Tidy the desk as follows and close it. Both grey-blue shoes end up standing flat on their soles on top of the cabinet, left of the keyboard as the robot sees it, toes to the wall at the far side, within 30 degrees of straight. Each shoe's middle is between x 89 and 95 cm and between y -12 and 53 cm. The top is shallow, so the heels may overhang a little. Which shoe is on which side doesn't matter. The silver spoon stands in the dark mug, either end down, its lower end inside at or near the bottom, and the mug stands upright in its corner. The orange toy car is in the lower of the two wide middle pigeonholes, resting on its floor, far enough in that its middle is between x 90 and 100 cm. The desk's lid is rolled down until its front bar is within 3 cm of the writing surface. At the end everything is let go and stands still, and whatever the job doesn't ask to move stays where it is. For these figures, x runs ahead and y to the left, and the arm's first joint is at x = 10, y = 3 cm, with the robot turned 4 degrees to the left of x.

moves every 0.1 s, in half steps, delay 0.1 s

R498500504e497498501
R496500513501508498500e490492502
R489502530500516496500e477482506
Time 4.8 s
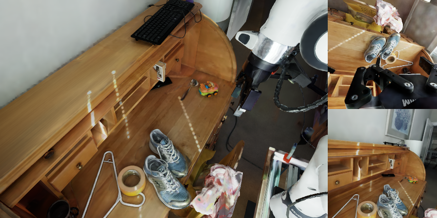C548 R554617359476596488483483403089e669568301

R481502551499528493500e459470511
R472504578501540489500e440458517
R466506604503550486500e419448524
R460510625504560484500e401440533
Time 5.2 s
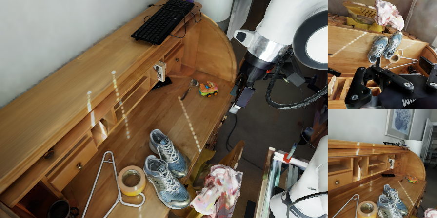C548 R552618365477597490468483407089e664565302

R455516643504568482500e385436543
R453522660505574480500e368436553
R453532673506580479500e357440563
R454542685509584478500e346448575
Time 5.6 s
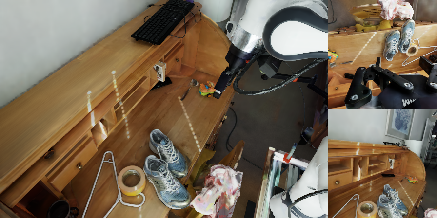C548 R547622384482598498437487423089e650558308

R458554696512586477500e336458586
R461566704513590478500e332472595
R467576709515590479500e329486605
R474590713517592479500e331502614
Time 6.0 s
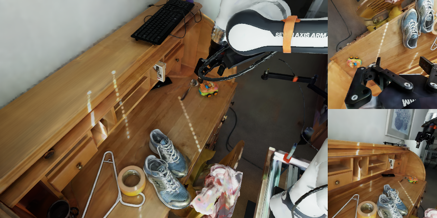C548 R543630406491599507412496452089e633553316

R482602715518590482500e334520622
R489614714521588484500e342536629
R498624709523586485500e350554631
R505632699525582486500e360568631
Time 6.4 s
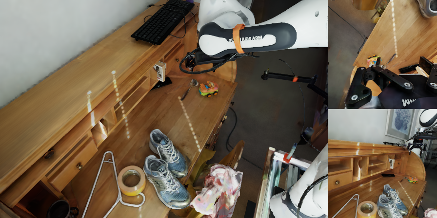C548 R542648438507598517400506501089e609556334

R512638690527578487500e373582629
R520644678529572487500e385594626
R526646667530568490500e402602621
R531646652529562492500e416608614
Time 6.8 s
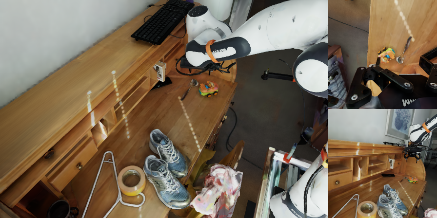C548 R546667459518596522407510535089e595564349

R534642638528556494500e429612606
R535636623527550496500e441610596
R535626609525544495500e453606584
R533614595524538496500e463600573
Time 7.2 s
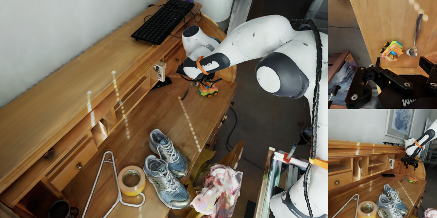C548 R553692477529592526422507563089e584580364

R529600580521532497500e473590563
R524582568519526498500e480576548
R518560554516520499500e486562538
R510536543513514500500e492544525
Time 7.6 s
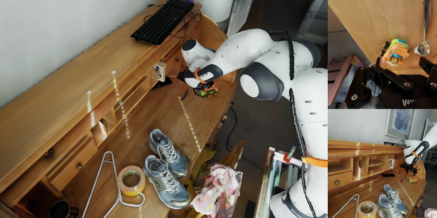C548 R558708485534590527432504574089e581591372

R502514532511508501500e495526515
R498500526509504500500
R498492521507502499500
R497492519507502499500
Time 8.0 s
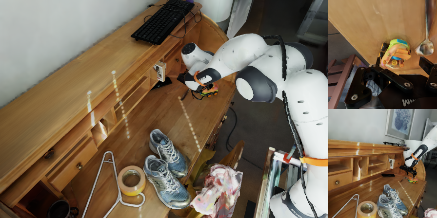C548 R559710487535589528435502576089e580594374

R499494515
R500496513
R501496512
R500498509
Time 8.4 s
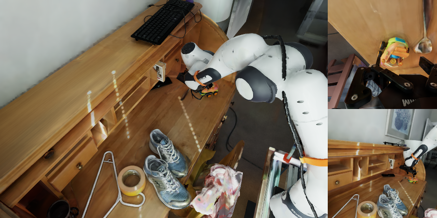C548 R559709488536589529435501576089e580594374

R499500506
hold
hold
hold
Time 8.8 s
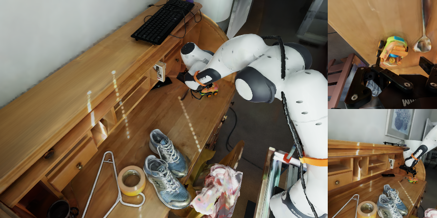C548 R559709489536588530435500576089e580595374

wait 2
R505512503503502495500
R512524508507506490500
R517538511511508483500
R516546513513510482500
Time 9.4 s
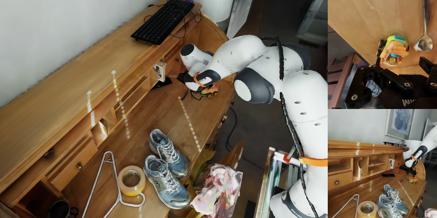C548 R560711489538587532436500577089e579597374

R510536512510508485500
R510532512509508487500
R512524513509508487500
R514518512507508486500
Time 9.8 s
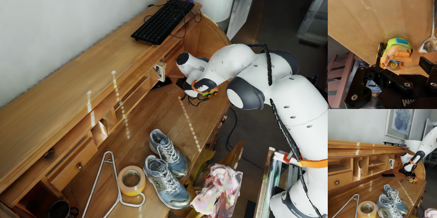C548 R561718491545582536439499580089e574603375

R514514507506506487500
R513512506505506489500
R512512504504508488500
R513512504504508488500
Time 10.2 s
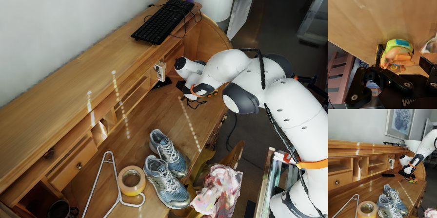C548 R563720493550578538441499581089e572608375

R512514504504508488500
R512512504503506490500
R509506500502504492500
R509500500501504494500
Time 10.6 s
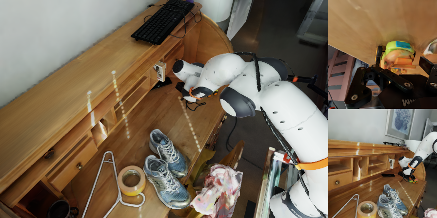C548 R563722493552576538442499582089e571611375

R508496497500504496500
R507494495500504496500
R507496495498504495500
R505496494
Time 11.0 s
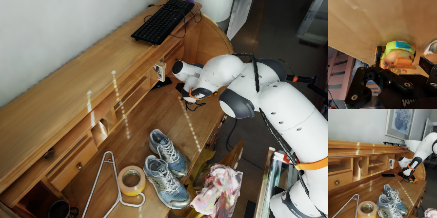C548 R564722494554575539443499582089e571612375

R504498497
R501500498
hold
hold
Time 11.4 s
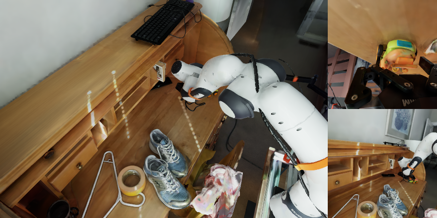C548 R564722493555574538444500583089e570612375

hold
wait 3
R500500500499500502460
R500502500499500502460
R500502500499500502460
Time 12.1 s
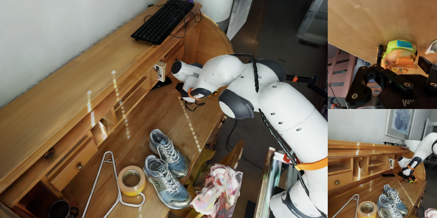C548 R564722493556574538444500583080e570612375

R500502500499500502460
R501502498499500502460
R501502498499500502460
R501502498499500502460
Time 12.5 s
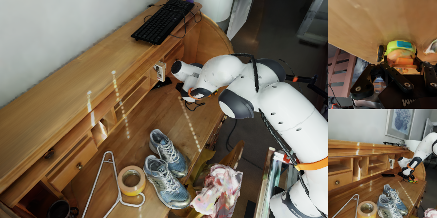C548 R564722493556574538444500583061e570612375

R501502498499500502460
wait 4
R506478487496492504490
R511452479494482508490
R508428462490468511490
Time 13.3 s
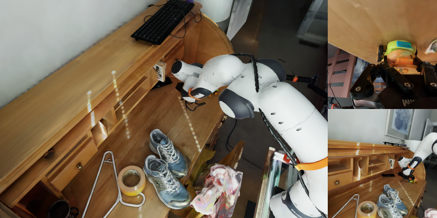C548 R564722493554575538443500582061e571610375

R509404446488458510490
R496406433488450505490
R483418422487446503490
R471438416487444500490
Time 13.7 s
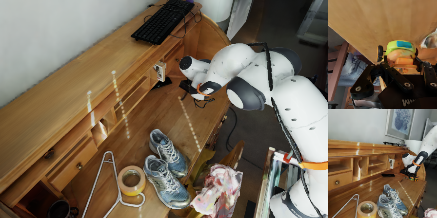C548 R564711490541579546426499568061e575596371

R464452415487442498490
R462460419487442498490
R462460423487442498490
R462458428489442499490
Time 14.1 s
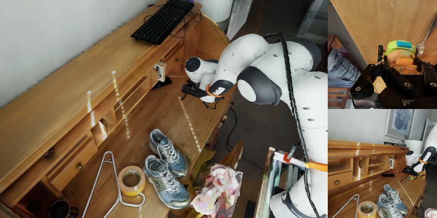C548 R558708482529581550412502548061e578586366

R462456432490442497490
R462456434490442497490
R463456435490442497490
R462456436491442500490
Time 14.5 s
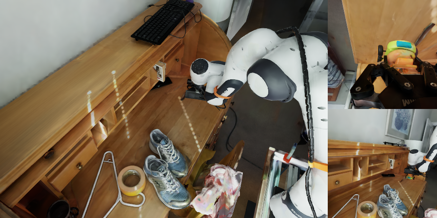C548 R552704474515584553403504523061e582579362

R466456438491442500490
R466456438492442498490
R465456440494440499490
R462454438494440499490
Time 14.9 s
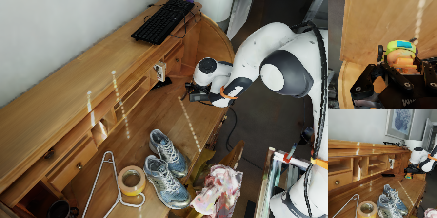C548 R545701467500586551400503495061e589574361

R459454435496440500490
R453454429497442501490
R445454426499444502490
R461464440500460500490
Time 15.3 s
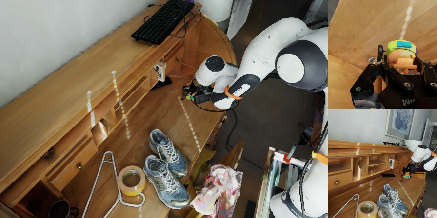C548 R537697458485588546406502467061e596570360

R458464441502464501490
R454464439504464502490
R452466440504464502490
R447466436504464504490
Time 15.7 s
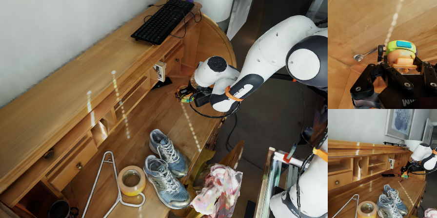C548 R529693450476587542414501449061e599568359

R444464434506466505490
R440464432508468506490
R459470448507476504490
R457470447507478504490
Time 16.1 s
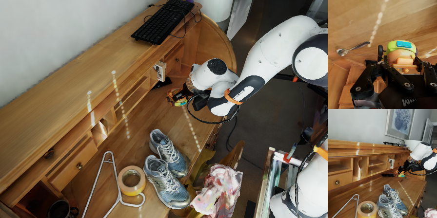C548 R518690440465585539424498435061e600566357

R451468446509478504490
R439466438510474507490
R454472448509480504490
R454472448511482505490
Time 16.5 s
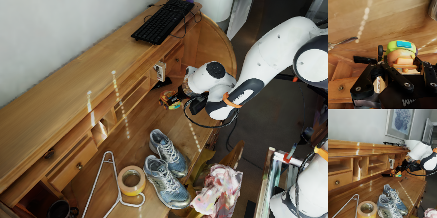C548 R511687433459583537430497429061e599566355

R450470448511482505490
R440468441512482508490
R451470451508488506490
R453472452507490508490
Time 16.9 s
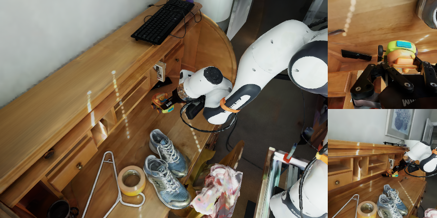C548 R501685425452580537438499422061e594566351

R455472455507492508490
R457472456506492510490
R460474460507494508490
R469480469506494505490
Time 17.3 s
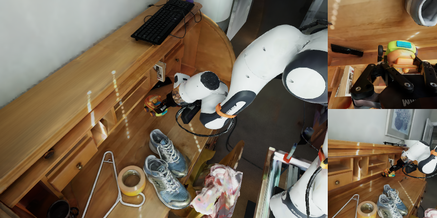C548 R495683419448577536441499419061e589565347

R476482477506494505490
R480484481507494504490
R484486487507494504490
R486490488505496503490
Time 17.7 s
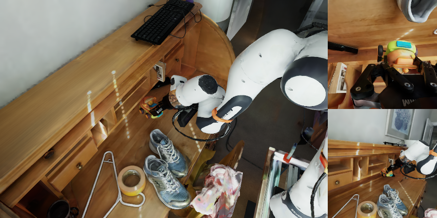C548 R490681415445575537443498418061e587565343

R484490487505496503490
R484492487505496503490
R484492487505494503490
R487494491505494503490
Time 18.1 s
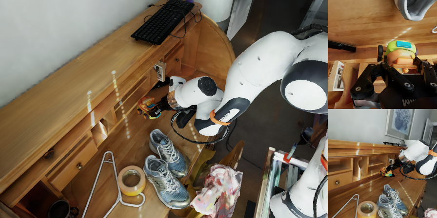C548 R488680413444574537443498418061e586565341

R492496498504496502490
R495496502
R496496503
R496496503
R496496503
R496498503
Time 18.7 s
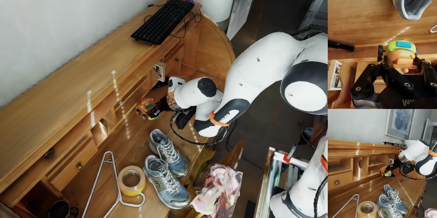C548 R488680412443574537444499417061e585565341

hold
hold
hold
hold
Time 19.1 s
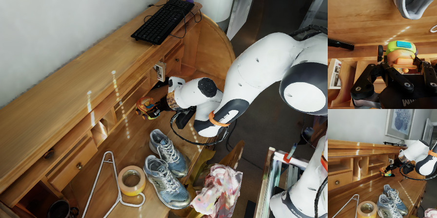C548 R487680412443573537445499417061e585565341

hold
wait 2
R478500513
R456504525502500501490
R437506536504500502490
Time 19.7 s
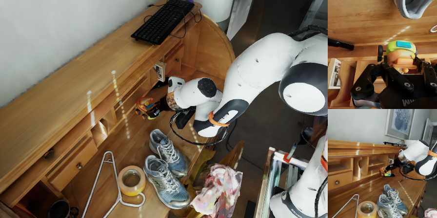C548 R486679413443573537445499416061e584566341

R427512544503500504490
R423514546502502505490
R425514547503504508490
R430512546504504511490
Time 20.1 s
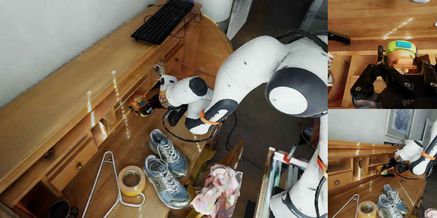C548 R478680418441571539447502415061e579570343

R431508539503504513490
R448508528502504510490
R453506526502502510490
R459502524502502510490
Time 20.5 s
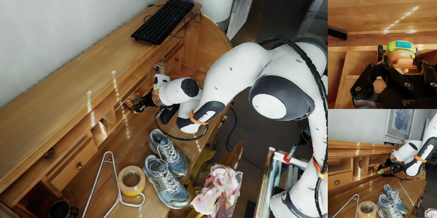C548 R469681423438567541446501416061e572576346

R465500521503502508490
R468500520501504507490
R471500517
R473502513
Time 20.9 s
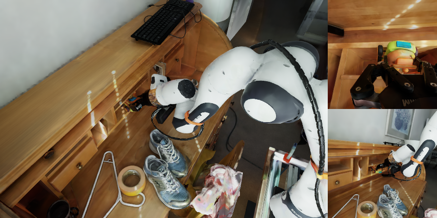C548 R465681425436564542446501416061e569580347

R475502514
R475502514
R477502515
R479504514495504502490
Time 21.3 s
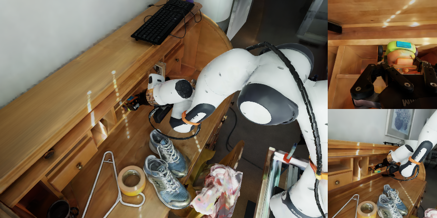C548 R462681426435563543447502415061e568581347

R486504511495504502490
R491506509494504499490
R494504508494504499490
R496504507494504499490
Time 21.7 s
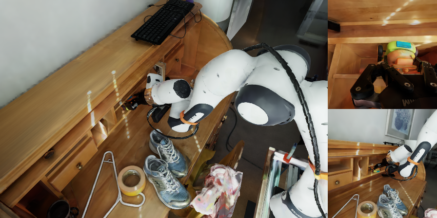C548 R461681427435562543447502415061e567582348

R497504505494504499490
R499504506494504499490
R498504504496504500490
hold
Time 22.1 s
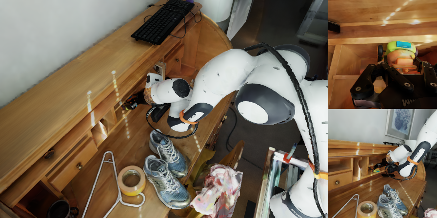C548 R460681428435563542446501416061e568583348

hold
hold
hold
hold
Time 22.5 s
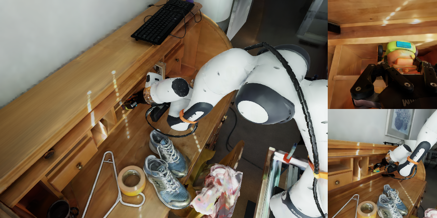C548 R460681428435563543445500417060e568583349

hold
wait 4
R501502498500500500529
R501502498500500500529
R501502498500500500529
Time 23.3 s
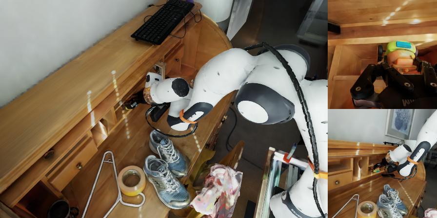C548 R460681428435563542445500417065e568583349

R502500501500500500520
R501494503500500500510
R501492503
R501490503
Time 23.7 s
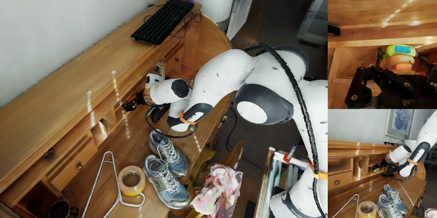C548 R460682428436564542445500417089e567583349

R501492503
R502492501
R502494501
R503496499
R503496499
R521486488
R539476475
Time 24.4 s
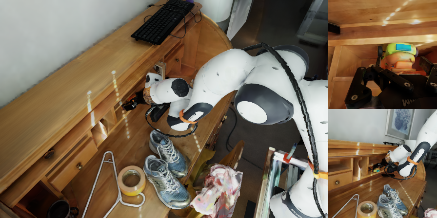C548 R460681428435563542445500416089e568583349

R561470463
R575464453
R588464445497500496500
R598466444496500494500
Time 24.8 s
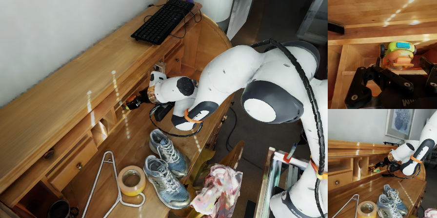C548 R466678426436564543444499417089e571578346

R593470448496500494500
R594472451497500492500
R589474455497500492500
R581480460497498492500
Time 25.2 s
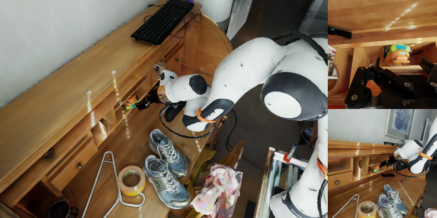C548 R477673421438566542442498418089e578570342

R570484463500498491500
R557488471500498491500
R547490474502498492460
R538492477501498494460
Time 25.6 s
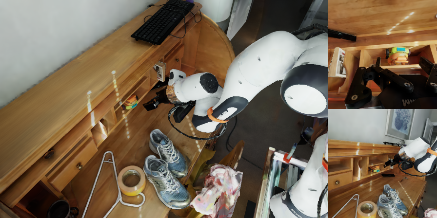C548 R486671417439568542442498419087e585565339

R534492481501498494460
R532494485501498494464
R530494486501498494474
R530494486503498495485
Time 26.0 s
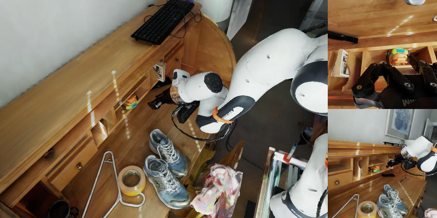C548 R489670416440569541441498419048e589562337

R529494487503498495495
R521496488
R516496490
R511498492
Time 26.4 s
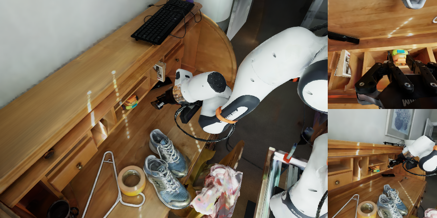C548 R492669415441569541441498419038e591561336

R510498494
R509500496
R508500497
R506498496
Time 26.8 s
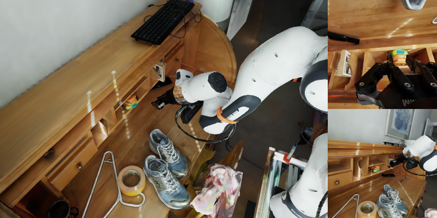C548 R493669414441570541442499419038e592561336

R504498497
hold
hold
hold
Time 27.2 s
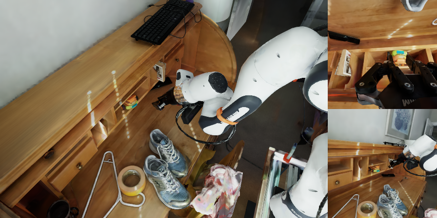C548 R493669414442570541442500418038e592560335

hold
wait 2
R501502512500504500500e498502504
R510506543498512499500e491506509
R521512587496524496500e480512517
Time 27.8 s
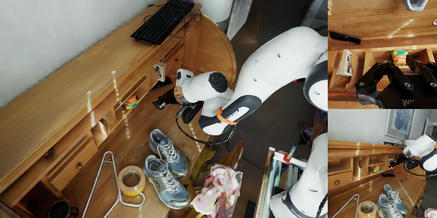C548 R494669415443570543440500420038e592560336

R538516640495540493500e468522529
R555520693492558494500e453534541
R572530731490572493500e435548555
R591542751487584496500e423564569
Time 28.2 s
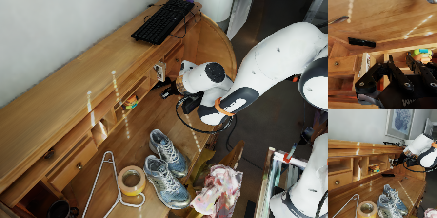C548 R503669433455574550426500433038e591561338

R605554756480592499500e415578580
R617564749477596502500e415592594
R575554681485568504500e430578577
R580560670483568507500e437588585
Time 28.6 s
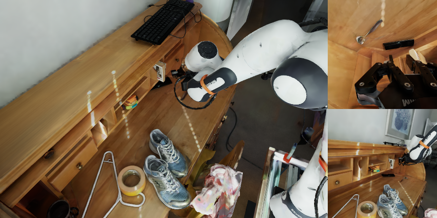C548 R526674470484582555402496478038e584569348

R590572659476578513500e446600594
R609586662466592519500e454616609
R609596657463594524500e463632623
R595608641459592529500e476646629
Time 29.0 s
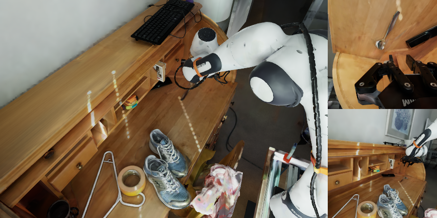C548 R543683488498590543403488520038e580580359

R569618617457584532500e489656629
R539622596455576536500e503662624
R514622574454568538500e517664618
R495616555453558539500e529664608
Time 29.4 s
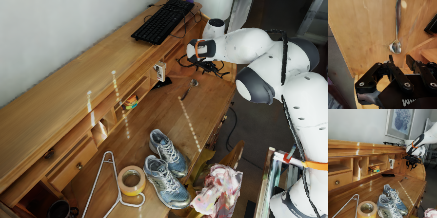C548 R553694497493597522418482555038e580593372

R480608539454550538500e540660598
R473596527457540537500e548654587
R470584516459532533500e553644573
R471574508462526530500e554632563
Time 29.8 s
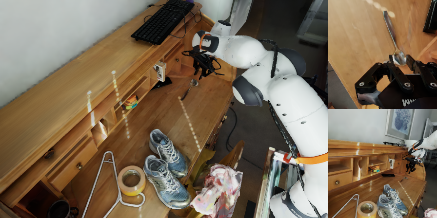C548 R549706499471596499438482577038e584610384

R478562504468520524500e553618551
R485554504474516516500e547600539
R493546505482514509500e537582530
R500540509487512503500e528562521
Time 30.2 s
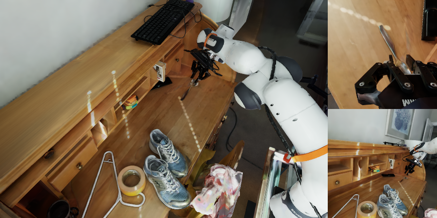C548 R544710497458590488444485582038e589620390

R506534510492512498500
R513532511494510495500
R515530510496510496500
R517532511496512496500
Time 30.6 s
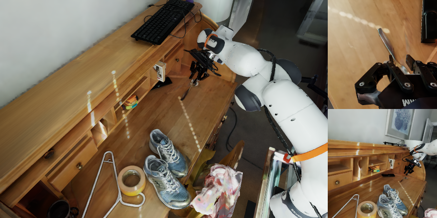C548 R542710497457589487444485582038e590623391

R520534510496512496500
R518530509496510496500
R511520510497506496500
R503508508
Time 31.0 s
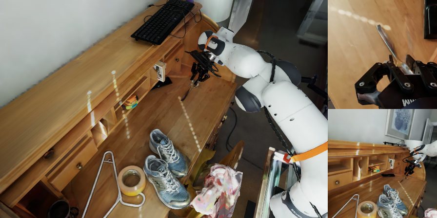C548 R545714498458590487447488584038e591626391

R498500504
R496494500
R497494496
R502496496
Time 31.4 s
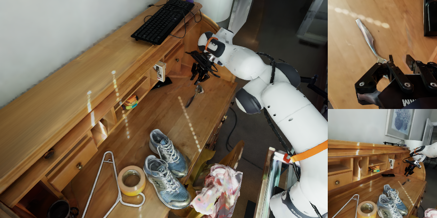C548 R544715499458590487448488585038e592628392

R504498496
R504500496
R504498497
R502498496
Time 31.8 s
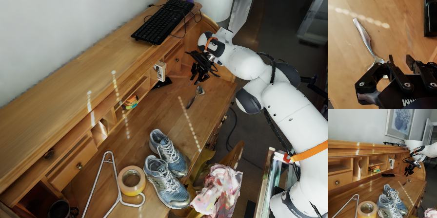C548 R545715499458590487448488585038e593628392

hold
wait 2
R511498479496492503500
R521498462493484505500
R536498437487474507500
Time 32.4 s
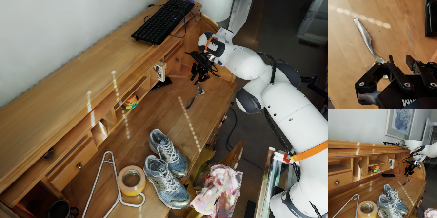C548 R545715497459590484446490584038e593627392

R546498422486466511500
R538496438488474510500
R525504445491478509500
R513514446494480508500
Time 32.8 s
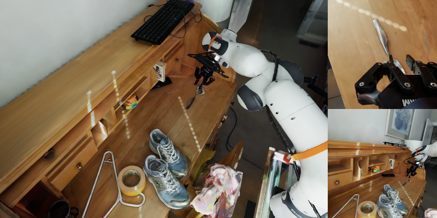C548 R551716489459587474437494578038e593625392

R499530453497484505500
R490536462500488504500
R485536472501492503500
R487532482
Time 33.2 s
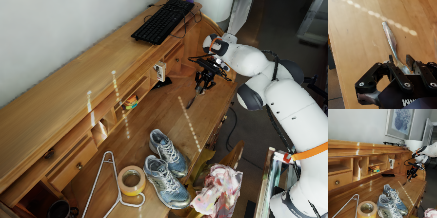C548 R550720482458585467432495573038e593624392

R488528492506498501500
R492528498507498499500
R493528501507500499500
R496524503506500501500
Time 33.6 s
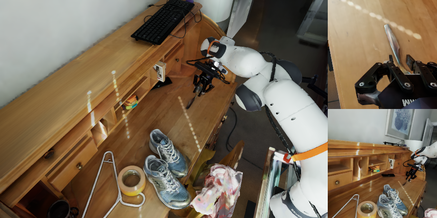C548 R549722480458584466432496573038e591624391

R496526504508500502500
R496528504509500500500
R496526504509498500500
R497522505509498500500
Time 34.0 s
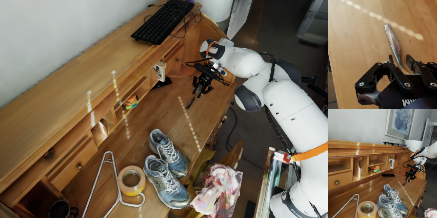C548 R548725479458584466432496573038e590624391

R498518508508498502500
R501514512508500502500
R501514512508500502500
R501514512508500502500
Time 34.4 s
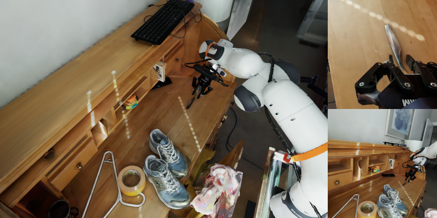C548 R547725479459584466431496573038e590624391

R500512509
R497508505
R498504504
hold
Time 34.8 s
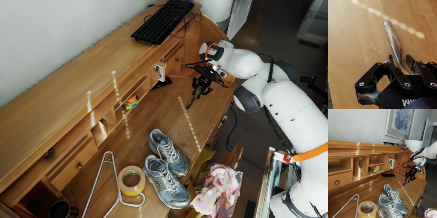C548 R547727480458585468431493572038e590624390

hold
hold
hold
hold
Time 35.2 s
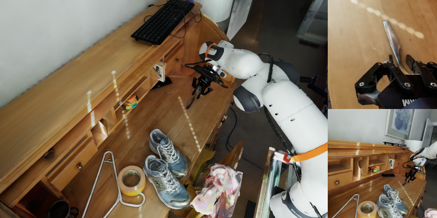C548 R547727480458585469432492572038e589624390

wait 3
R499504497
R499508497
R500508500498500499462
R500506500498500499462
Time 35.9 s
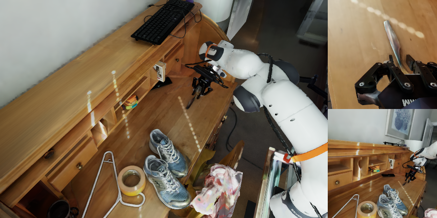C548 R548727480458585469431493572036e589624390

R499504502500500500466
R499500502500500500476
R498500504500500500487
R498500504500500500489
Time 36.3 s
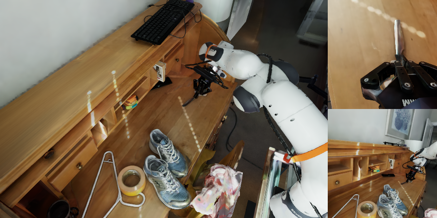C548 R548728479458585469431493573011e589625390

R498500504500500500490
R498498504500500500490
R498498504
hold
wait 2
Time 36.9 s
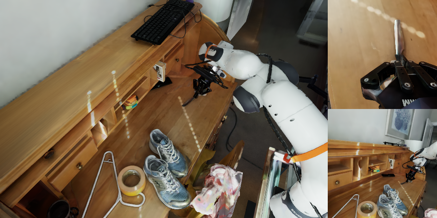C548 R547728480458585469431493572011e589625390

R504478500
R508456497
R512434490500498500490
R512416481502494501490
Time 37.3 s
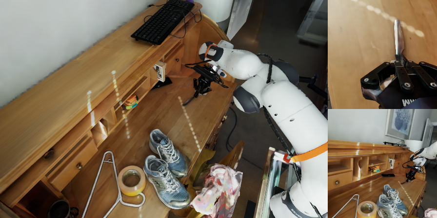C548 R548727481459586470431492572011e589624390

R513400462506486501490
R517392439511478501490
R520386411515468501490
R522384390520460501490
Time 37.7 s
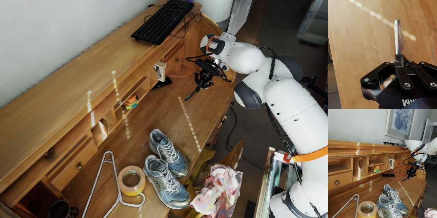C548 R549713480461587472426488566011e587613386

R518392375521456502490
R514400364521456502490
R512418369519462503490
R512434378516466504490
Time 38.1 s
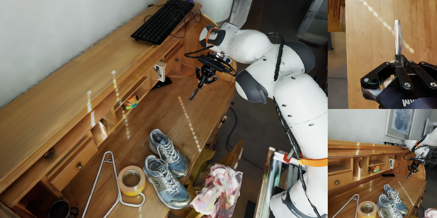C548 R550699471466591475415482550011e582597377

R513460403510476503490
R514480427505486503490
R515494447502492501490
R515500461500494500490
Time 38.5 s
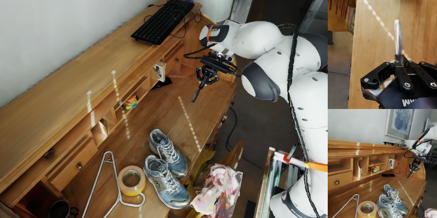C548 R550693462467591476411478540011e582585368

R514500467501494498490
R510498471501494498490
R507496472
R503496477
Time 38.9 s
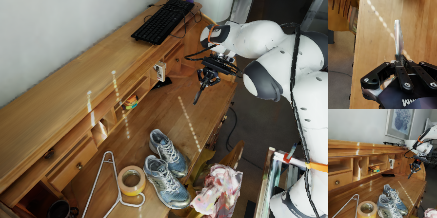C548 R551693460468592476410479538011e582583367

R504500484
R502502492
R503504499
R501504503
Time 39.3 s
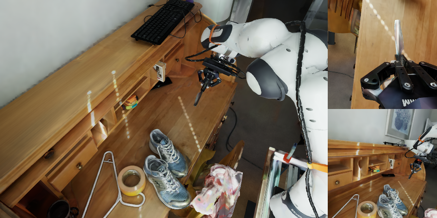C548 R551692457468592475410479537011e583581365

R500504504
R499502506
R499502506
R501502507
R501502507
R501502507
R499502506
R497500505
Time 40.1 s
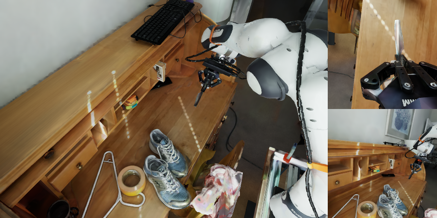C548 R552693457468591475410479538011e583581365

R498502504
hold
R499504502
R501504503
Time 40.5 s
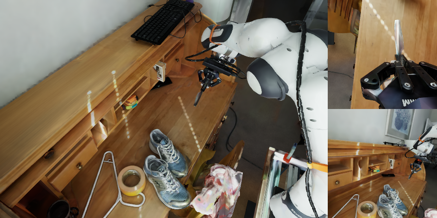C548 R551692458468592476410478538011e583581365

hold
hold
hold
hold
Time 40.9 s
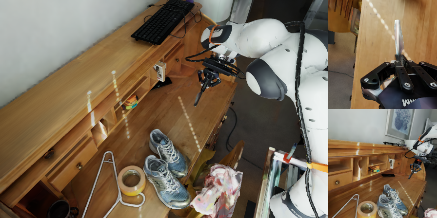C548 R552693458468592476410479537011e583582365

hold
R499498497
R481490475506496501490
R462484454513492502490
R445476435520486501490
R437468415524484501490
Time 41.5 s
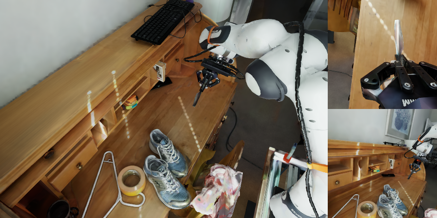C548 R547693457469593478409478534011e582580362

R441464403524482501490
R464468419519488503490
R471468419519488503490
R473470419519488503490
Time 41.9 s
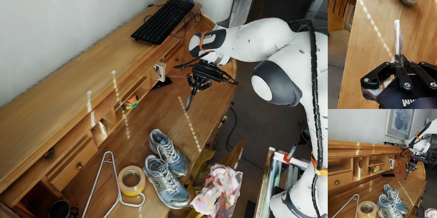C548 R537690448471595485406476525011e581574354

R468468412521486502490
R472474421517488502490
R468472417519488503490
R468472417519488503490
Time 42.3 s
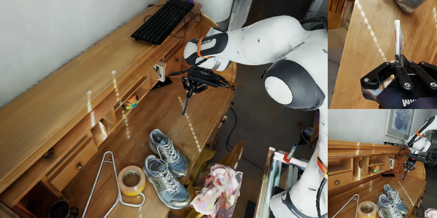C548 R531686440472596492405474516011e584568346

R462470411521488502490
R472474421516492504490
R470474418516492504490
R468474417518490504490
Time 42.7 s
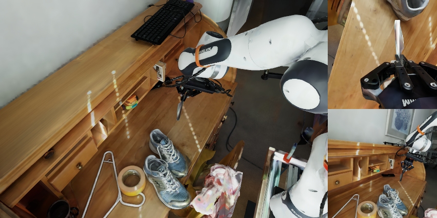C548 R523683431473596499404473506011e588563339

R462472411521488504490
R470478422516490504490
R468478417515488505490
R466478416515488505490
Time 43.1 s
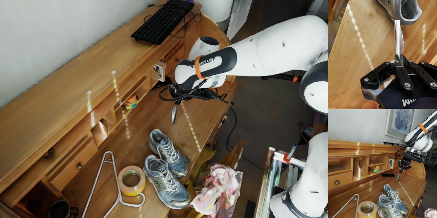C548 R516680422473596506404473497011e592560334

R462478411517484506490
R470482422513488506490
R468482417514486507490
R468482417516484508490
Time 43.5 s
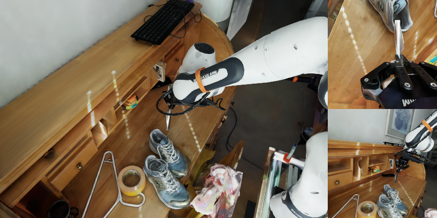C548 R508677412471595513405473486011e596558331

R461480409518480509490
R470484418512484508490
R469486415512482508490
R468486417513480509490
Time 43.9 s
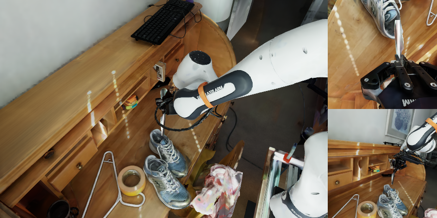C548 R500675403468593518407473474011e599557329

R462484410515478510490
R472488421511482510490
R472490417509480509490
R469490415511476510490
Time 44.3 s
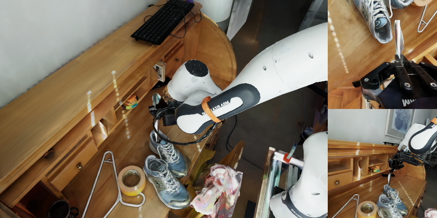C548 R494673394464591521411474463011e600556328

R463488408513472511490
R476490423509480509490
R477492421509478509490
R474492418509474509490
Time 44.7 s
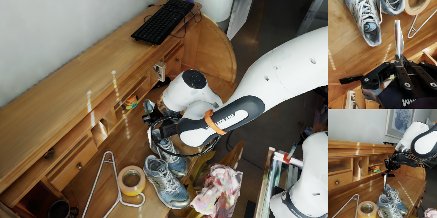C548 R487672384459588523417475450011e599556326

R471490411511472510490
R466492402511468510490
R464494402512466513490
R465496409510468512490
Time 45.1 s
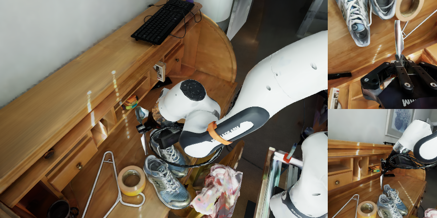C548 R480670372452585522427475436011e599556325

R462500411513466511490
R458504414515464510490
R456506418516464508490
R452508418518464509490
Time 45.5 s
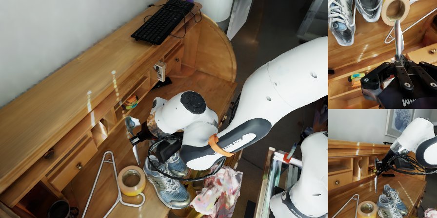C548 R473669359445581519439476424011e596556323

R445508421518464509490
R440506423520464510490
R435508425519464512490
R432508426521464513490
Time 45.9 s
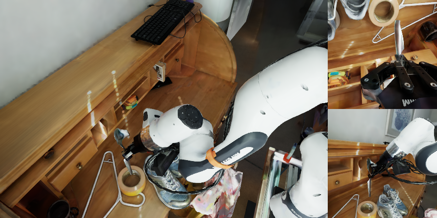C548 R466669349440578515452479415011e592558320

R429508427521466513490
R447508449516474508490
R445508448516474508490
R440506445517472511490
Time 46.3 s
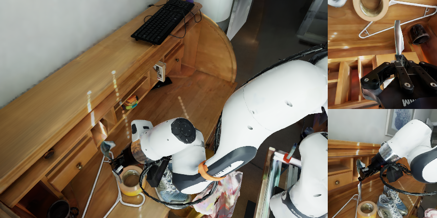C548 R457670339434575512465484408011e585561317

R433504437518470513490
R445506448515476510490
R440510445517474511490
R436508441519474512490
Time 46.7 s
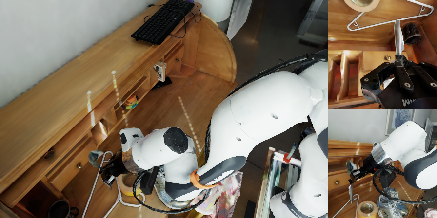C548 R449670331430571509476489403011e579564315

R428506435520470514490
R440506445516476513490
R437508446516476513490
R439508452516476513490
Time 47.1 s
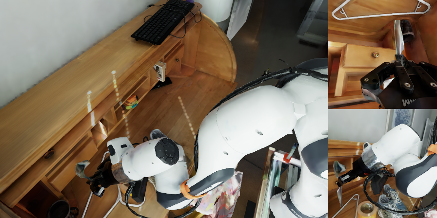C548 R439671322426567506489496401011e572569312

R441506453516476513490
R446504455514480512490
R457504465511484510490
R464502469509484509490
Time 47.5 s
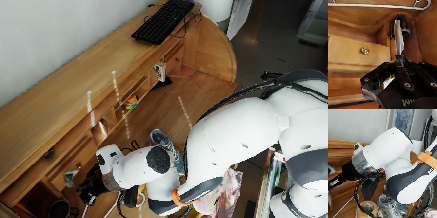C548 R432672317423564503497501400011e567574310

R471500472510486507490
R476498477508486506490
R479498480508488506490
R480498481507488508490
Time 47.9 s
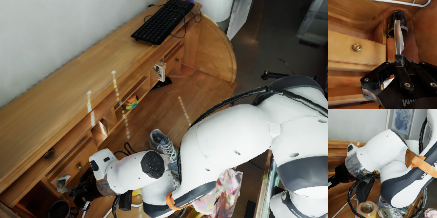C548 R429673314422563501501503400011e565576309

R482500482507490508490
R482500482507490508490
R486500484506490505490
R492498485504492504490
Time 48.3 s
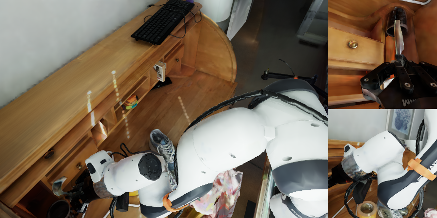C548 R426673312421562500504505400011e563578308

R496496487504494504490
R500496491503494504490
R501496494503494504490
R501496494503494504490
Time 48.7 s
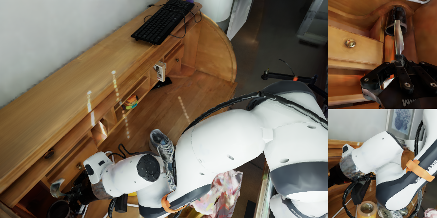C548 R425673311421561500504506400011e563579308

R501498494503496504490
hold
hold
hold
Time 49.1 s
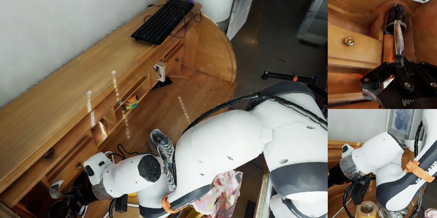C548 R425673311420560499506507400011e562579308

hold
hold
hold
hold
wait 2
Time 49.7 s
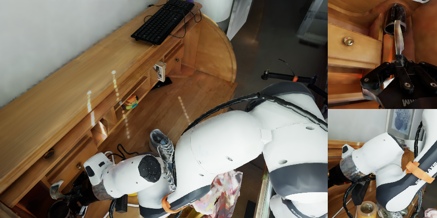C548 R425673310420560499507507400011e562579308

hold
hold
hold
hold
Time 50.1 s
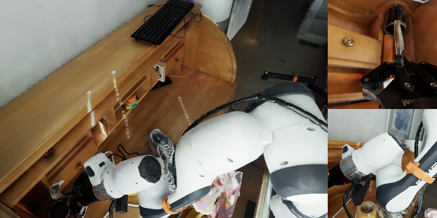C548 R425673310420560499506507400011e562579307

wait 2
R481498497503498504490
R461498494505498507490
R441502493506498510490
R425508489508498511490
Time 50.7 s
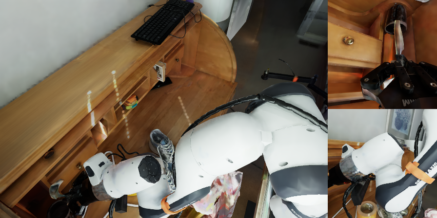C548 R423672310419559500506509401011e561581307

R419524488509498509490
R418538490513498506490
R428552493514498503490
R438562494514498498490
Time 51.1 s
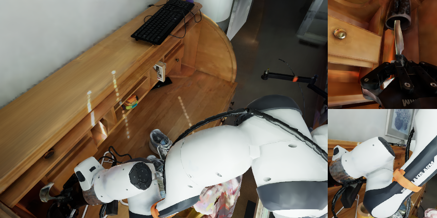C548 R416675309417556501507513401011e557586304

R453570496515500496490
R463572497514500494490
R471554499511500496490
R476550499511500496490
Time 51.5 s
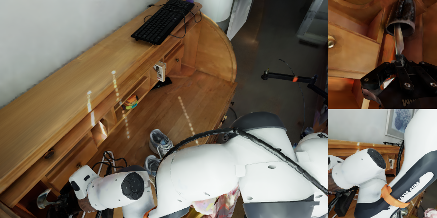C548 R412685308418557504508519402011e552595300

R479544501509502496490
R481542502509502496490
R482534500507502495490
R484532501506502496490
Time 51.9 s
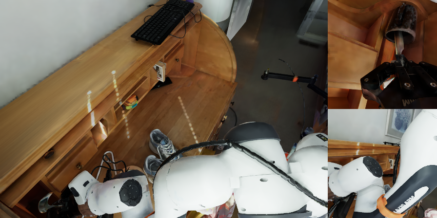C548 R411690308419558506509522403011e551599298

R483528503506502496490
R485528504506502496490
R486530502506502496490
R486530502506502496490
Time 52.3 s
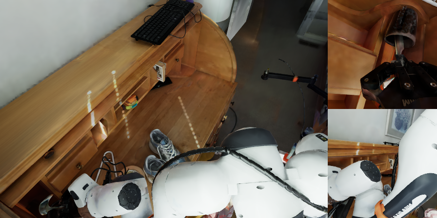C548 R411693308419559508509525403011e550602296

R487532500505502494490
R488526501504502496490
R487518503
R489512504
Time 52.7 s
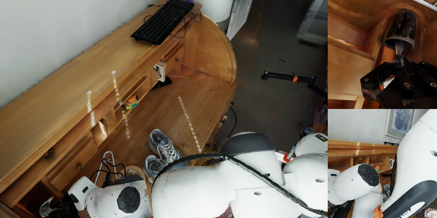C548 R410696308420559509509526404011e550604295

R489510504
R489510504
R489510504
R491510504
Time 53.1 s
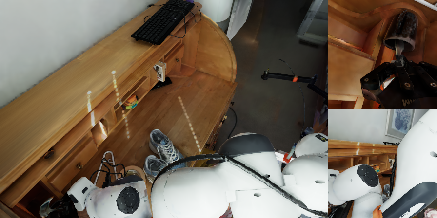C548 R410696308420560509509527404011e549605295

R494508504
R496506504
R498504504
hold
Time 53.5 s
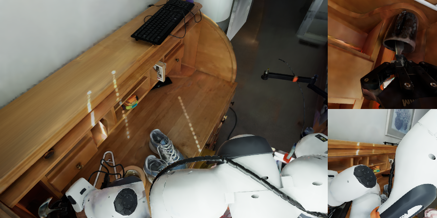C548 R409697308421560510509528404011e549606294

hold
hold
hold
R501498503498500499525
R502498501498500499525
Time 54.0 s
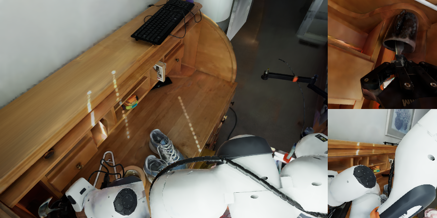C548 R409697308421560510509528404011e549606294

R501500498498500499525
R501500494498500499514
R502500492498498499505
R503500490
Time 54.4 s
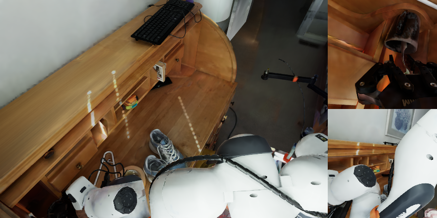C548 R409697309421560511508528404036e549606295

R502500492
R502498496
hold
R502496501
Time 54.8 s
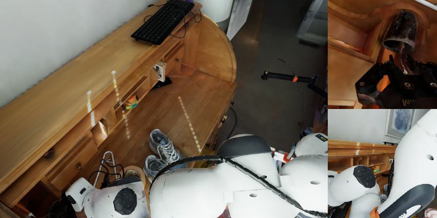C548 R409697308421560510509527404036e549606295

R504496502
R502496501
R528492498499502497500
R552488495500502496500
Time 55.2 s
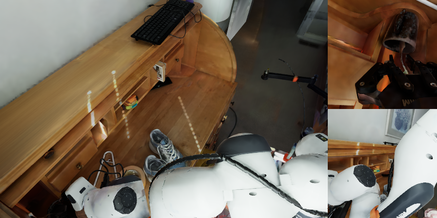C548 R409697309421560510509527404036e549605295

R581480494499504493500
R602470493498504490500
R605466496498504490500
R616444505490506488500
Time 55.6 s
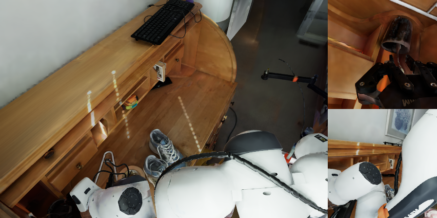C548 R416695307423563510509526404036e552599294

R625426513483508485500
R634410522478510482500
R640400523472512479500
R640400521470512479500
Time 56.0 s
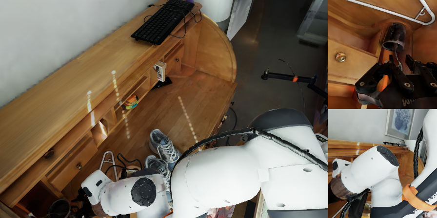C548 R430684309428569507506517402036e563581299

R638404520470510479500
R622420516473510482500
R606436515479508485500
R577466512487506489500
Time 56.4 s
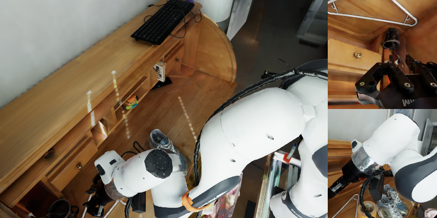C548 R445670311434575500503503400036e577566312

R552492508493504492500
R530510506
R517518506
R512518508
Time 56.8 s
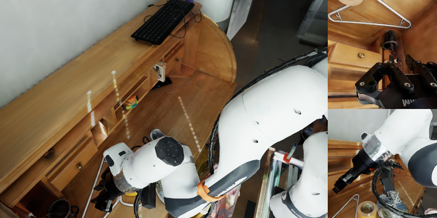C548 R450666310435576499502500400036e584561317

R508516511
R506512510
R503508508
R500504504
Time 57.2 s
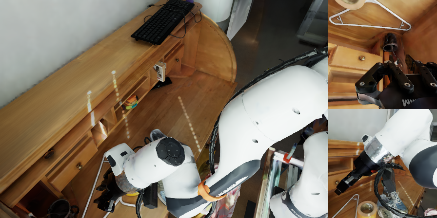C548 R452668311436577499501500400036e585561317

hold
hold
hold
hold
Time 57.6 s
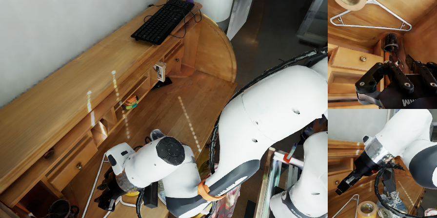C548 R452668312437577499501500400036e585561317

hold
hold
hold
hold
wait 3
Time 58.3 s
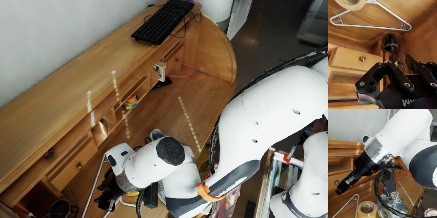C548 R452668312437577499501500400036e584561317

hold
hold
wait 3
R513504520496504496540
R529508541492510489540
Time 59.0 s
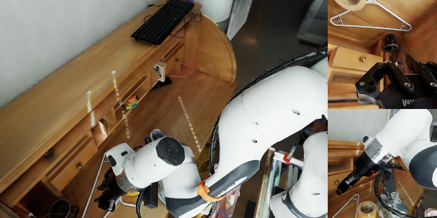C548 R452669312437577499500499400040e585561318

R548514564491516482540
R563514579489518477539
R570508575489518477530
R577502570488518474520
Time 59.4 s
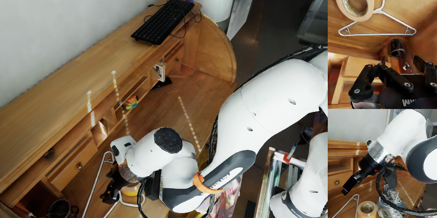C548 R455672321443582500492494401074e586561321

R580500567488518474510
R582500568488518474500
R581502570488518474500
R582504572488518474500
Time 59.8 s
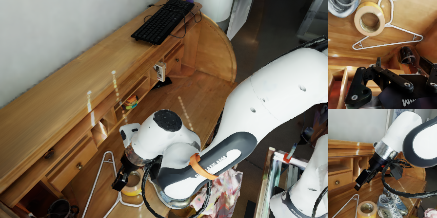C548 R464675332453588499481489403089e590559324

R580506572488518474500
R578508572488520474500
R574510575488520474500
R570510575490520475500
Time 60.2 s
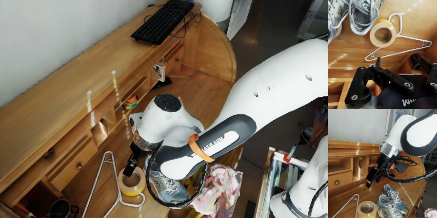C548 R474678344464593497470486406089e593558325

R564510577490522475500
R557512578490524475500
R554512576488524474500
R548518578489526472500
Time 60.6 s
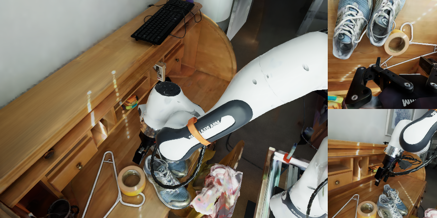C548 R483681355475597495460485410089e594558328

R542526581489528472500
R538532584492528471500
R535538587495528470500
R534540589495528470500
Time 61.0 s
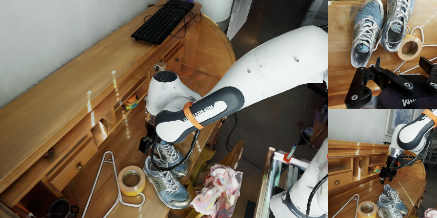C548 R491685368488599491446486417089e592560332

R532540588495526470500
R529540586496526471500
R522536581498524472500
R519532570499522475500
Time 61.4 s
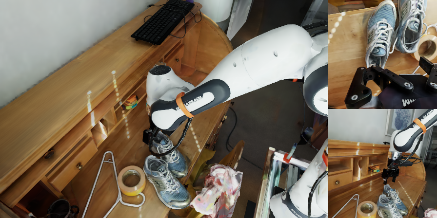C548 R496691377497599489438490423089e587563337

R515526559500518478500
R511518546500514482500
R511512541501514485500
R511508537503512486500
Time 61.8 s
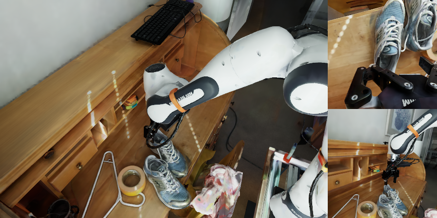C548 R497696385505599487432493427089e582567342

R512506535503512486500
R511504532503510486500
R512504530502510487500
R512504530504510488500
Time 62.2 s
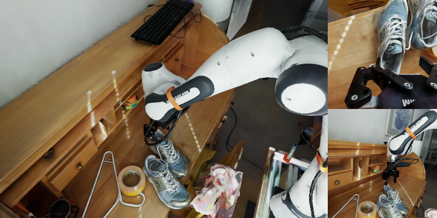C548 R498697388508599486430495429089e580569344

R513504531504510488500
R512502526504510488500
R510498521503508490500
R510496516504506493500
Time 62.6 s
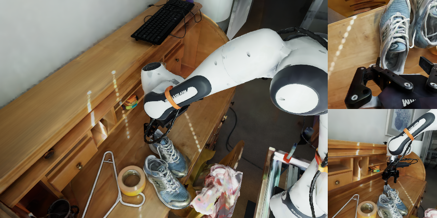C548 R499699389509599485428496430089e579570345

R510494516504506493500
R511494514504506493500
R511494514504506493500
R508496511503506495500
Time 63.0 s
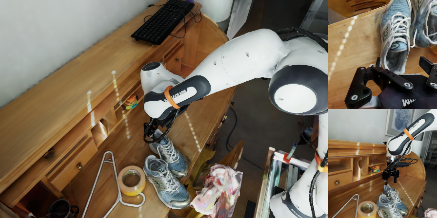C548 R499698390510598486428498431089e579571345

R504498506
hold
hold
hold
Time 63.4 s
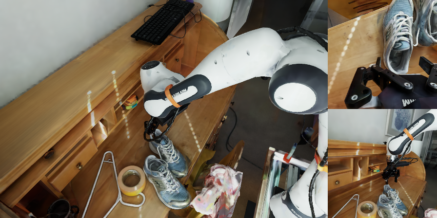C548 R500698392512598487426500433089e579571346

hold
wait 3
R497522501
R495544502502500501500
R492560503
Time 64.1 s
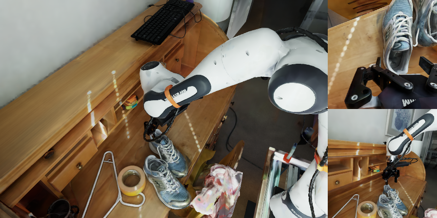C548 R500699391512598486426500433089e579572346

R487566504504500504500
R484562505506500505500
R486550506506500505500
R486538506504500504500
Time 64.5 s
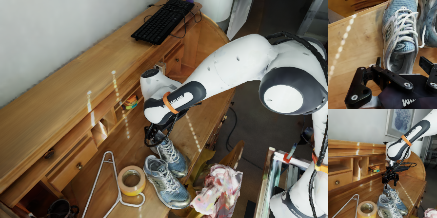C548 R500708391512598487426500433089e576575348

R487528504504500504500
R487522504504500504500
R488522505504500504500
R488522505504500504500
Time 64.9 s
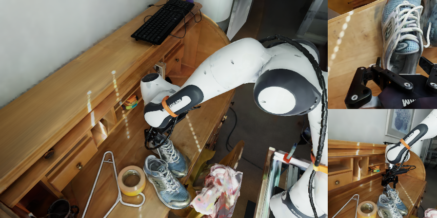C548 R499712392512598487426500433089e574577349

R488524505504500504500
R489520504504500504500
R489514504504500504500
R489508504
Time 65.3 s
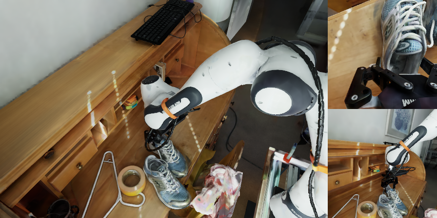C548 R499714392511599487426500433089e573578350

R491504504
R492502503
R492502503
R495502502
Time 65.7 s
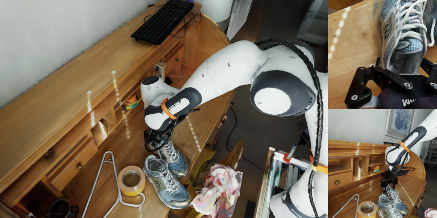C548 R498715392510599488426499433089e573578350

hold
hold
R506502501
R506502501
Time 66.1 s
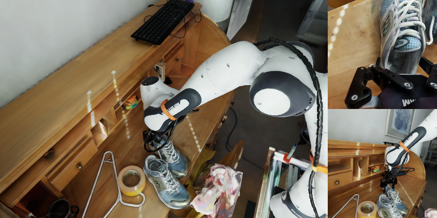C548 R497715392509599489426499433089e572579350

R504500500
hold
hold
hold
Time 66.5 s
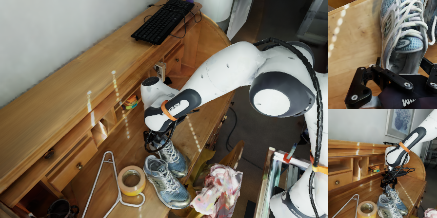C548 R497716392509599489426500433089e572579349

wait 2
R501498498500502500460
R501498498500502500460
R501498498500500500460
R503498499500500500460
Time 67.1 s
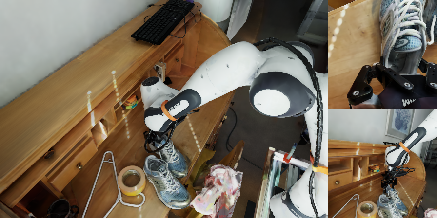C548 R497715392509599489426500433076e572579349

R503498499500500500460
R503498499500500500460
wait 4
R506468496500498500490
R510440494500496500490
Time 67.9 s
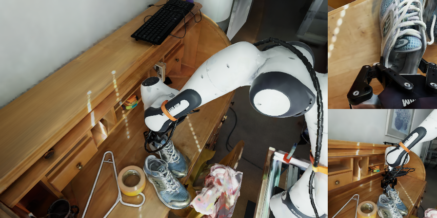C548 R497715392509599489426500433076e573578349

R515392492500492500490
R520354487498490499490
R528326480498480499490
R531316473498472499490
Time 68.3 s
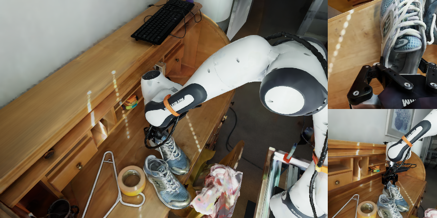C548 R498704392509599490426500432076e577573346

R531336464500458500490
R530358457500448500490
R526390453500440500490
R521410453500438500490
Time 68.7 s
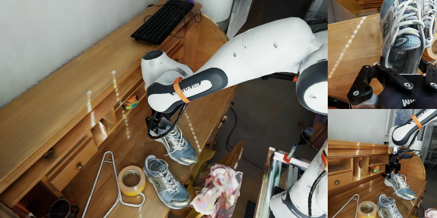C548 R501679387509599492442499419076e589562337

R520420456502436501490
R517422457502436501490
R518420460502436501490
R516416459502436501490
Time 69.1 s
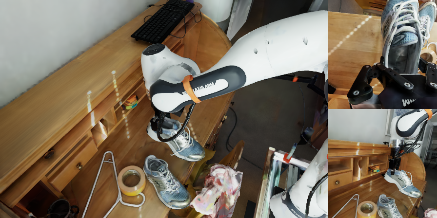C548 R503671381509599495464499407075e595558332

R515414461502436501490
R514414462502436501490
R512414463502436501490
R508414466504436502490
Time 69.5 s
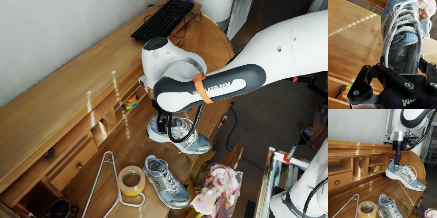C548 R504659374508600499496499400075e602555326

R504416469504436500490
R500416469504436500490
R496416471504436497490
R493414474504436497490
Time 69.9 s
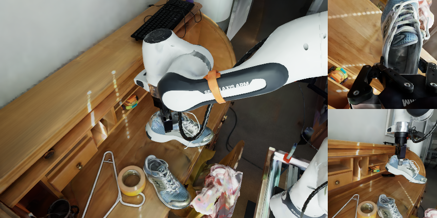C548 R505650369507600502521501402075e608554322

R487412478504436497490
R479410480504436497490
R473408482505434498490
R470408483506434496490
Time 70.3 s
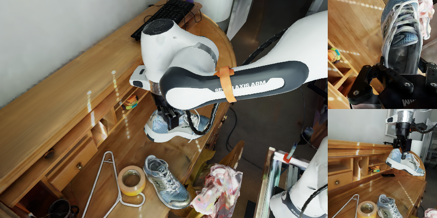C548 R504639364505600506551502414075e611553319

R467408486506436496490
R464408487505436494490
R459410488505436494490
R455410491505436494490
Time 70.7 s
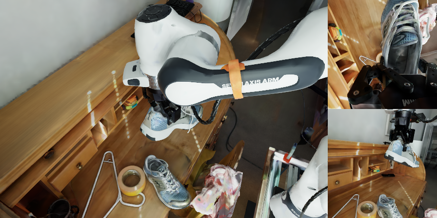C548 R500628360504599509574504433075e612553318

R450410493506436492490
R445412495506436492490
R439416496506436492490
R436418497506436492490
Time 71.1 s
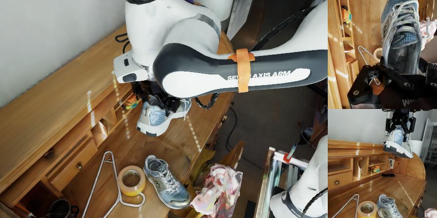C548 R496617358502599513590504457075e611553318

R436418497506436492490
R436418497506438492490
R437418496506438492490
R437418496506440492490
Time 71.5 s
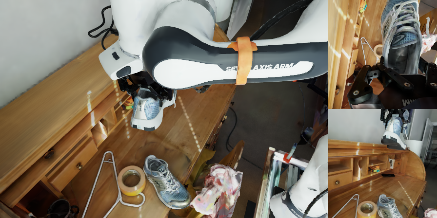C548 R491609356500599517598503482075e607553319

R443428498504448491490
R448438501504454493490
R458456504503468495490
R467472508503480495490
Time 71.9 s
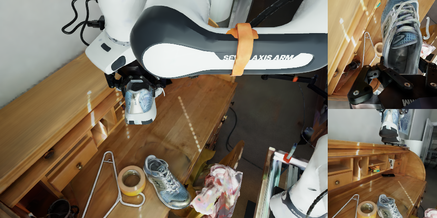C548 R486600355498598519600502505075e603554320

R476480508502486496490
R479484507500490496490
R481484506500492496490
R483484507501492498490
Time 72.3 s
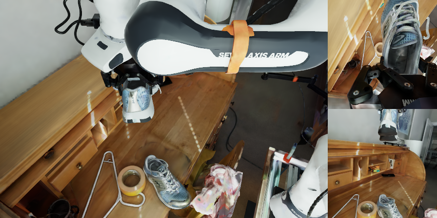C548 R485599355498598519600500509075e601555321

R481484506500494500490
R484482505
R491480504
R496482504
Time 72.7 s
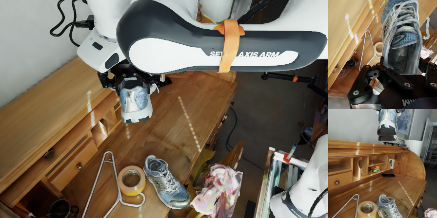C548 R482598355499598519599499512075e598556322

R501488503
R502496501
hold
R503504499
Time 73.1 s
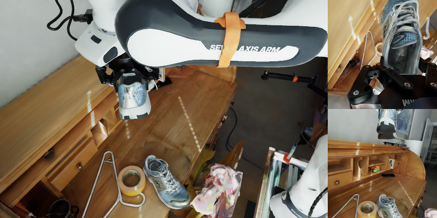C548 R482597356498598519599500512075e598556322

R503504499
R503504499
R503504499
R503504499
R503504499
R503504499
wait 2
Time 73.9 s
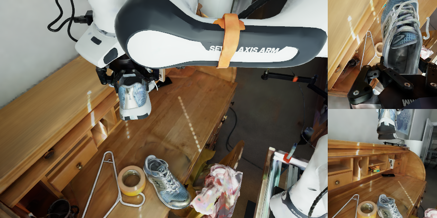C548 R482597356499598519599499512075e598556322

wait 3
R474490507506492501490
R450484515511484501490
R421478523514474498490
R399476528516470499490
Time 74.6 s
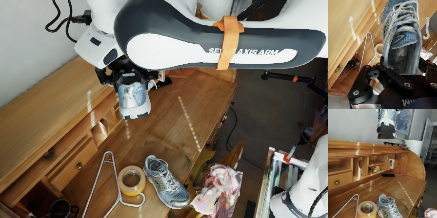C548 R481596357498598522599499516075e596557322

R389478529515468496490
R385484534515466496490
R385486537515464496490
R398490534513468496490
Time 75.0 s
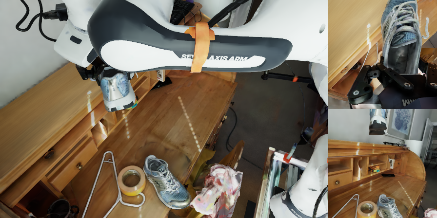C548 R466593362493595531594497533075e585562325

R403500541510462498490
R409508548509458500490
R429508538506466501490
R442522549505464507490
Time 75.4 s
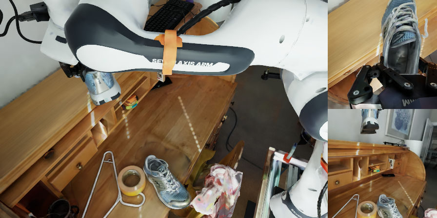C548 R456593367488594533588494548075e577567328

R452534556502458510490
R462548563500454513490
R478556558496456512490
R495544538496466507490
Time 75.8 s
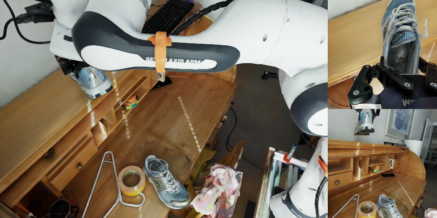C548 R447599378475592531575498566075e577568332

R502540519496476504490
R501534503496482504490
R498534495496484504490
R498528495496488503490
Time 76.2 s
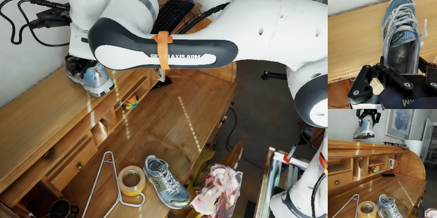C548 R446604383470591528568500573075e580566334

R498526495496492503490
R498522495496494503490
R496520494
R496520494
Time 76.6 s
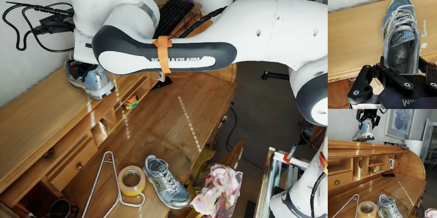C548 R446607384469591527566500575075e581566334

R496524494
R496528494
R496526494
R496522494
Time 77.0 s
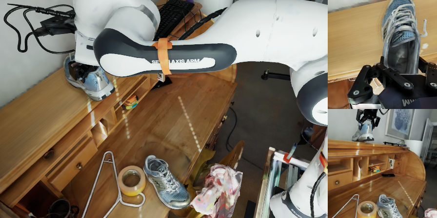C548 R446608384468591527566501575075e581566334

R497518492
R497516492
R497516492
R497516492
R497516492
R497516492
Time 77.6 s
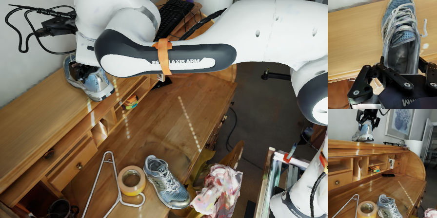C548 R446609384468591526565502576075e581565334

R497514492
R496512494
R496510494
R496508496
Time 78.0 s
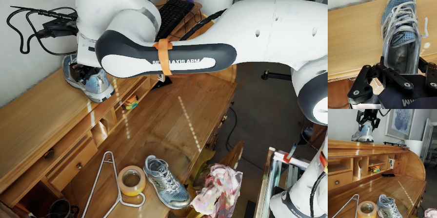C548 R446610384468591525565502576075e582565335

R496508496
R496508496
R496508496
R496508496
R496508496
R496508496
R496508496
R496508494
R496508496
R496508494500500500515
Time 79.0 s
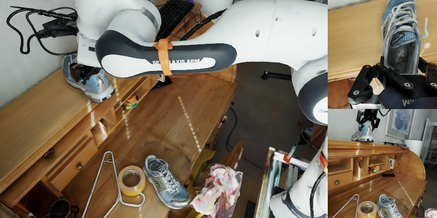C548 R446610384468591525565502576075e582565334

R496508494500500500515
R496508496500500500515
R496502498501500498508
R500490504
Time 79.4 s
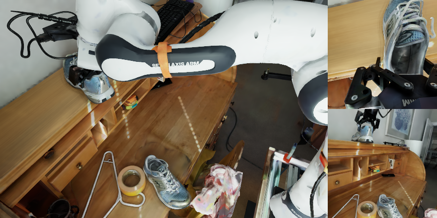C548 R445613382468592524564502577089e582565334

R499486506
R500486509
R501488507
R501492507
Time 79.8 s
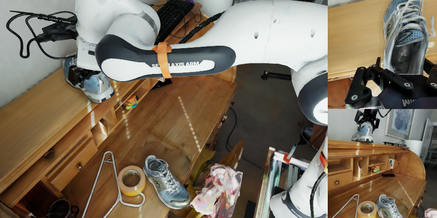C548 R445611382467591524564503577089e582565334

R504498506
R504500506
R518492491
R532482476
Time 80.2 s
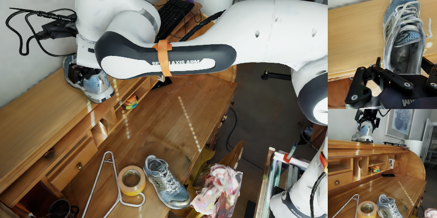C548 R445610383468591525565502576089e582565334

R558464455502502501500
R584446439503506504500
R603430437504518509500
R611420439505530516500
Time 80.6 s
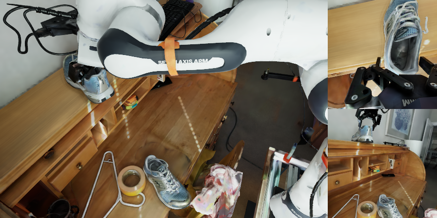C548 R449605379467591526565502576089e586562331

R607424451505536521500
R601432463507538521500
R584450475508534520500
R567464482508530520500
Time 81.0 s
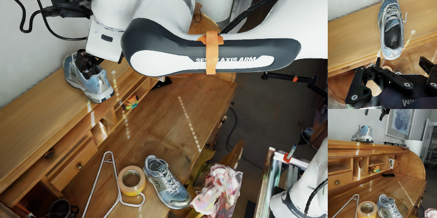C548 R461591372464587533575506566089e599556324

R544486488506520514500
R529502492504514509500
R516510495504508506500
R509512496504506506500
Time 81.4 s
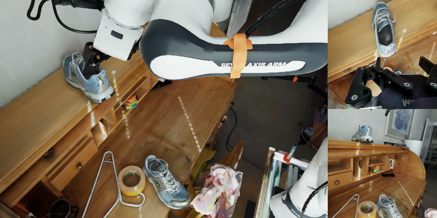C548 R467587371464585538580508559089e606554320

R507510495504504506500
R507508495502504505500
R510508494
R509506496
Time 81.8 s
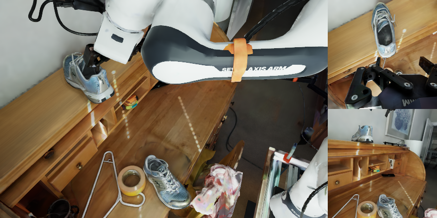C548 R467588371462584539581509558089e607553319

R507502499
R504502502
R500500504
R498500504
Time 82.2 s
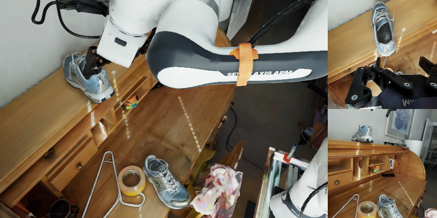C548 R468588370462584540581509557089e609553318

R496500503
R497500501
R496500500
R496500500
R496500500
R496500500
R496500500
R504510496495508502500
R513518491489516504500
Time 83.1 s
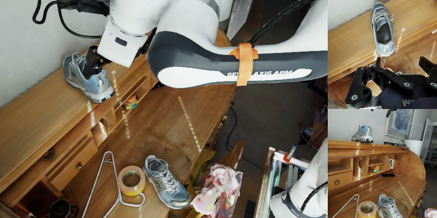C548 R468588370462584540582510557089e609553318

R529534483482528504500
R541546476478538504500
R553554471473544504500
R562556466470548505500
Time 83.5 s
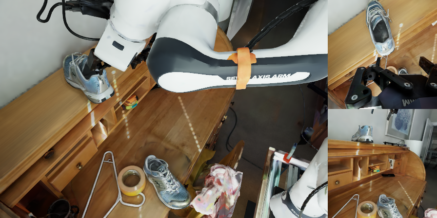C548 R470593369465585539588516545089e609553318

R566558466470550505500
R568558467471552504500
R565560468472552502500
R564562467472554502500
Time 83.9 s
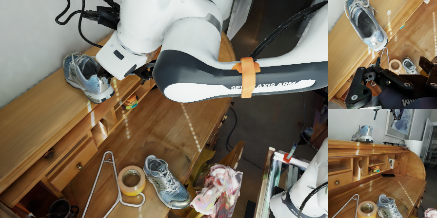C548 R476601366471589536595523520089e612553316

R560564470474554503500
R557564471475554501500
R556566472475554501500
R555566471476554499500
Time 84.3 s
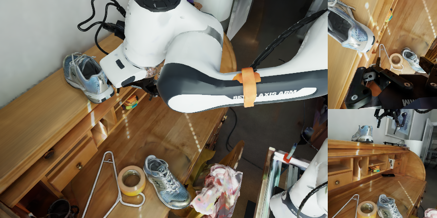C548 R481611363478592532596526491089e613552315

R551566474478554500500
R549566473479556498500
R547566474479556496500
R544568475479556496500
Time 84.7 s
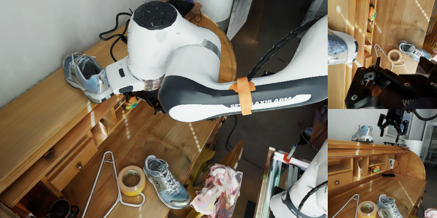C548 R486621360485595527590524463089e613552315

R538570477479556496500
R534572477479554496500
R531574478478554496500
R530574477478554496500
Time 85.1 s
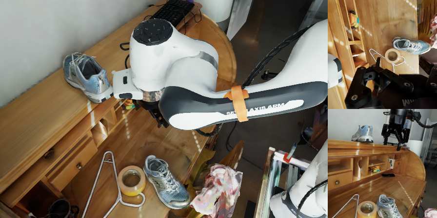C548 R491631358492597522576520438089e612553315

R529574479479556496500
R527572478479556496500
R524572479482556496500
R520572479482556496500
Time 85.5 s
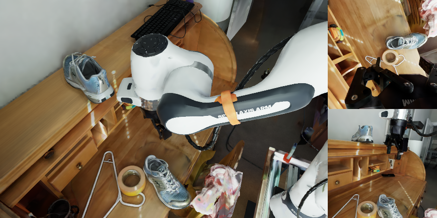C548 R496644356500599514553512416089e609553317

R516574481484556496500
R512576481484556496500
R508576484484556496500
R505576485485556495500
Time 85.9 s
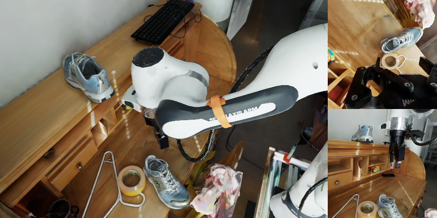C548 R498653355505600508531506405089e606554319

R504576487486556493500
R502576487487556494500
R499576488488556492500
R498578490489556490500
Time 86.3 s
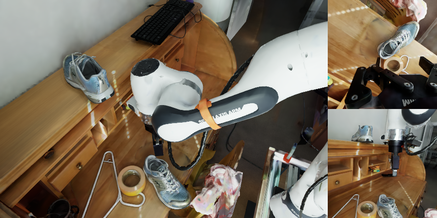C548 R499664354509600501504500400089e601555323

R496578491487556489500
R492576494488556487500
R488576496489556486500
R484574501489556486500
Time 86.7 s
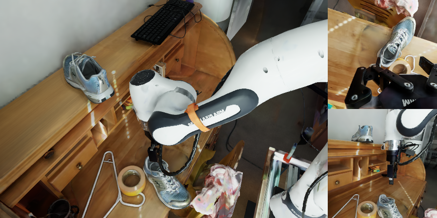C548 R500677354515599493473497404089e594558329

R479574501492556485500
R478570500492552485500
R479552498493540487500
R478544496494534490500
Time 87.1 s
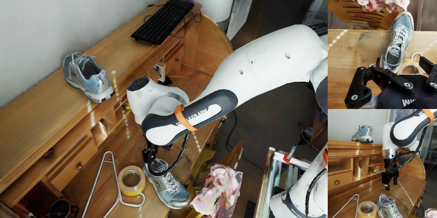C548 R499687355519597486449498414089e587562335

R480536495494530490500
R483530494496526491500
R486528493496522491500
R488522492496518494500
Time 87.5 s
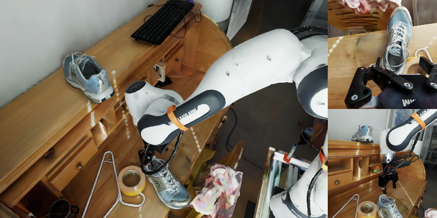C548 R498692355520596483440498420089e583565338

R488518492496516494500
R490516493496516494500
R488518492496516494500
R490518493496516494500
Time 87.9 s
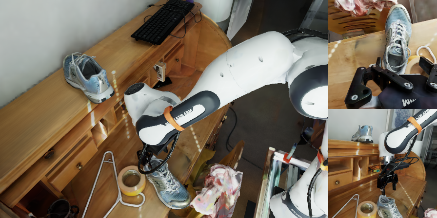C548 R497695356521596481434499425089e581567339

R490514493496512494500
R493510492496508496500
R493504492497504496500
R494500490
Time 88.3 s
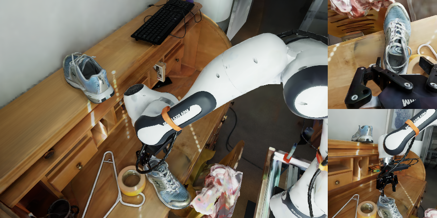C548 R497697356521595479430500429089e580568340

R494498490
R496498491
R497500492
R500500496
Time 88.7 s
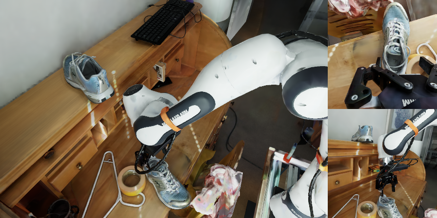C548 R496697355521595479430500429089e579569340

hold
hold
hold
hold
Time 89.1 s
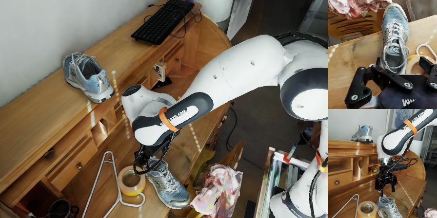C548 R496697355522595478429500429089e578569340

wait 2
R500522500
R497544501499502502500
R496562503
R493568505499504502500
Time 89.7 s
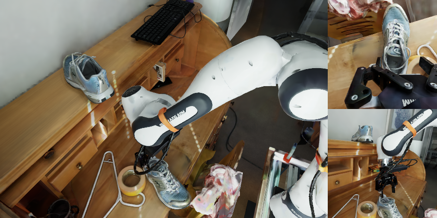C548 R497699355523595478429501429089e577570340

R490564506
R488550505
R486540506503502504500
R486530506504502504500
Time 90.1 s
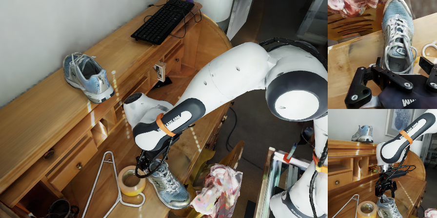C548 R497708355524594476428500430089e574574343

R486526506504502504500
R488524505504502504500
R490524506504502504500
R490524506504502504500
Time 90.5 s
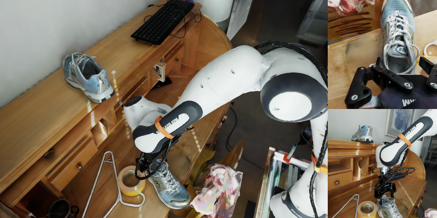C548 R496712355523594476427500431089e572576344

R490520506
R490516506
R490510506
R490506506
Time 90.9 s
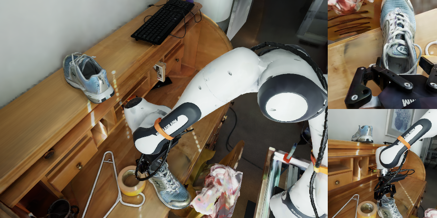C548 R496713355523594475427500432089e571577344

R492506507
R492506507
R496506504
R498504504
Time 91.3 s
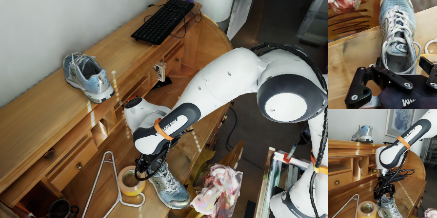C548 R495714355522595476427500432089e571577344

R501502503
R504502502
R504500502
R504500500
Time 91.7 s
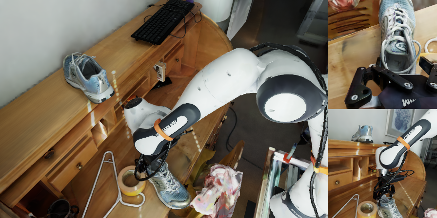C548 R494714356521595477427500432089e571577344

R504500500
R504500500
hold
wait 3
R502496501500500500460
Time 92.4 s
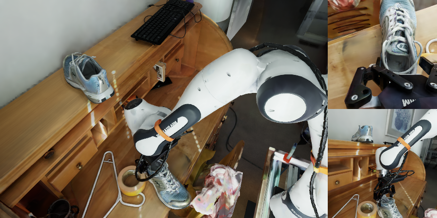C548 R495715356522595477427500432089e571577344

R502496501500500500460
R502496501500500500460
R501498498500500500460
R501498498500500500460
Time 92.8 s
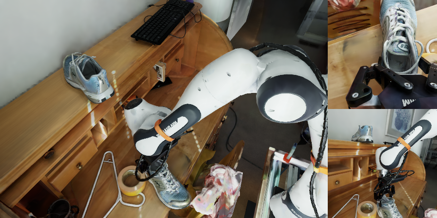C548 R495715356522595477427500432082e571577344

R501498498500500500460
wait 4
R504468496500502500490
R510440494500504500490
R513396491498506499490
R521360486498508499490
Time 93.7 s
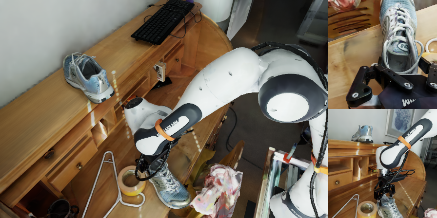C548 R495712356521595478426501432082e572575343

R528334485496514500490
R535322488496520500490
R542330501497532501490
R546344516497542501490
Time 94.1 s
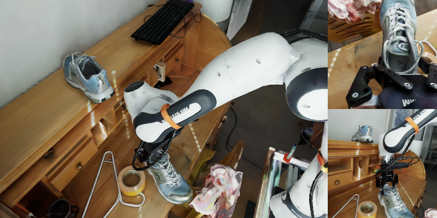C548 R497691356519596478422501437082e582566338

R546368528497550501490
R545386536497554501490
R541398538497556501490
R538402537498556504490
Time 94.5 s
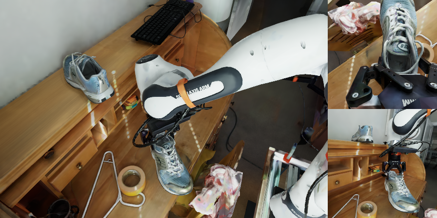C548 R503671363512596476408502461082e595558332

R535402538498556504490
R533400537496554503490
R531398536496554503490
R526396538496554504490
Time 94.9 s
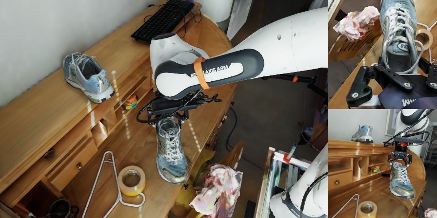C548 R507660370505597477401501485082e603555328

R521396539496556504490
R518394540494556504490
R514394543494554504490
R508390547491554504490
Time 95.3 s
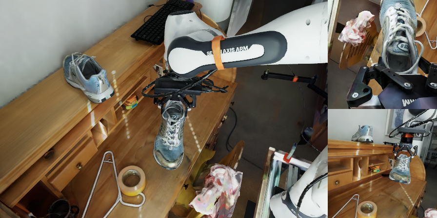C548 R512647377497598478401500514082e610553325

R503390548491554504490
R499388551491554504490
R496388554491554504490
R493388555488554505490
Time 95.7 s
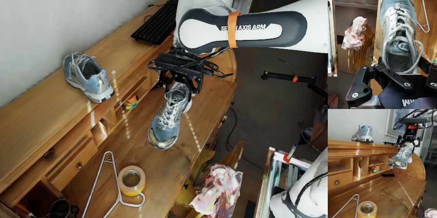C548 R514633386489597480409499541082e613553323

R490386555488552505490
R488386559488552505490
R487386561488552505490
R485388562487552507490
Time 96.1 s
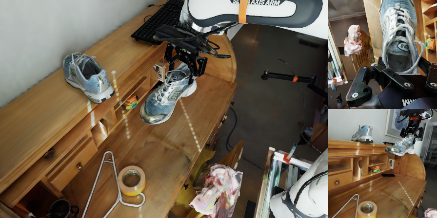C548 R516619395482597483424498565082e615553323

R483392561487550507490
R480396562487550507490
R479412556488542505490
R476424548488534505490
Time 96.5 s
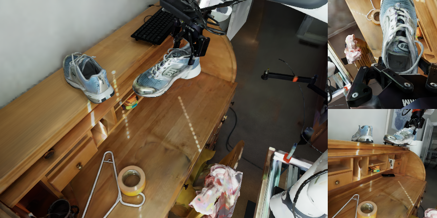C548 R517604403476596487445497583082e615553324

R475450532489520504490
R475468519489510504490
R477480511490502502490
R479486507492500503490
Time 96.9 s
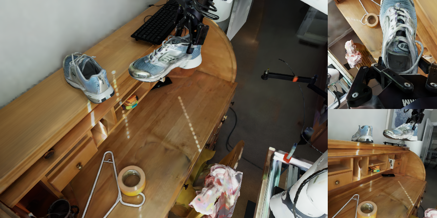C548 R516598408474596489456498590082e613553327

R479486505492498503490
R482486504494498504490
R484484505496498504490
R487484507
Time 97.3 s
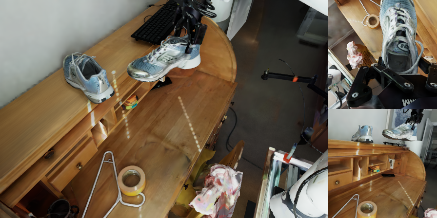C548 R515598408474596487456500590082e612554328

R493486505
R497490501
R498496499
R501500498
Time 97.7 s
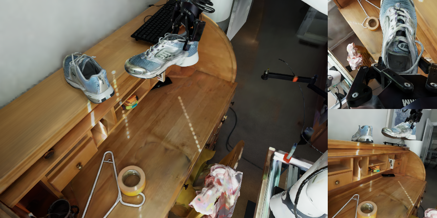C548 R514596409472595486456500590082e610554330

hold
R502502496
R502502496
R503502499
R503502499
R504502500
R503502499
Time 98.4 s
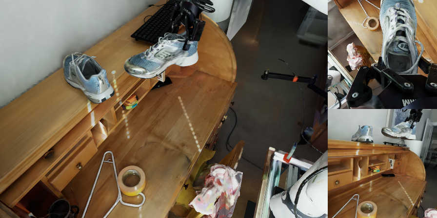C548 R514596409472595486456500590082e610554330

R503502499
R502502496
hold
hold
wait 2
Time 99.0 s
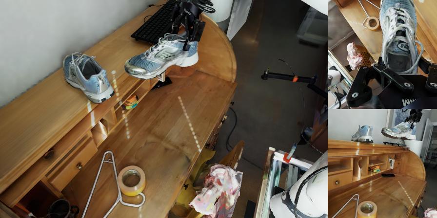C548 R514597408472595486455500589082e610554330

hold
hold
hold
hold
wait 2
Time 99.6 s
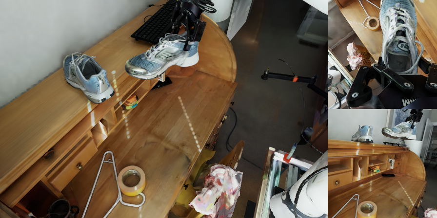C548 R514596408472595486455500589082e611554329

R498502504
R498502504
R490502515500510500490
R483504525501518498490
R469508540499532497490
R455512554500542496490
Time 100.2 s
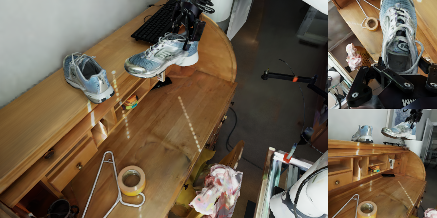C548 R513596410471595488460500592082e610554330

R436516562500550496490
R418516566500554496490
R432512551500540496490
R420510543500536496490
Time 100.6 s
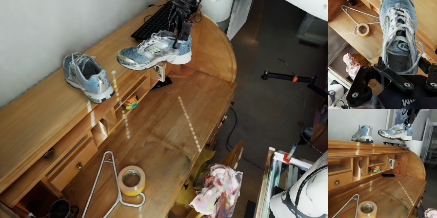C548 R507598416469595494479500598082e608555332

R413508539500536496490
R405506538500538496490
R395508535500536496490
R389510534502534496490
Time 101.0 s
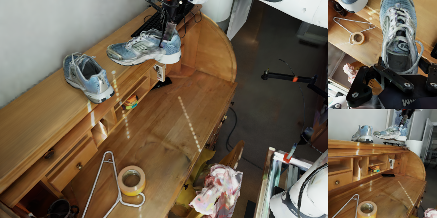C548 R495600420469595498497501600082e600558338

R383510533502534496490
R381512532501534498490
R386514530501532498490
R397514531503528499490
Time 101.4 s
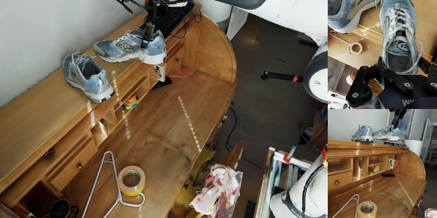C548 R483602421469595502510502599082e593562343

R416520529503522499490
R433522527504518497490
R447524525504516497490
R461518521504512497490
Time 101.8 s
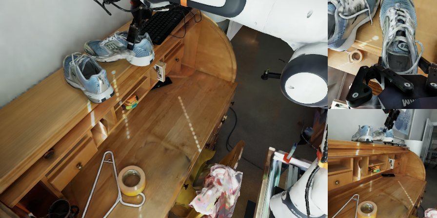C548 R472605424469595504519502598082e585568347

R469518518504510497490
R474516516504508497490
R478518513504508497490
R478520513505506498490e472516497
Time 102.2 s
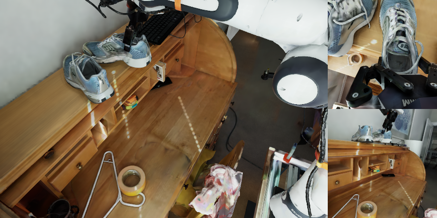C548 R471607425469595504520503598082e583570348

R479522512505506498490e471516495
R479522507504506497490
R479518501
R482512500
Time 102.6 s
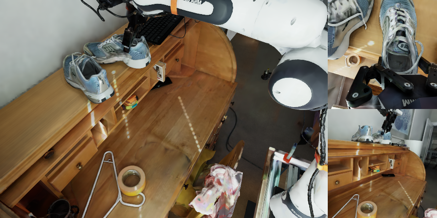C548 R470610426470595506522500598082e581570348

R482508500
R482508500
R482508500
R484508501
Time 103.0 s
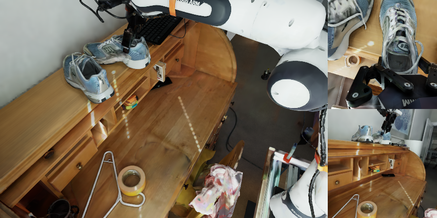C548 R469610426470595507523500597082e581571347

R488508501
R493506501
R497506501
R499506502
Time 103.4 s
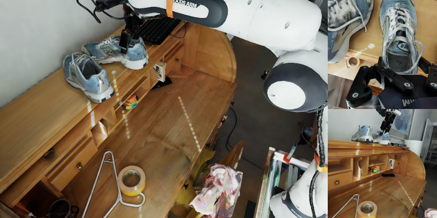C548 R468610426470595507523500597082e579572348

R500504500
R502504501
R503504499
R503504499
R503504499
R503504499
R503504499
R503504499
R503504499498500499514
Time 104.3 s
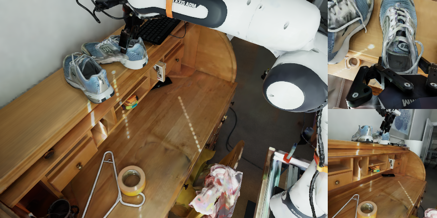C548 R467610426470595507524500597082e579572348

R503504499498500499507
R503504499498500499507
hold
R504490500
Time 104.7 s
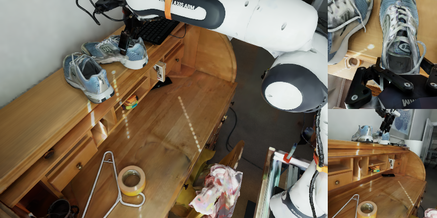C548 R467613426471595506524501597089e579573348

R505482498
R505482498
R506488496
R507494495
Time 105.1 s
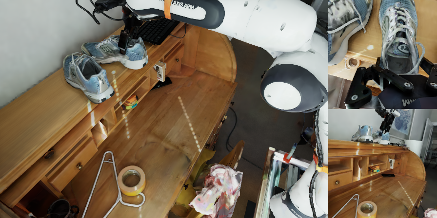C548 R467611427470595507524500597089e578573348

R507498495
R505498494
R525488490
R545480487
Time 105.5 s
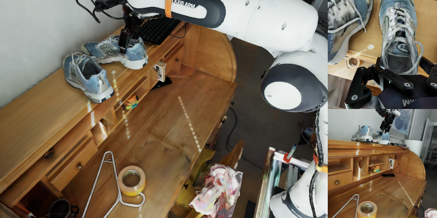C548 R467610427470595507524500597089e579572348

R568468480502498501500
R585460473501496503500
R583462472504494502500
R594456464507486508500
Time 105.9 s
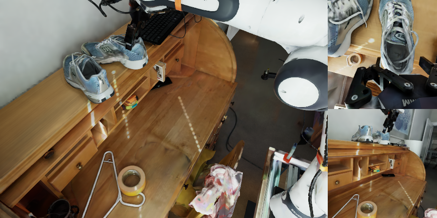C548 R474605425470595507525501597089e585567345

R600452456512480513500
R605450452515474519500
R607450446516472521500
R597460450515474519460
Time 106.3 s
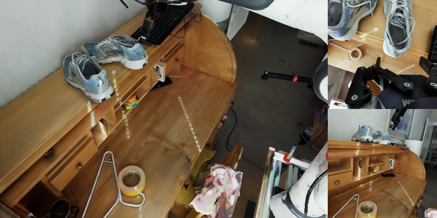C548 R487595420464593508517499598089e598559337

R584470457513478518460
R554490473512484513463
R529506487509490509474
R510514498506494505485
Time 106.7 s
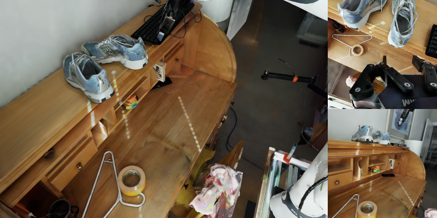C548 R498588413457590508509495599059e612553327

R499516506505496503495
R495512511505496503500
R495508511507496504500
R496504509505496503500
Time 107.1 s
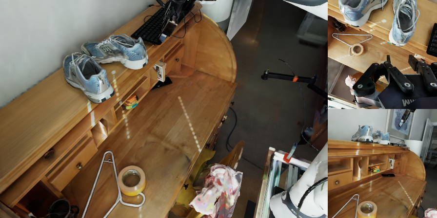C548 R499590413456590509508494600049e614553326

R498502504
hold
hold
hold
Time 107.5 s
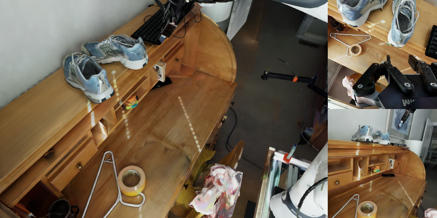C548 R499591414455589510506492600049e614553326

hold
hold
hold
hold
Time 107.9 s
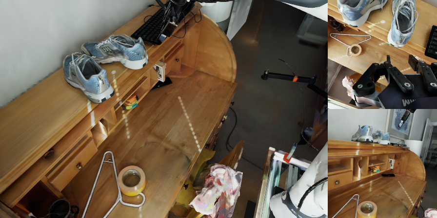C548 R499590414455589510506492599049e614553325

hold
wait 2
R505506507504496493500
R510512512510492485500
R519522521518486473500
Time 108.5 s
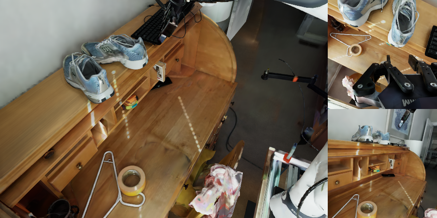C548 R499590414455589510505492600049e614553325

R524530528523482462500
R526536533527480455500
R523534538529478452500
R521532542529478452500
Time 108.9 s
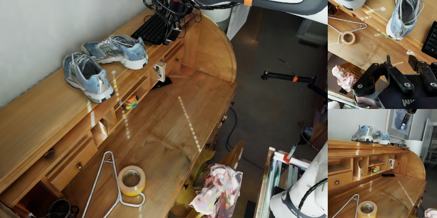C548 R503595416468593516495481598049e613553326

R520530546530478450500
R521528547530478450500
R521528547530478450500
R521526547529478452500
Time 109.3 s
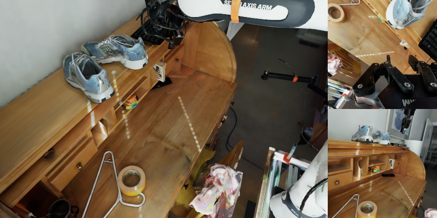C548 R507600420486595528478470593049e609554327

R524524546529476452500
R524522546527476451500
R525524544528476449500
R526526542528476449500
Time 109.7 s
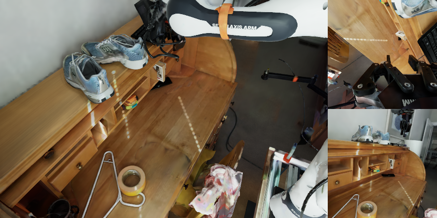C548 R510605425503592540459464584049e606555329

R526526542527476451500
R526526542525476450500
R527524540525476450500
R525522539525474450500
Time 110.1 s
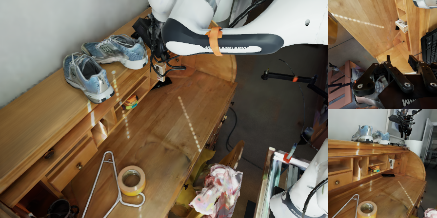C548 R514610431518582554438467571049e603555329

R525520539523474449500
R522520540523474449500
R520518541523474449500
R518518540523474449500
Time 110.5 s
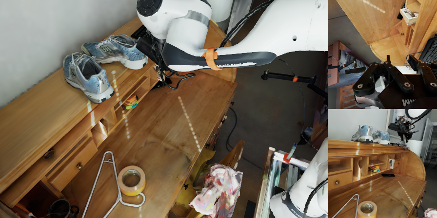C548 R517614435528571565423476559049e601556330

R515518541521474448500
R513516540521472450500
R511516541519472449500
R508514542519472449500
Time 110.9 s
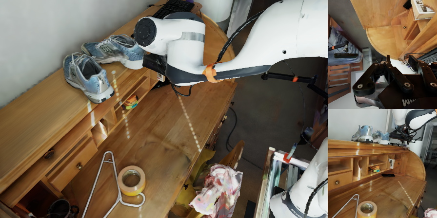C548 R520618439534559574413490548049e600556330

R506514541519470449500
R504514542518470451500
R502514541518470451500
R501512543516470450500
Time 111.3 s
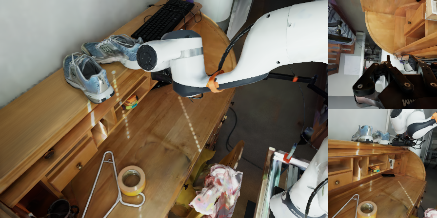C548 R522622443535542583407512534049e598557331

R502512546516470450500
R499512547516470450500
R499512547516468450500
R496512547516468450500
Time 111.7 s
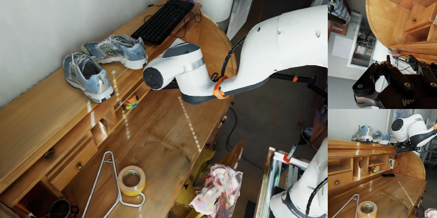C548 R523625447532530590407530523049e597558332

R495512547514470449500
R492512547514470449500
R489512548514470449500
R487512547514470449500
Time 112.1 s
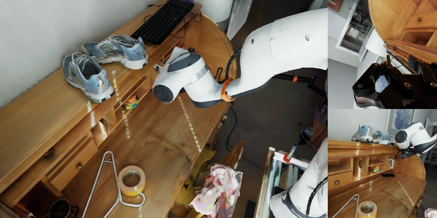C548 R524629452524518595415551512049e596558334

R487512549514470449500
R485512548514470449500
R482512549514470449500
R480512548514470449500
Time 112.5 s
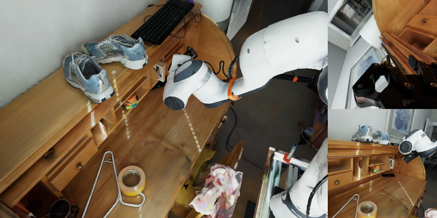C548 R524632457512506599431572504049e595559336

R479512547514470449500
R478512549514470449500
R476512548514470449500
R476512548514470449500
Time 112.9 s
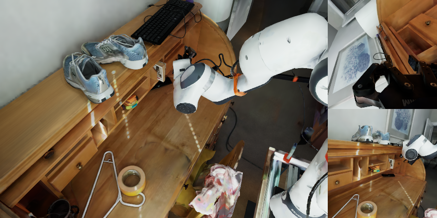C548 R522635462500500600448586500049e594560338

R474512547513470448500
R474512547512470450500
R471512548513470451500
R471510548513470453500
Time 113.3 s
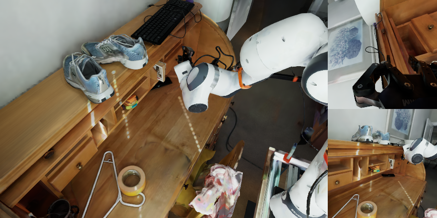C548 R521639467486498599471596498049e594561341

R470510550514472453500
R466506559513476462500
R462502568511480470500
R459498573507486481500
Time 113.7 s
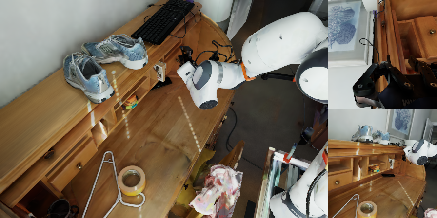C548 R520641471473498596492600500049e593562344

R457496572505490489500
R460496567505494494500
R464496554504494496500
R467496548504494496500
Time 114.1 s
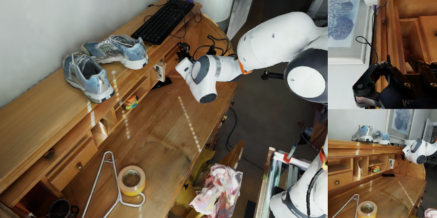C548 R518641478471498596497600501049e591565347

R471496544504494496500
R474494543504494497500
R474494543504494497500
R474494543504494497500
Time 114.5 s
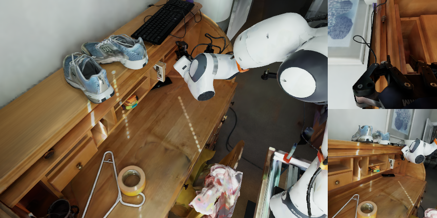C548 R516641482471498596498600501049e589567349

R475494541504494497500
R475494537504496497500
R478494531504496497500
R480494526504496497500
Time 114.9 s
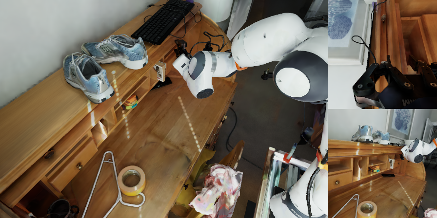C548 R515641484470498595498600501049e588568350

R484494523
R485494521
R485494521
R486496520
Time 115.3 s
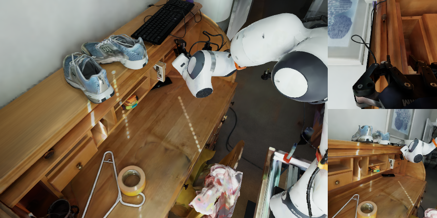C548 R514641485470498595499600502049e587569351

R489500513
R490502506
R494502499
R497500496
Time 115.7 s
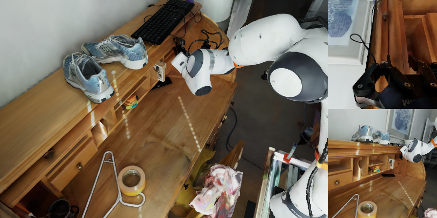C548 R513641488469497595500600503049e586570352

R500498496
R502496496
R504496497
R504496497
R504496497
R502496496
R502496496
R502496496
R502496496501500503460
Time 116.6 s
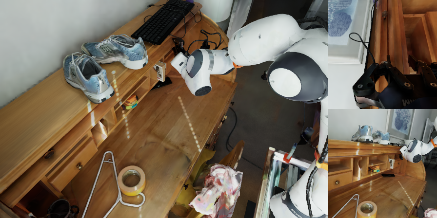C548 R512641488469497595500600503049e586570353

R502496496499500502460
R502498496499500502460
R504498497499500502466
R504504497499500502475
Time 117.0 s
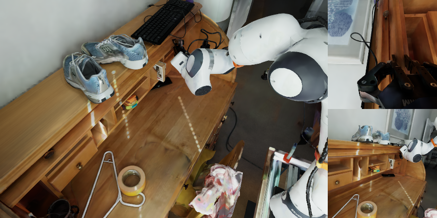C548 R512640487469497595499600503026e586570353

R504504497500500500475
R504504497500500500475
R504504497
R504504497
R504504497
R504504497
R525514486501502503490
R546524471502502505490
R569534461504504506490
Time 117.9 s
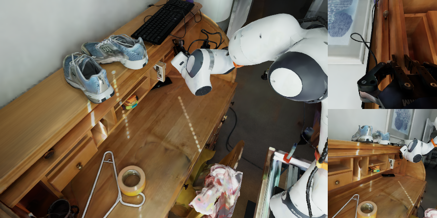C548 R513640487468496595498600504026e587570352

R588544450502506505490
R598554444502508505490
R604560440501508503490
R606568439499508502490
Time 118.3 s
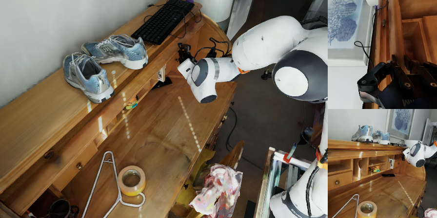C548 R520643483470490595492599508026e588568351

R606572439499508502490
R604576440499510502490
R600580443499510502490
R591580447499508502490
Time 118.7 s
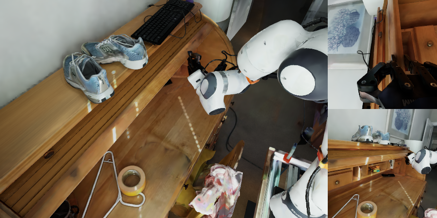C548 R534651475473486595486599510027e590567350

R585580451499508502490
R575578457500508500490e472516502
R566574462502508501490e463522506
R556570468502508501490
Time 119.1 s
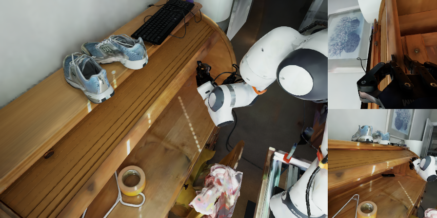C548 R545661469476486596483598510028e589568351

R552566472504508500490
R543560477504508500490
R537554480504508500490
R531548482505508498490
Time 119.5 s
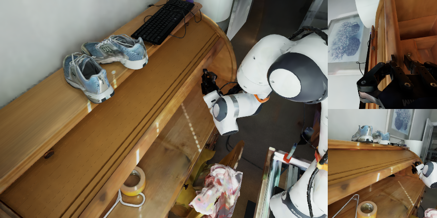C548 R551668465477485596480597510028e586570352

R528546485505508498490e447538503
R525544486505508498490e445540502
R524542487505506498490
R523540489505506498490
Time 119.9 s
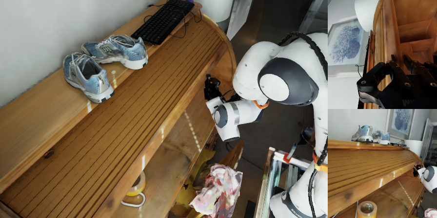C548 R555674463480485597478597511028e582573354

R523540489504506497490
R526536493500506496514
R527534496497506496511
R525526499494506495525e478512491
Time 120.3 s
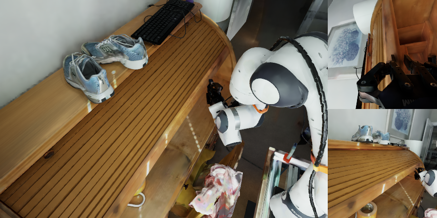C548 R560681460481487597478597509035e578576355

R524518505493506496518e484504487
R521514513490506497524
R517508515491506500514
R516506517491508504527
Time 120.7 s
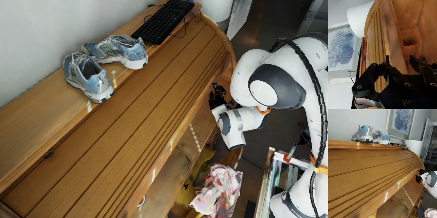C548 R564687458482495598479598501063e578577354

R517510515488508505518
R514510516489506508514
R516512517487508509507e497496492
R516512517487508512500e497496492
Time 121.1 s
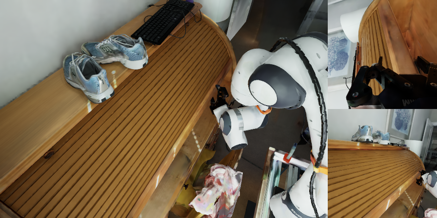C548 R566692458484502599477597494081e578577354

R515510519487508512500
R514508521487506509500
R513510524487506509500
R510510525486506506500
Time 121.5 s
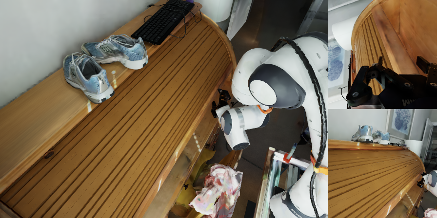C548 R570699456487513598472595484080e578577354

R508508529486504506500
R504506531484504505500
R503504535484504505500e506496501
R502500537486504506500e505494498
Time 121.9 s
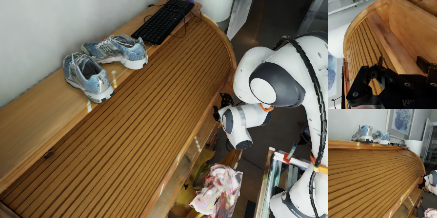C548 R573705455489524596469591474080e579576355

R499502533486504506500
R495504529485504504500
R499510524483504503500
R504510524486504502500
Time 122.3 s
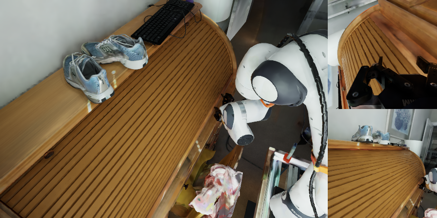C548 R575708455490533594466588466080e581575355

R510506525486504502500
R514502525488502501500
R514496525489502499500
R512490526494500499500
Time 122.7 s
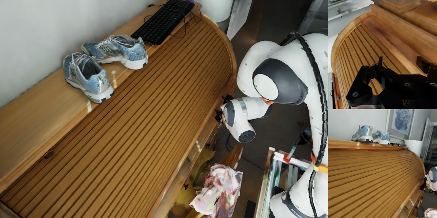C548 R578712454491542591464584458080e582575356

R510486525495500497500
R508482524496500498500
R510480521496500498500
R510478521496500498500
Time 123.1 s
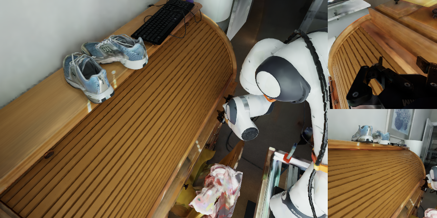C548 R580712453491545589465582455080e584574356

R505478521
R502478523
R500480522
R497482523
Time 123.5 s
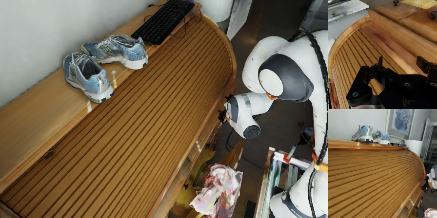C548 R581712453491547588465581453080e585573356

R497482523
R498484521
R497488519
R496494512
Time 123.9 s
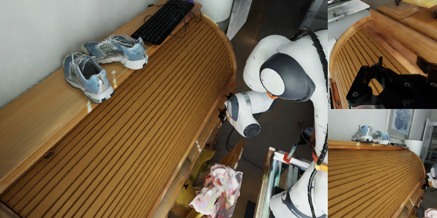C548 R581710455491546588464581454080e586572356

R496500507
R499502502
R500504500
R500504500
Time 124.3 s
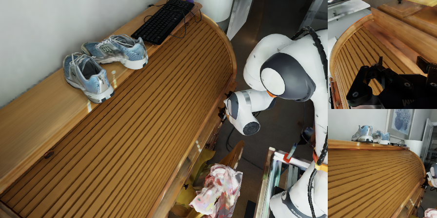C548 R580709456491546588465582454080e586572356

R500504500
R500504500
R500504500
R500504500
R500504500
R500504500
R500504500
R509480491497502501500
R517456484494504499500
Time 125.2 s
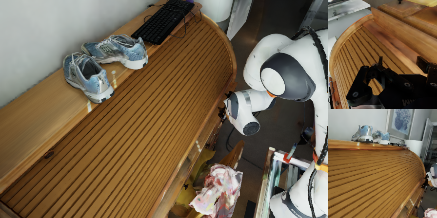C548 R580709456491546588466582454080e586572355

R527420473491508500507
R533384465488510501507
R532376458489508504507
R528382454491508504500
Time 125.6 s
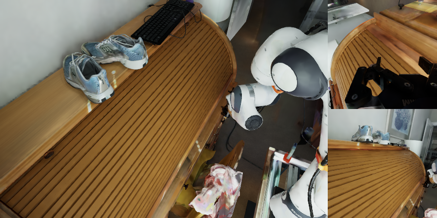C548 R585700455496552585466580450088e594566351

R519416458496504504500
R509448464
R502476470
R500490478
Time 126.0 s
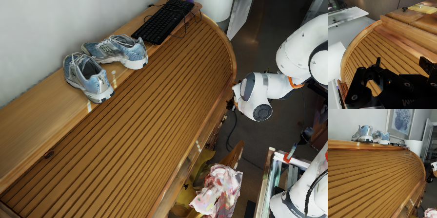C548 R587691452496553584464578449089e604559344

R499496484
R499494488
R500492491
R503490495
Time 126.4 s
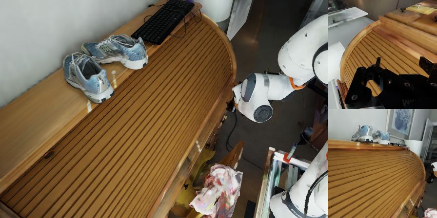C548 R587691450496554584464578448089e606558343

R504490497
R504492500
R501496503
hold
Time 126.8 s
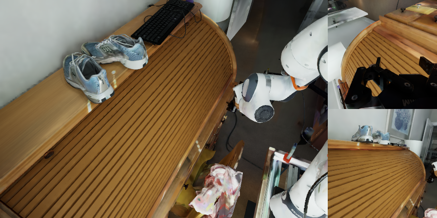C548 R587690449496554584463578449089e607558342

hold
hold
R499504502
R499504502
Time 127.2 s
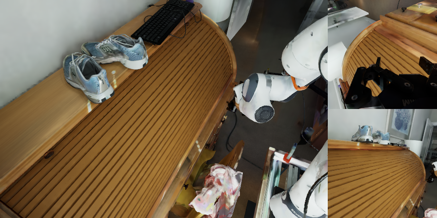C548 R587689449496553585463578449089e607557342

R499504502
R499504502
R499504502
R499504502
R499504502
R499504502
R499504502
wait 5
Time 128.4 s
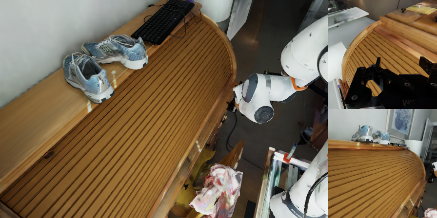C548 R587690449496553585464578449089e607558342

hold
hold
hold
hold
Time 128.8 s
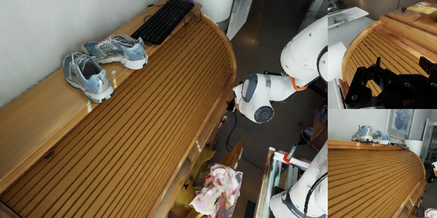C548 R587690449496553585464578449089e607558342

done
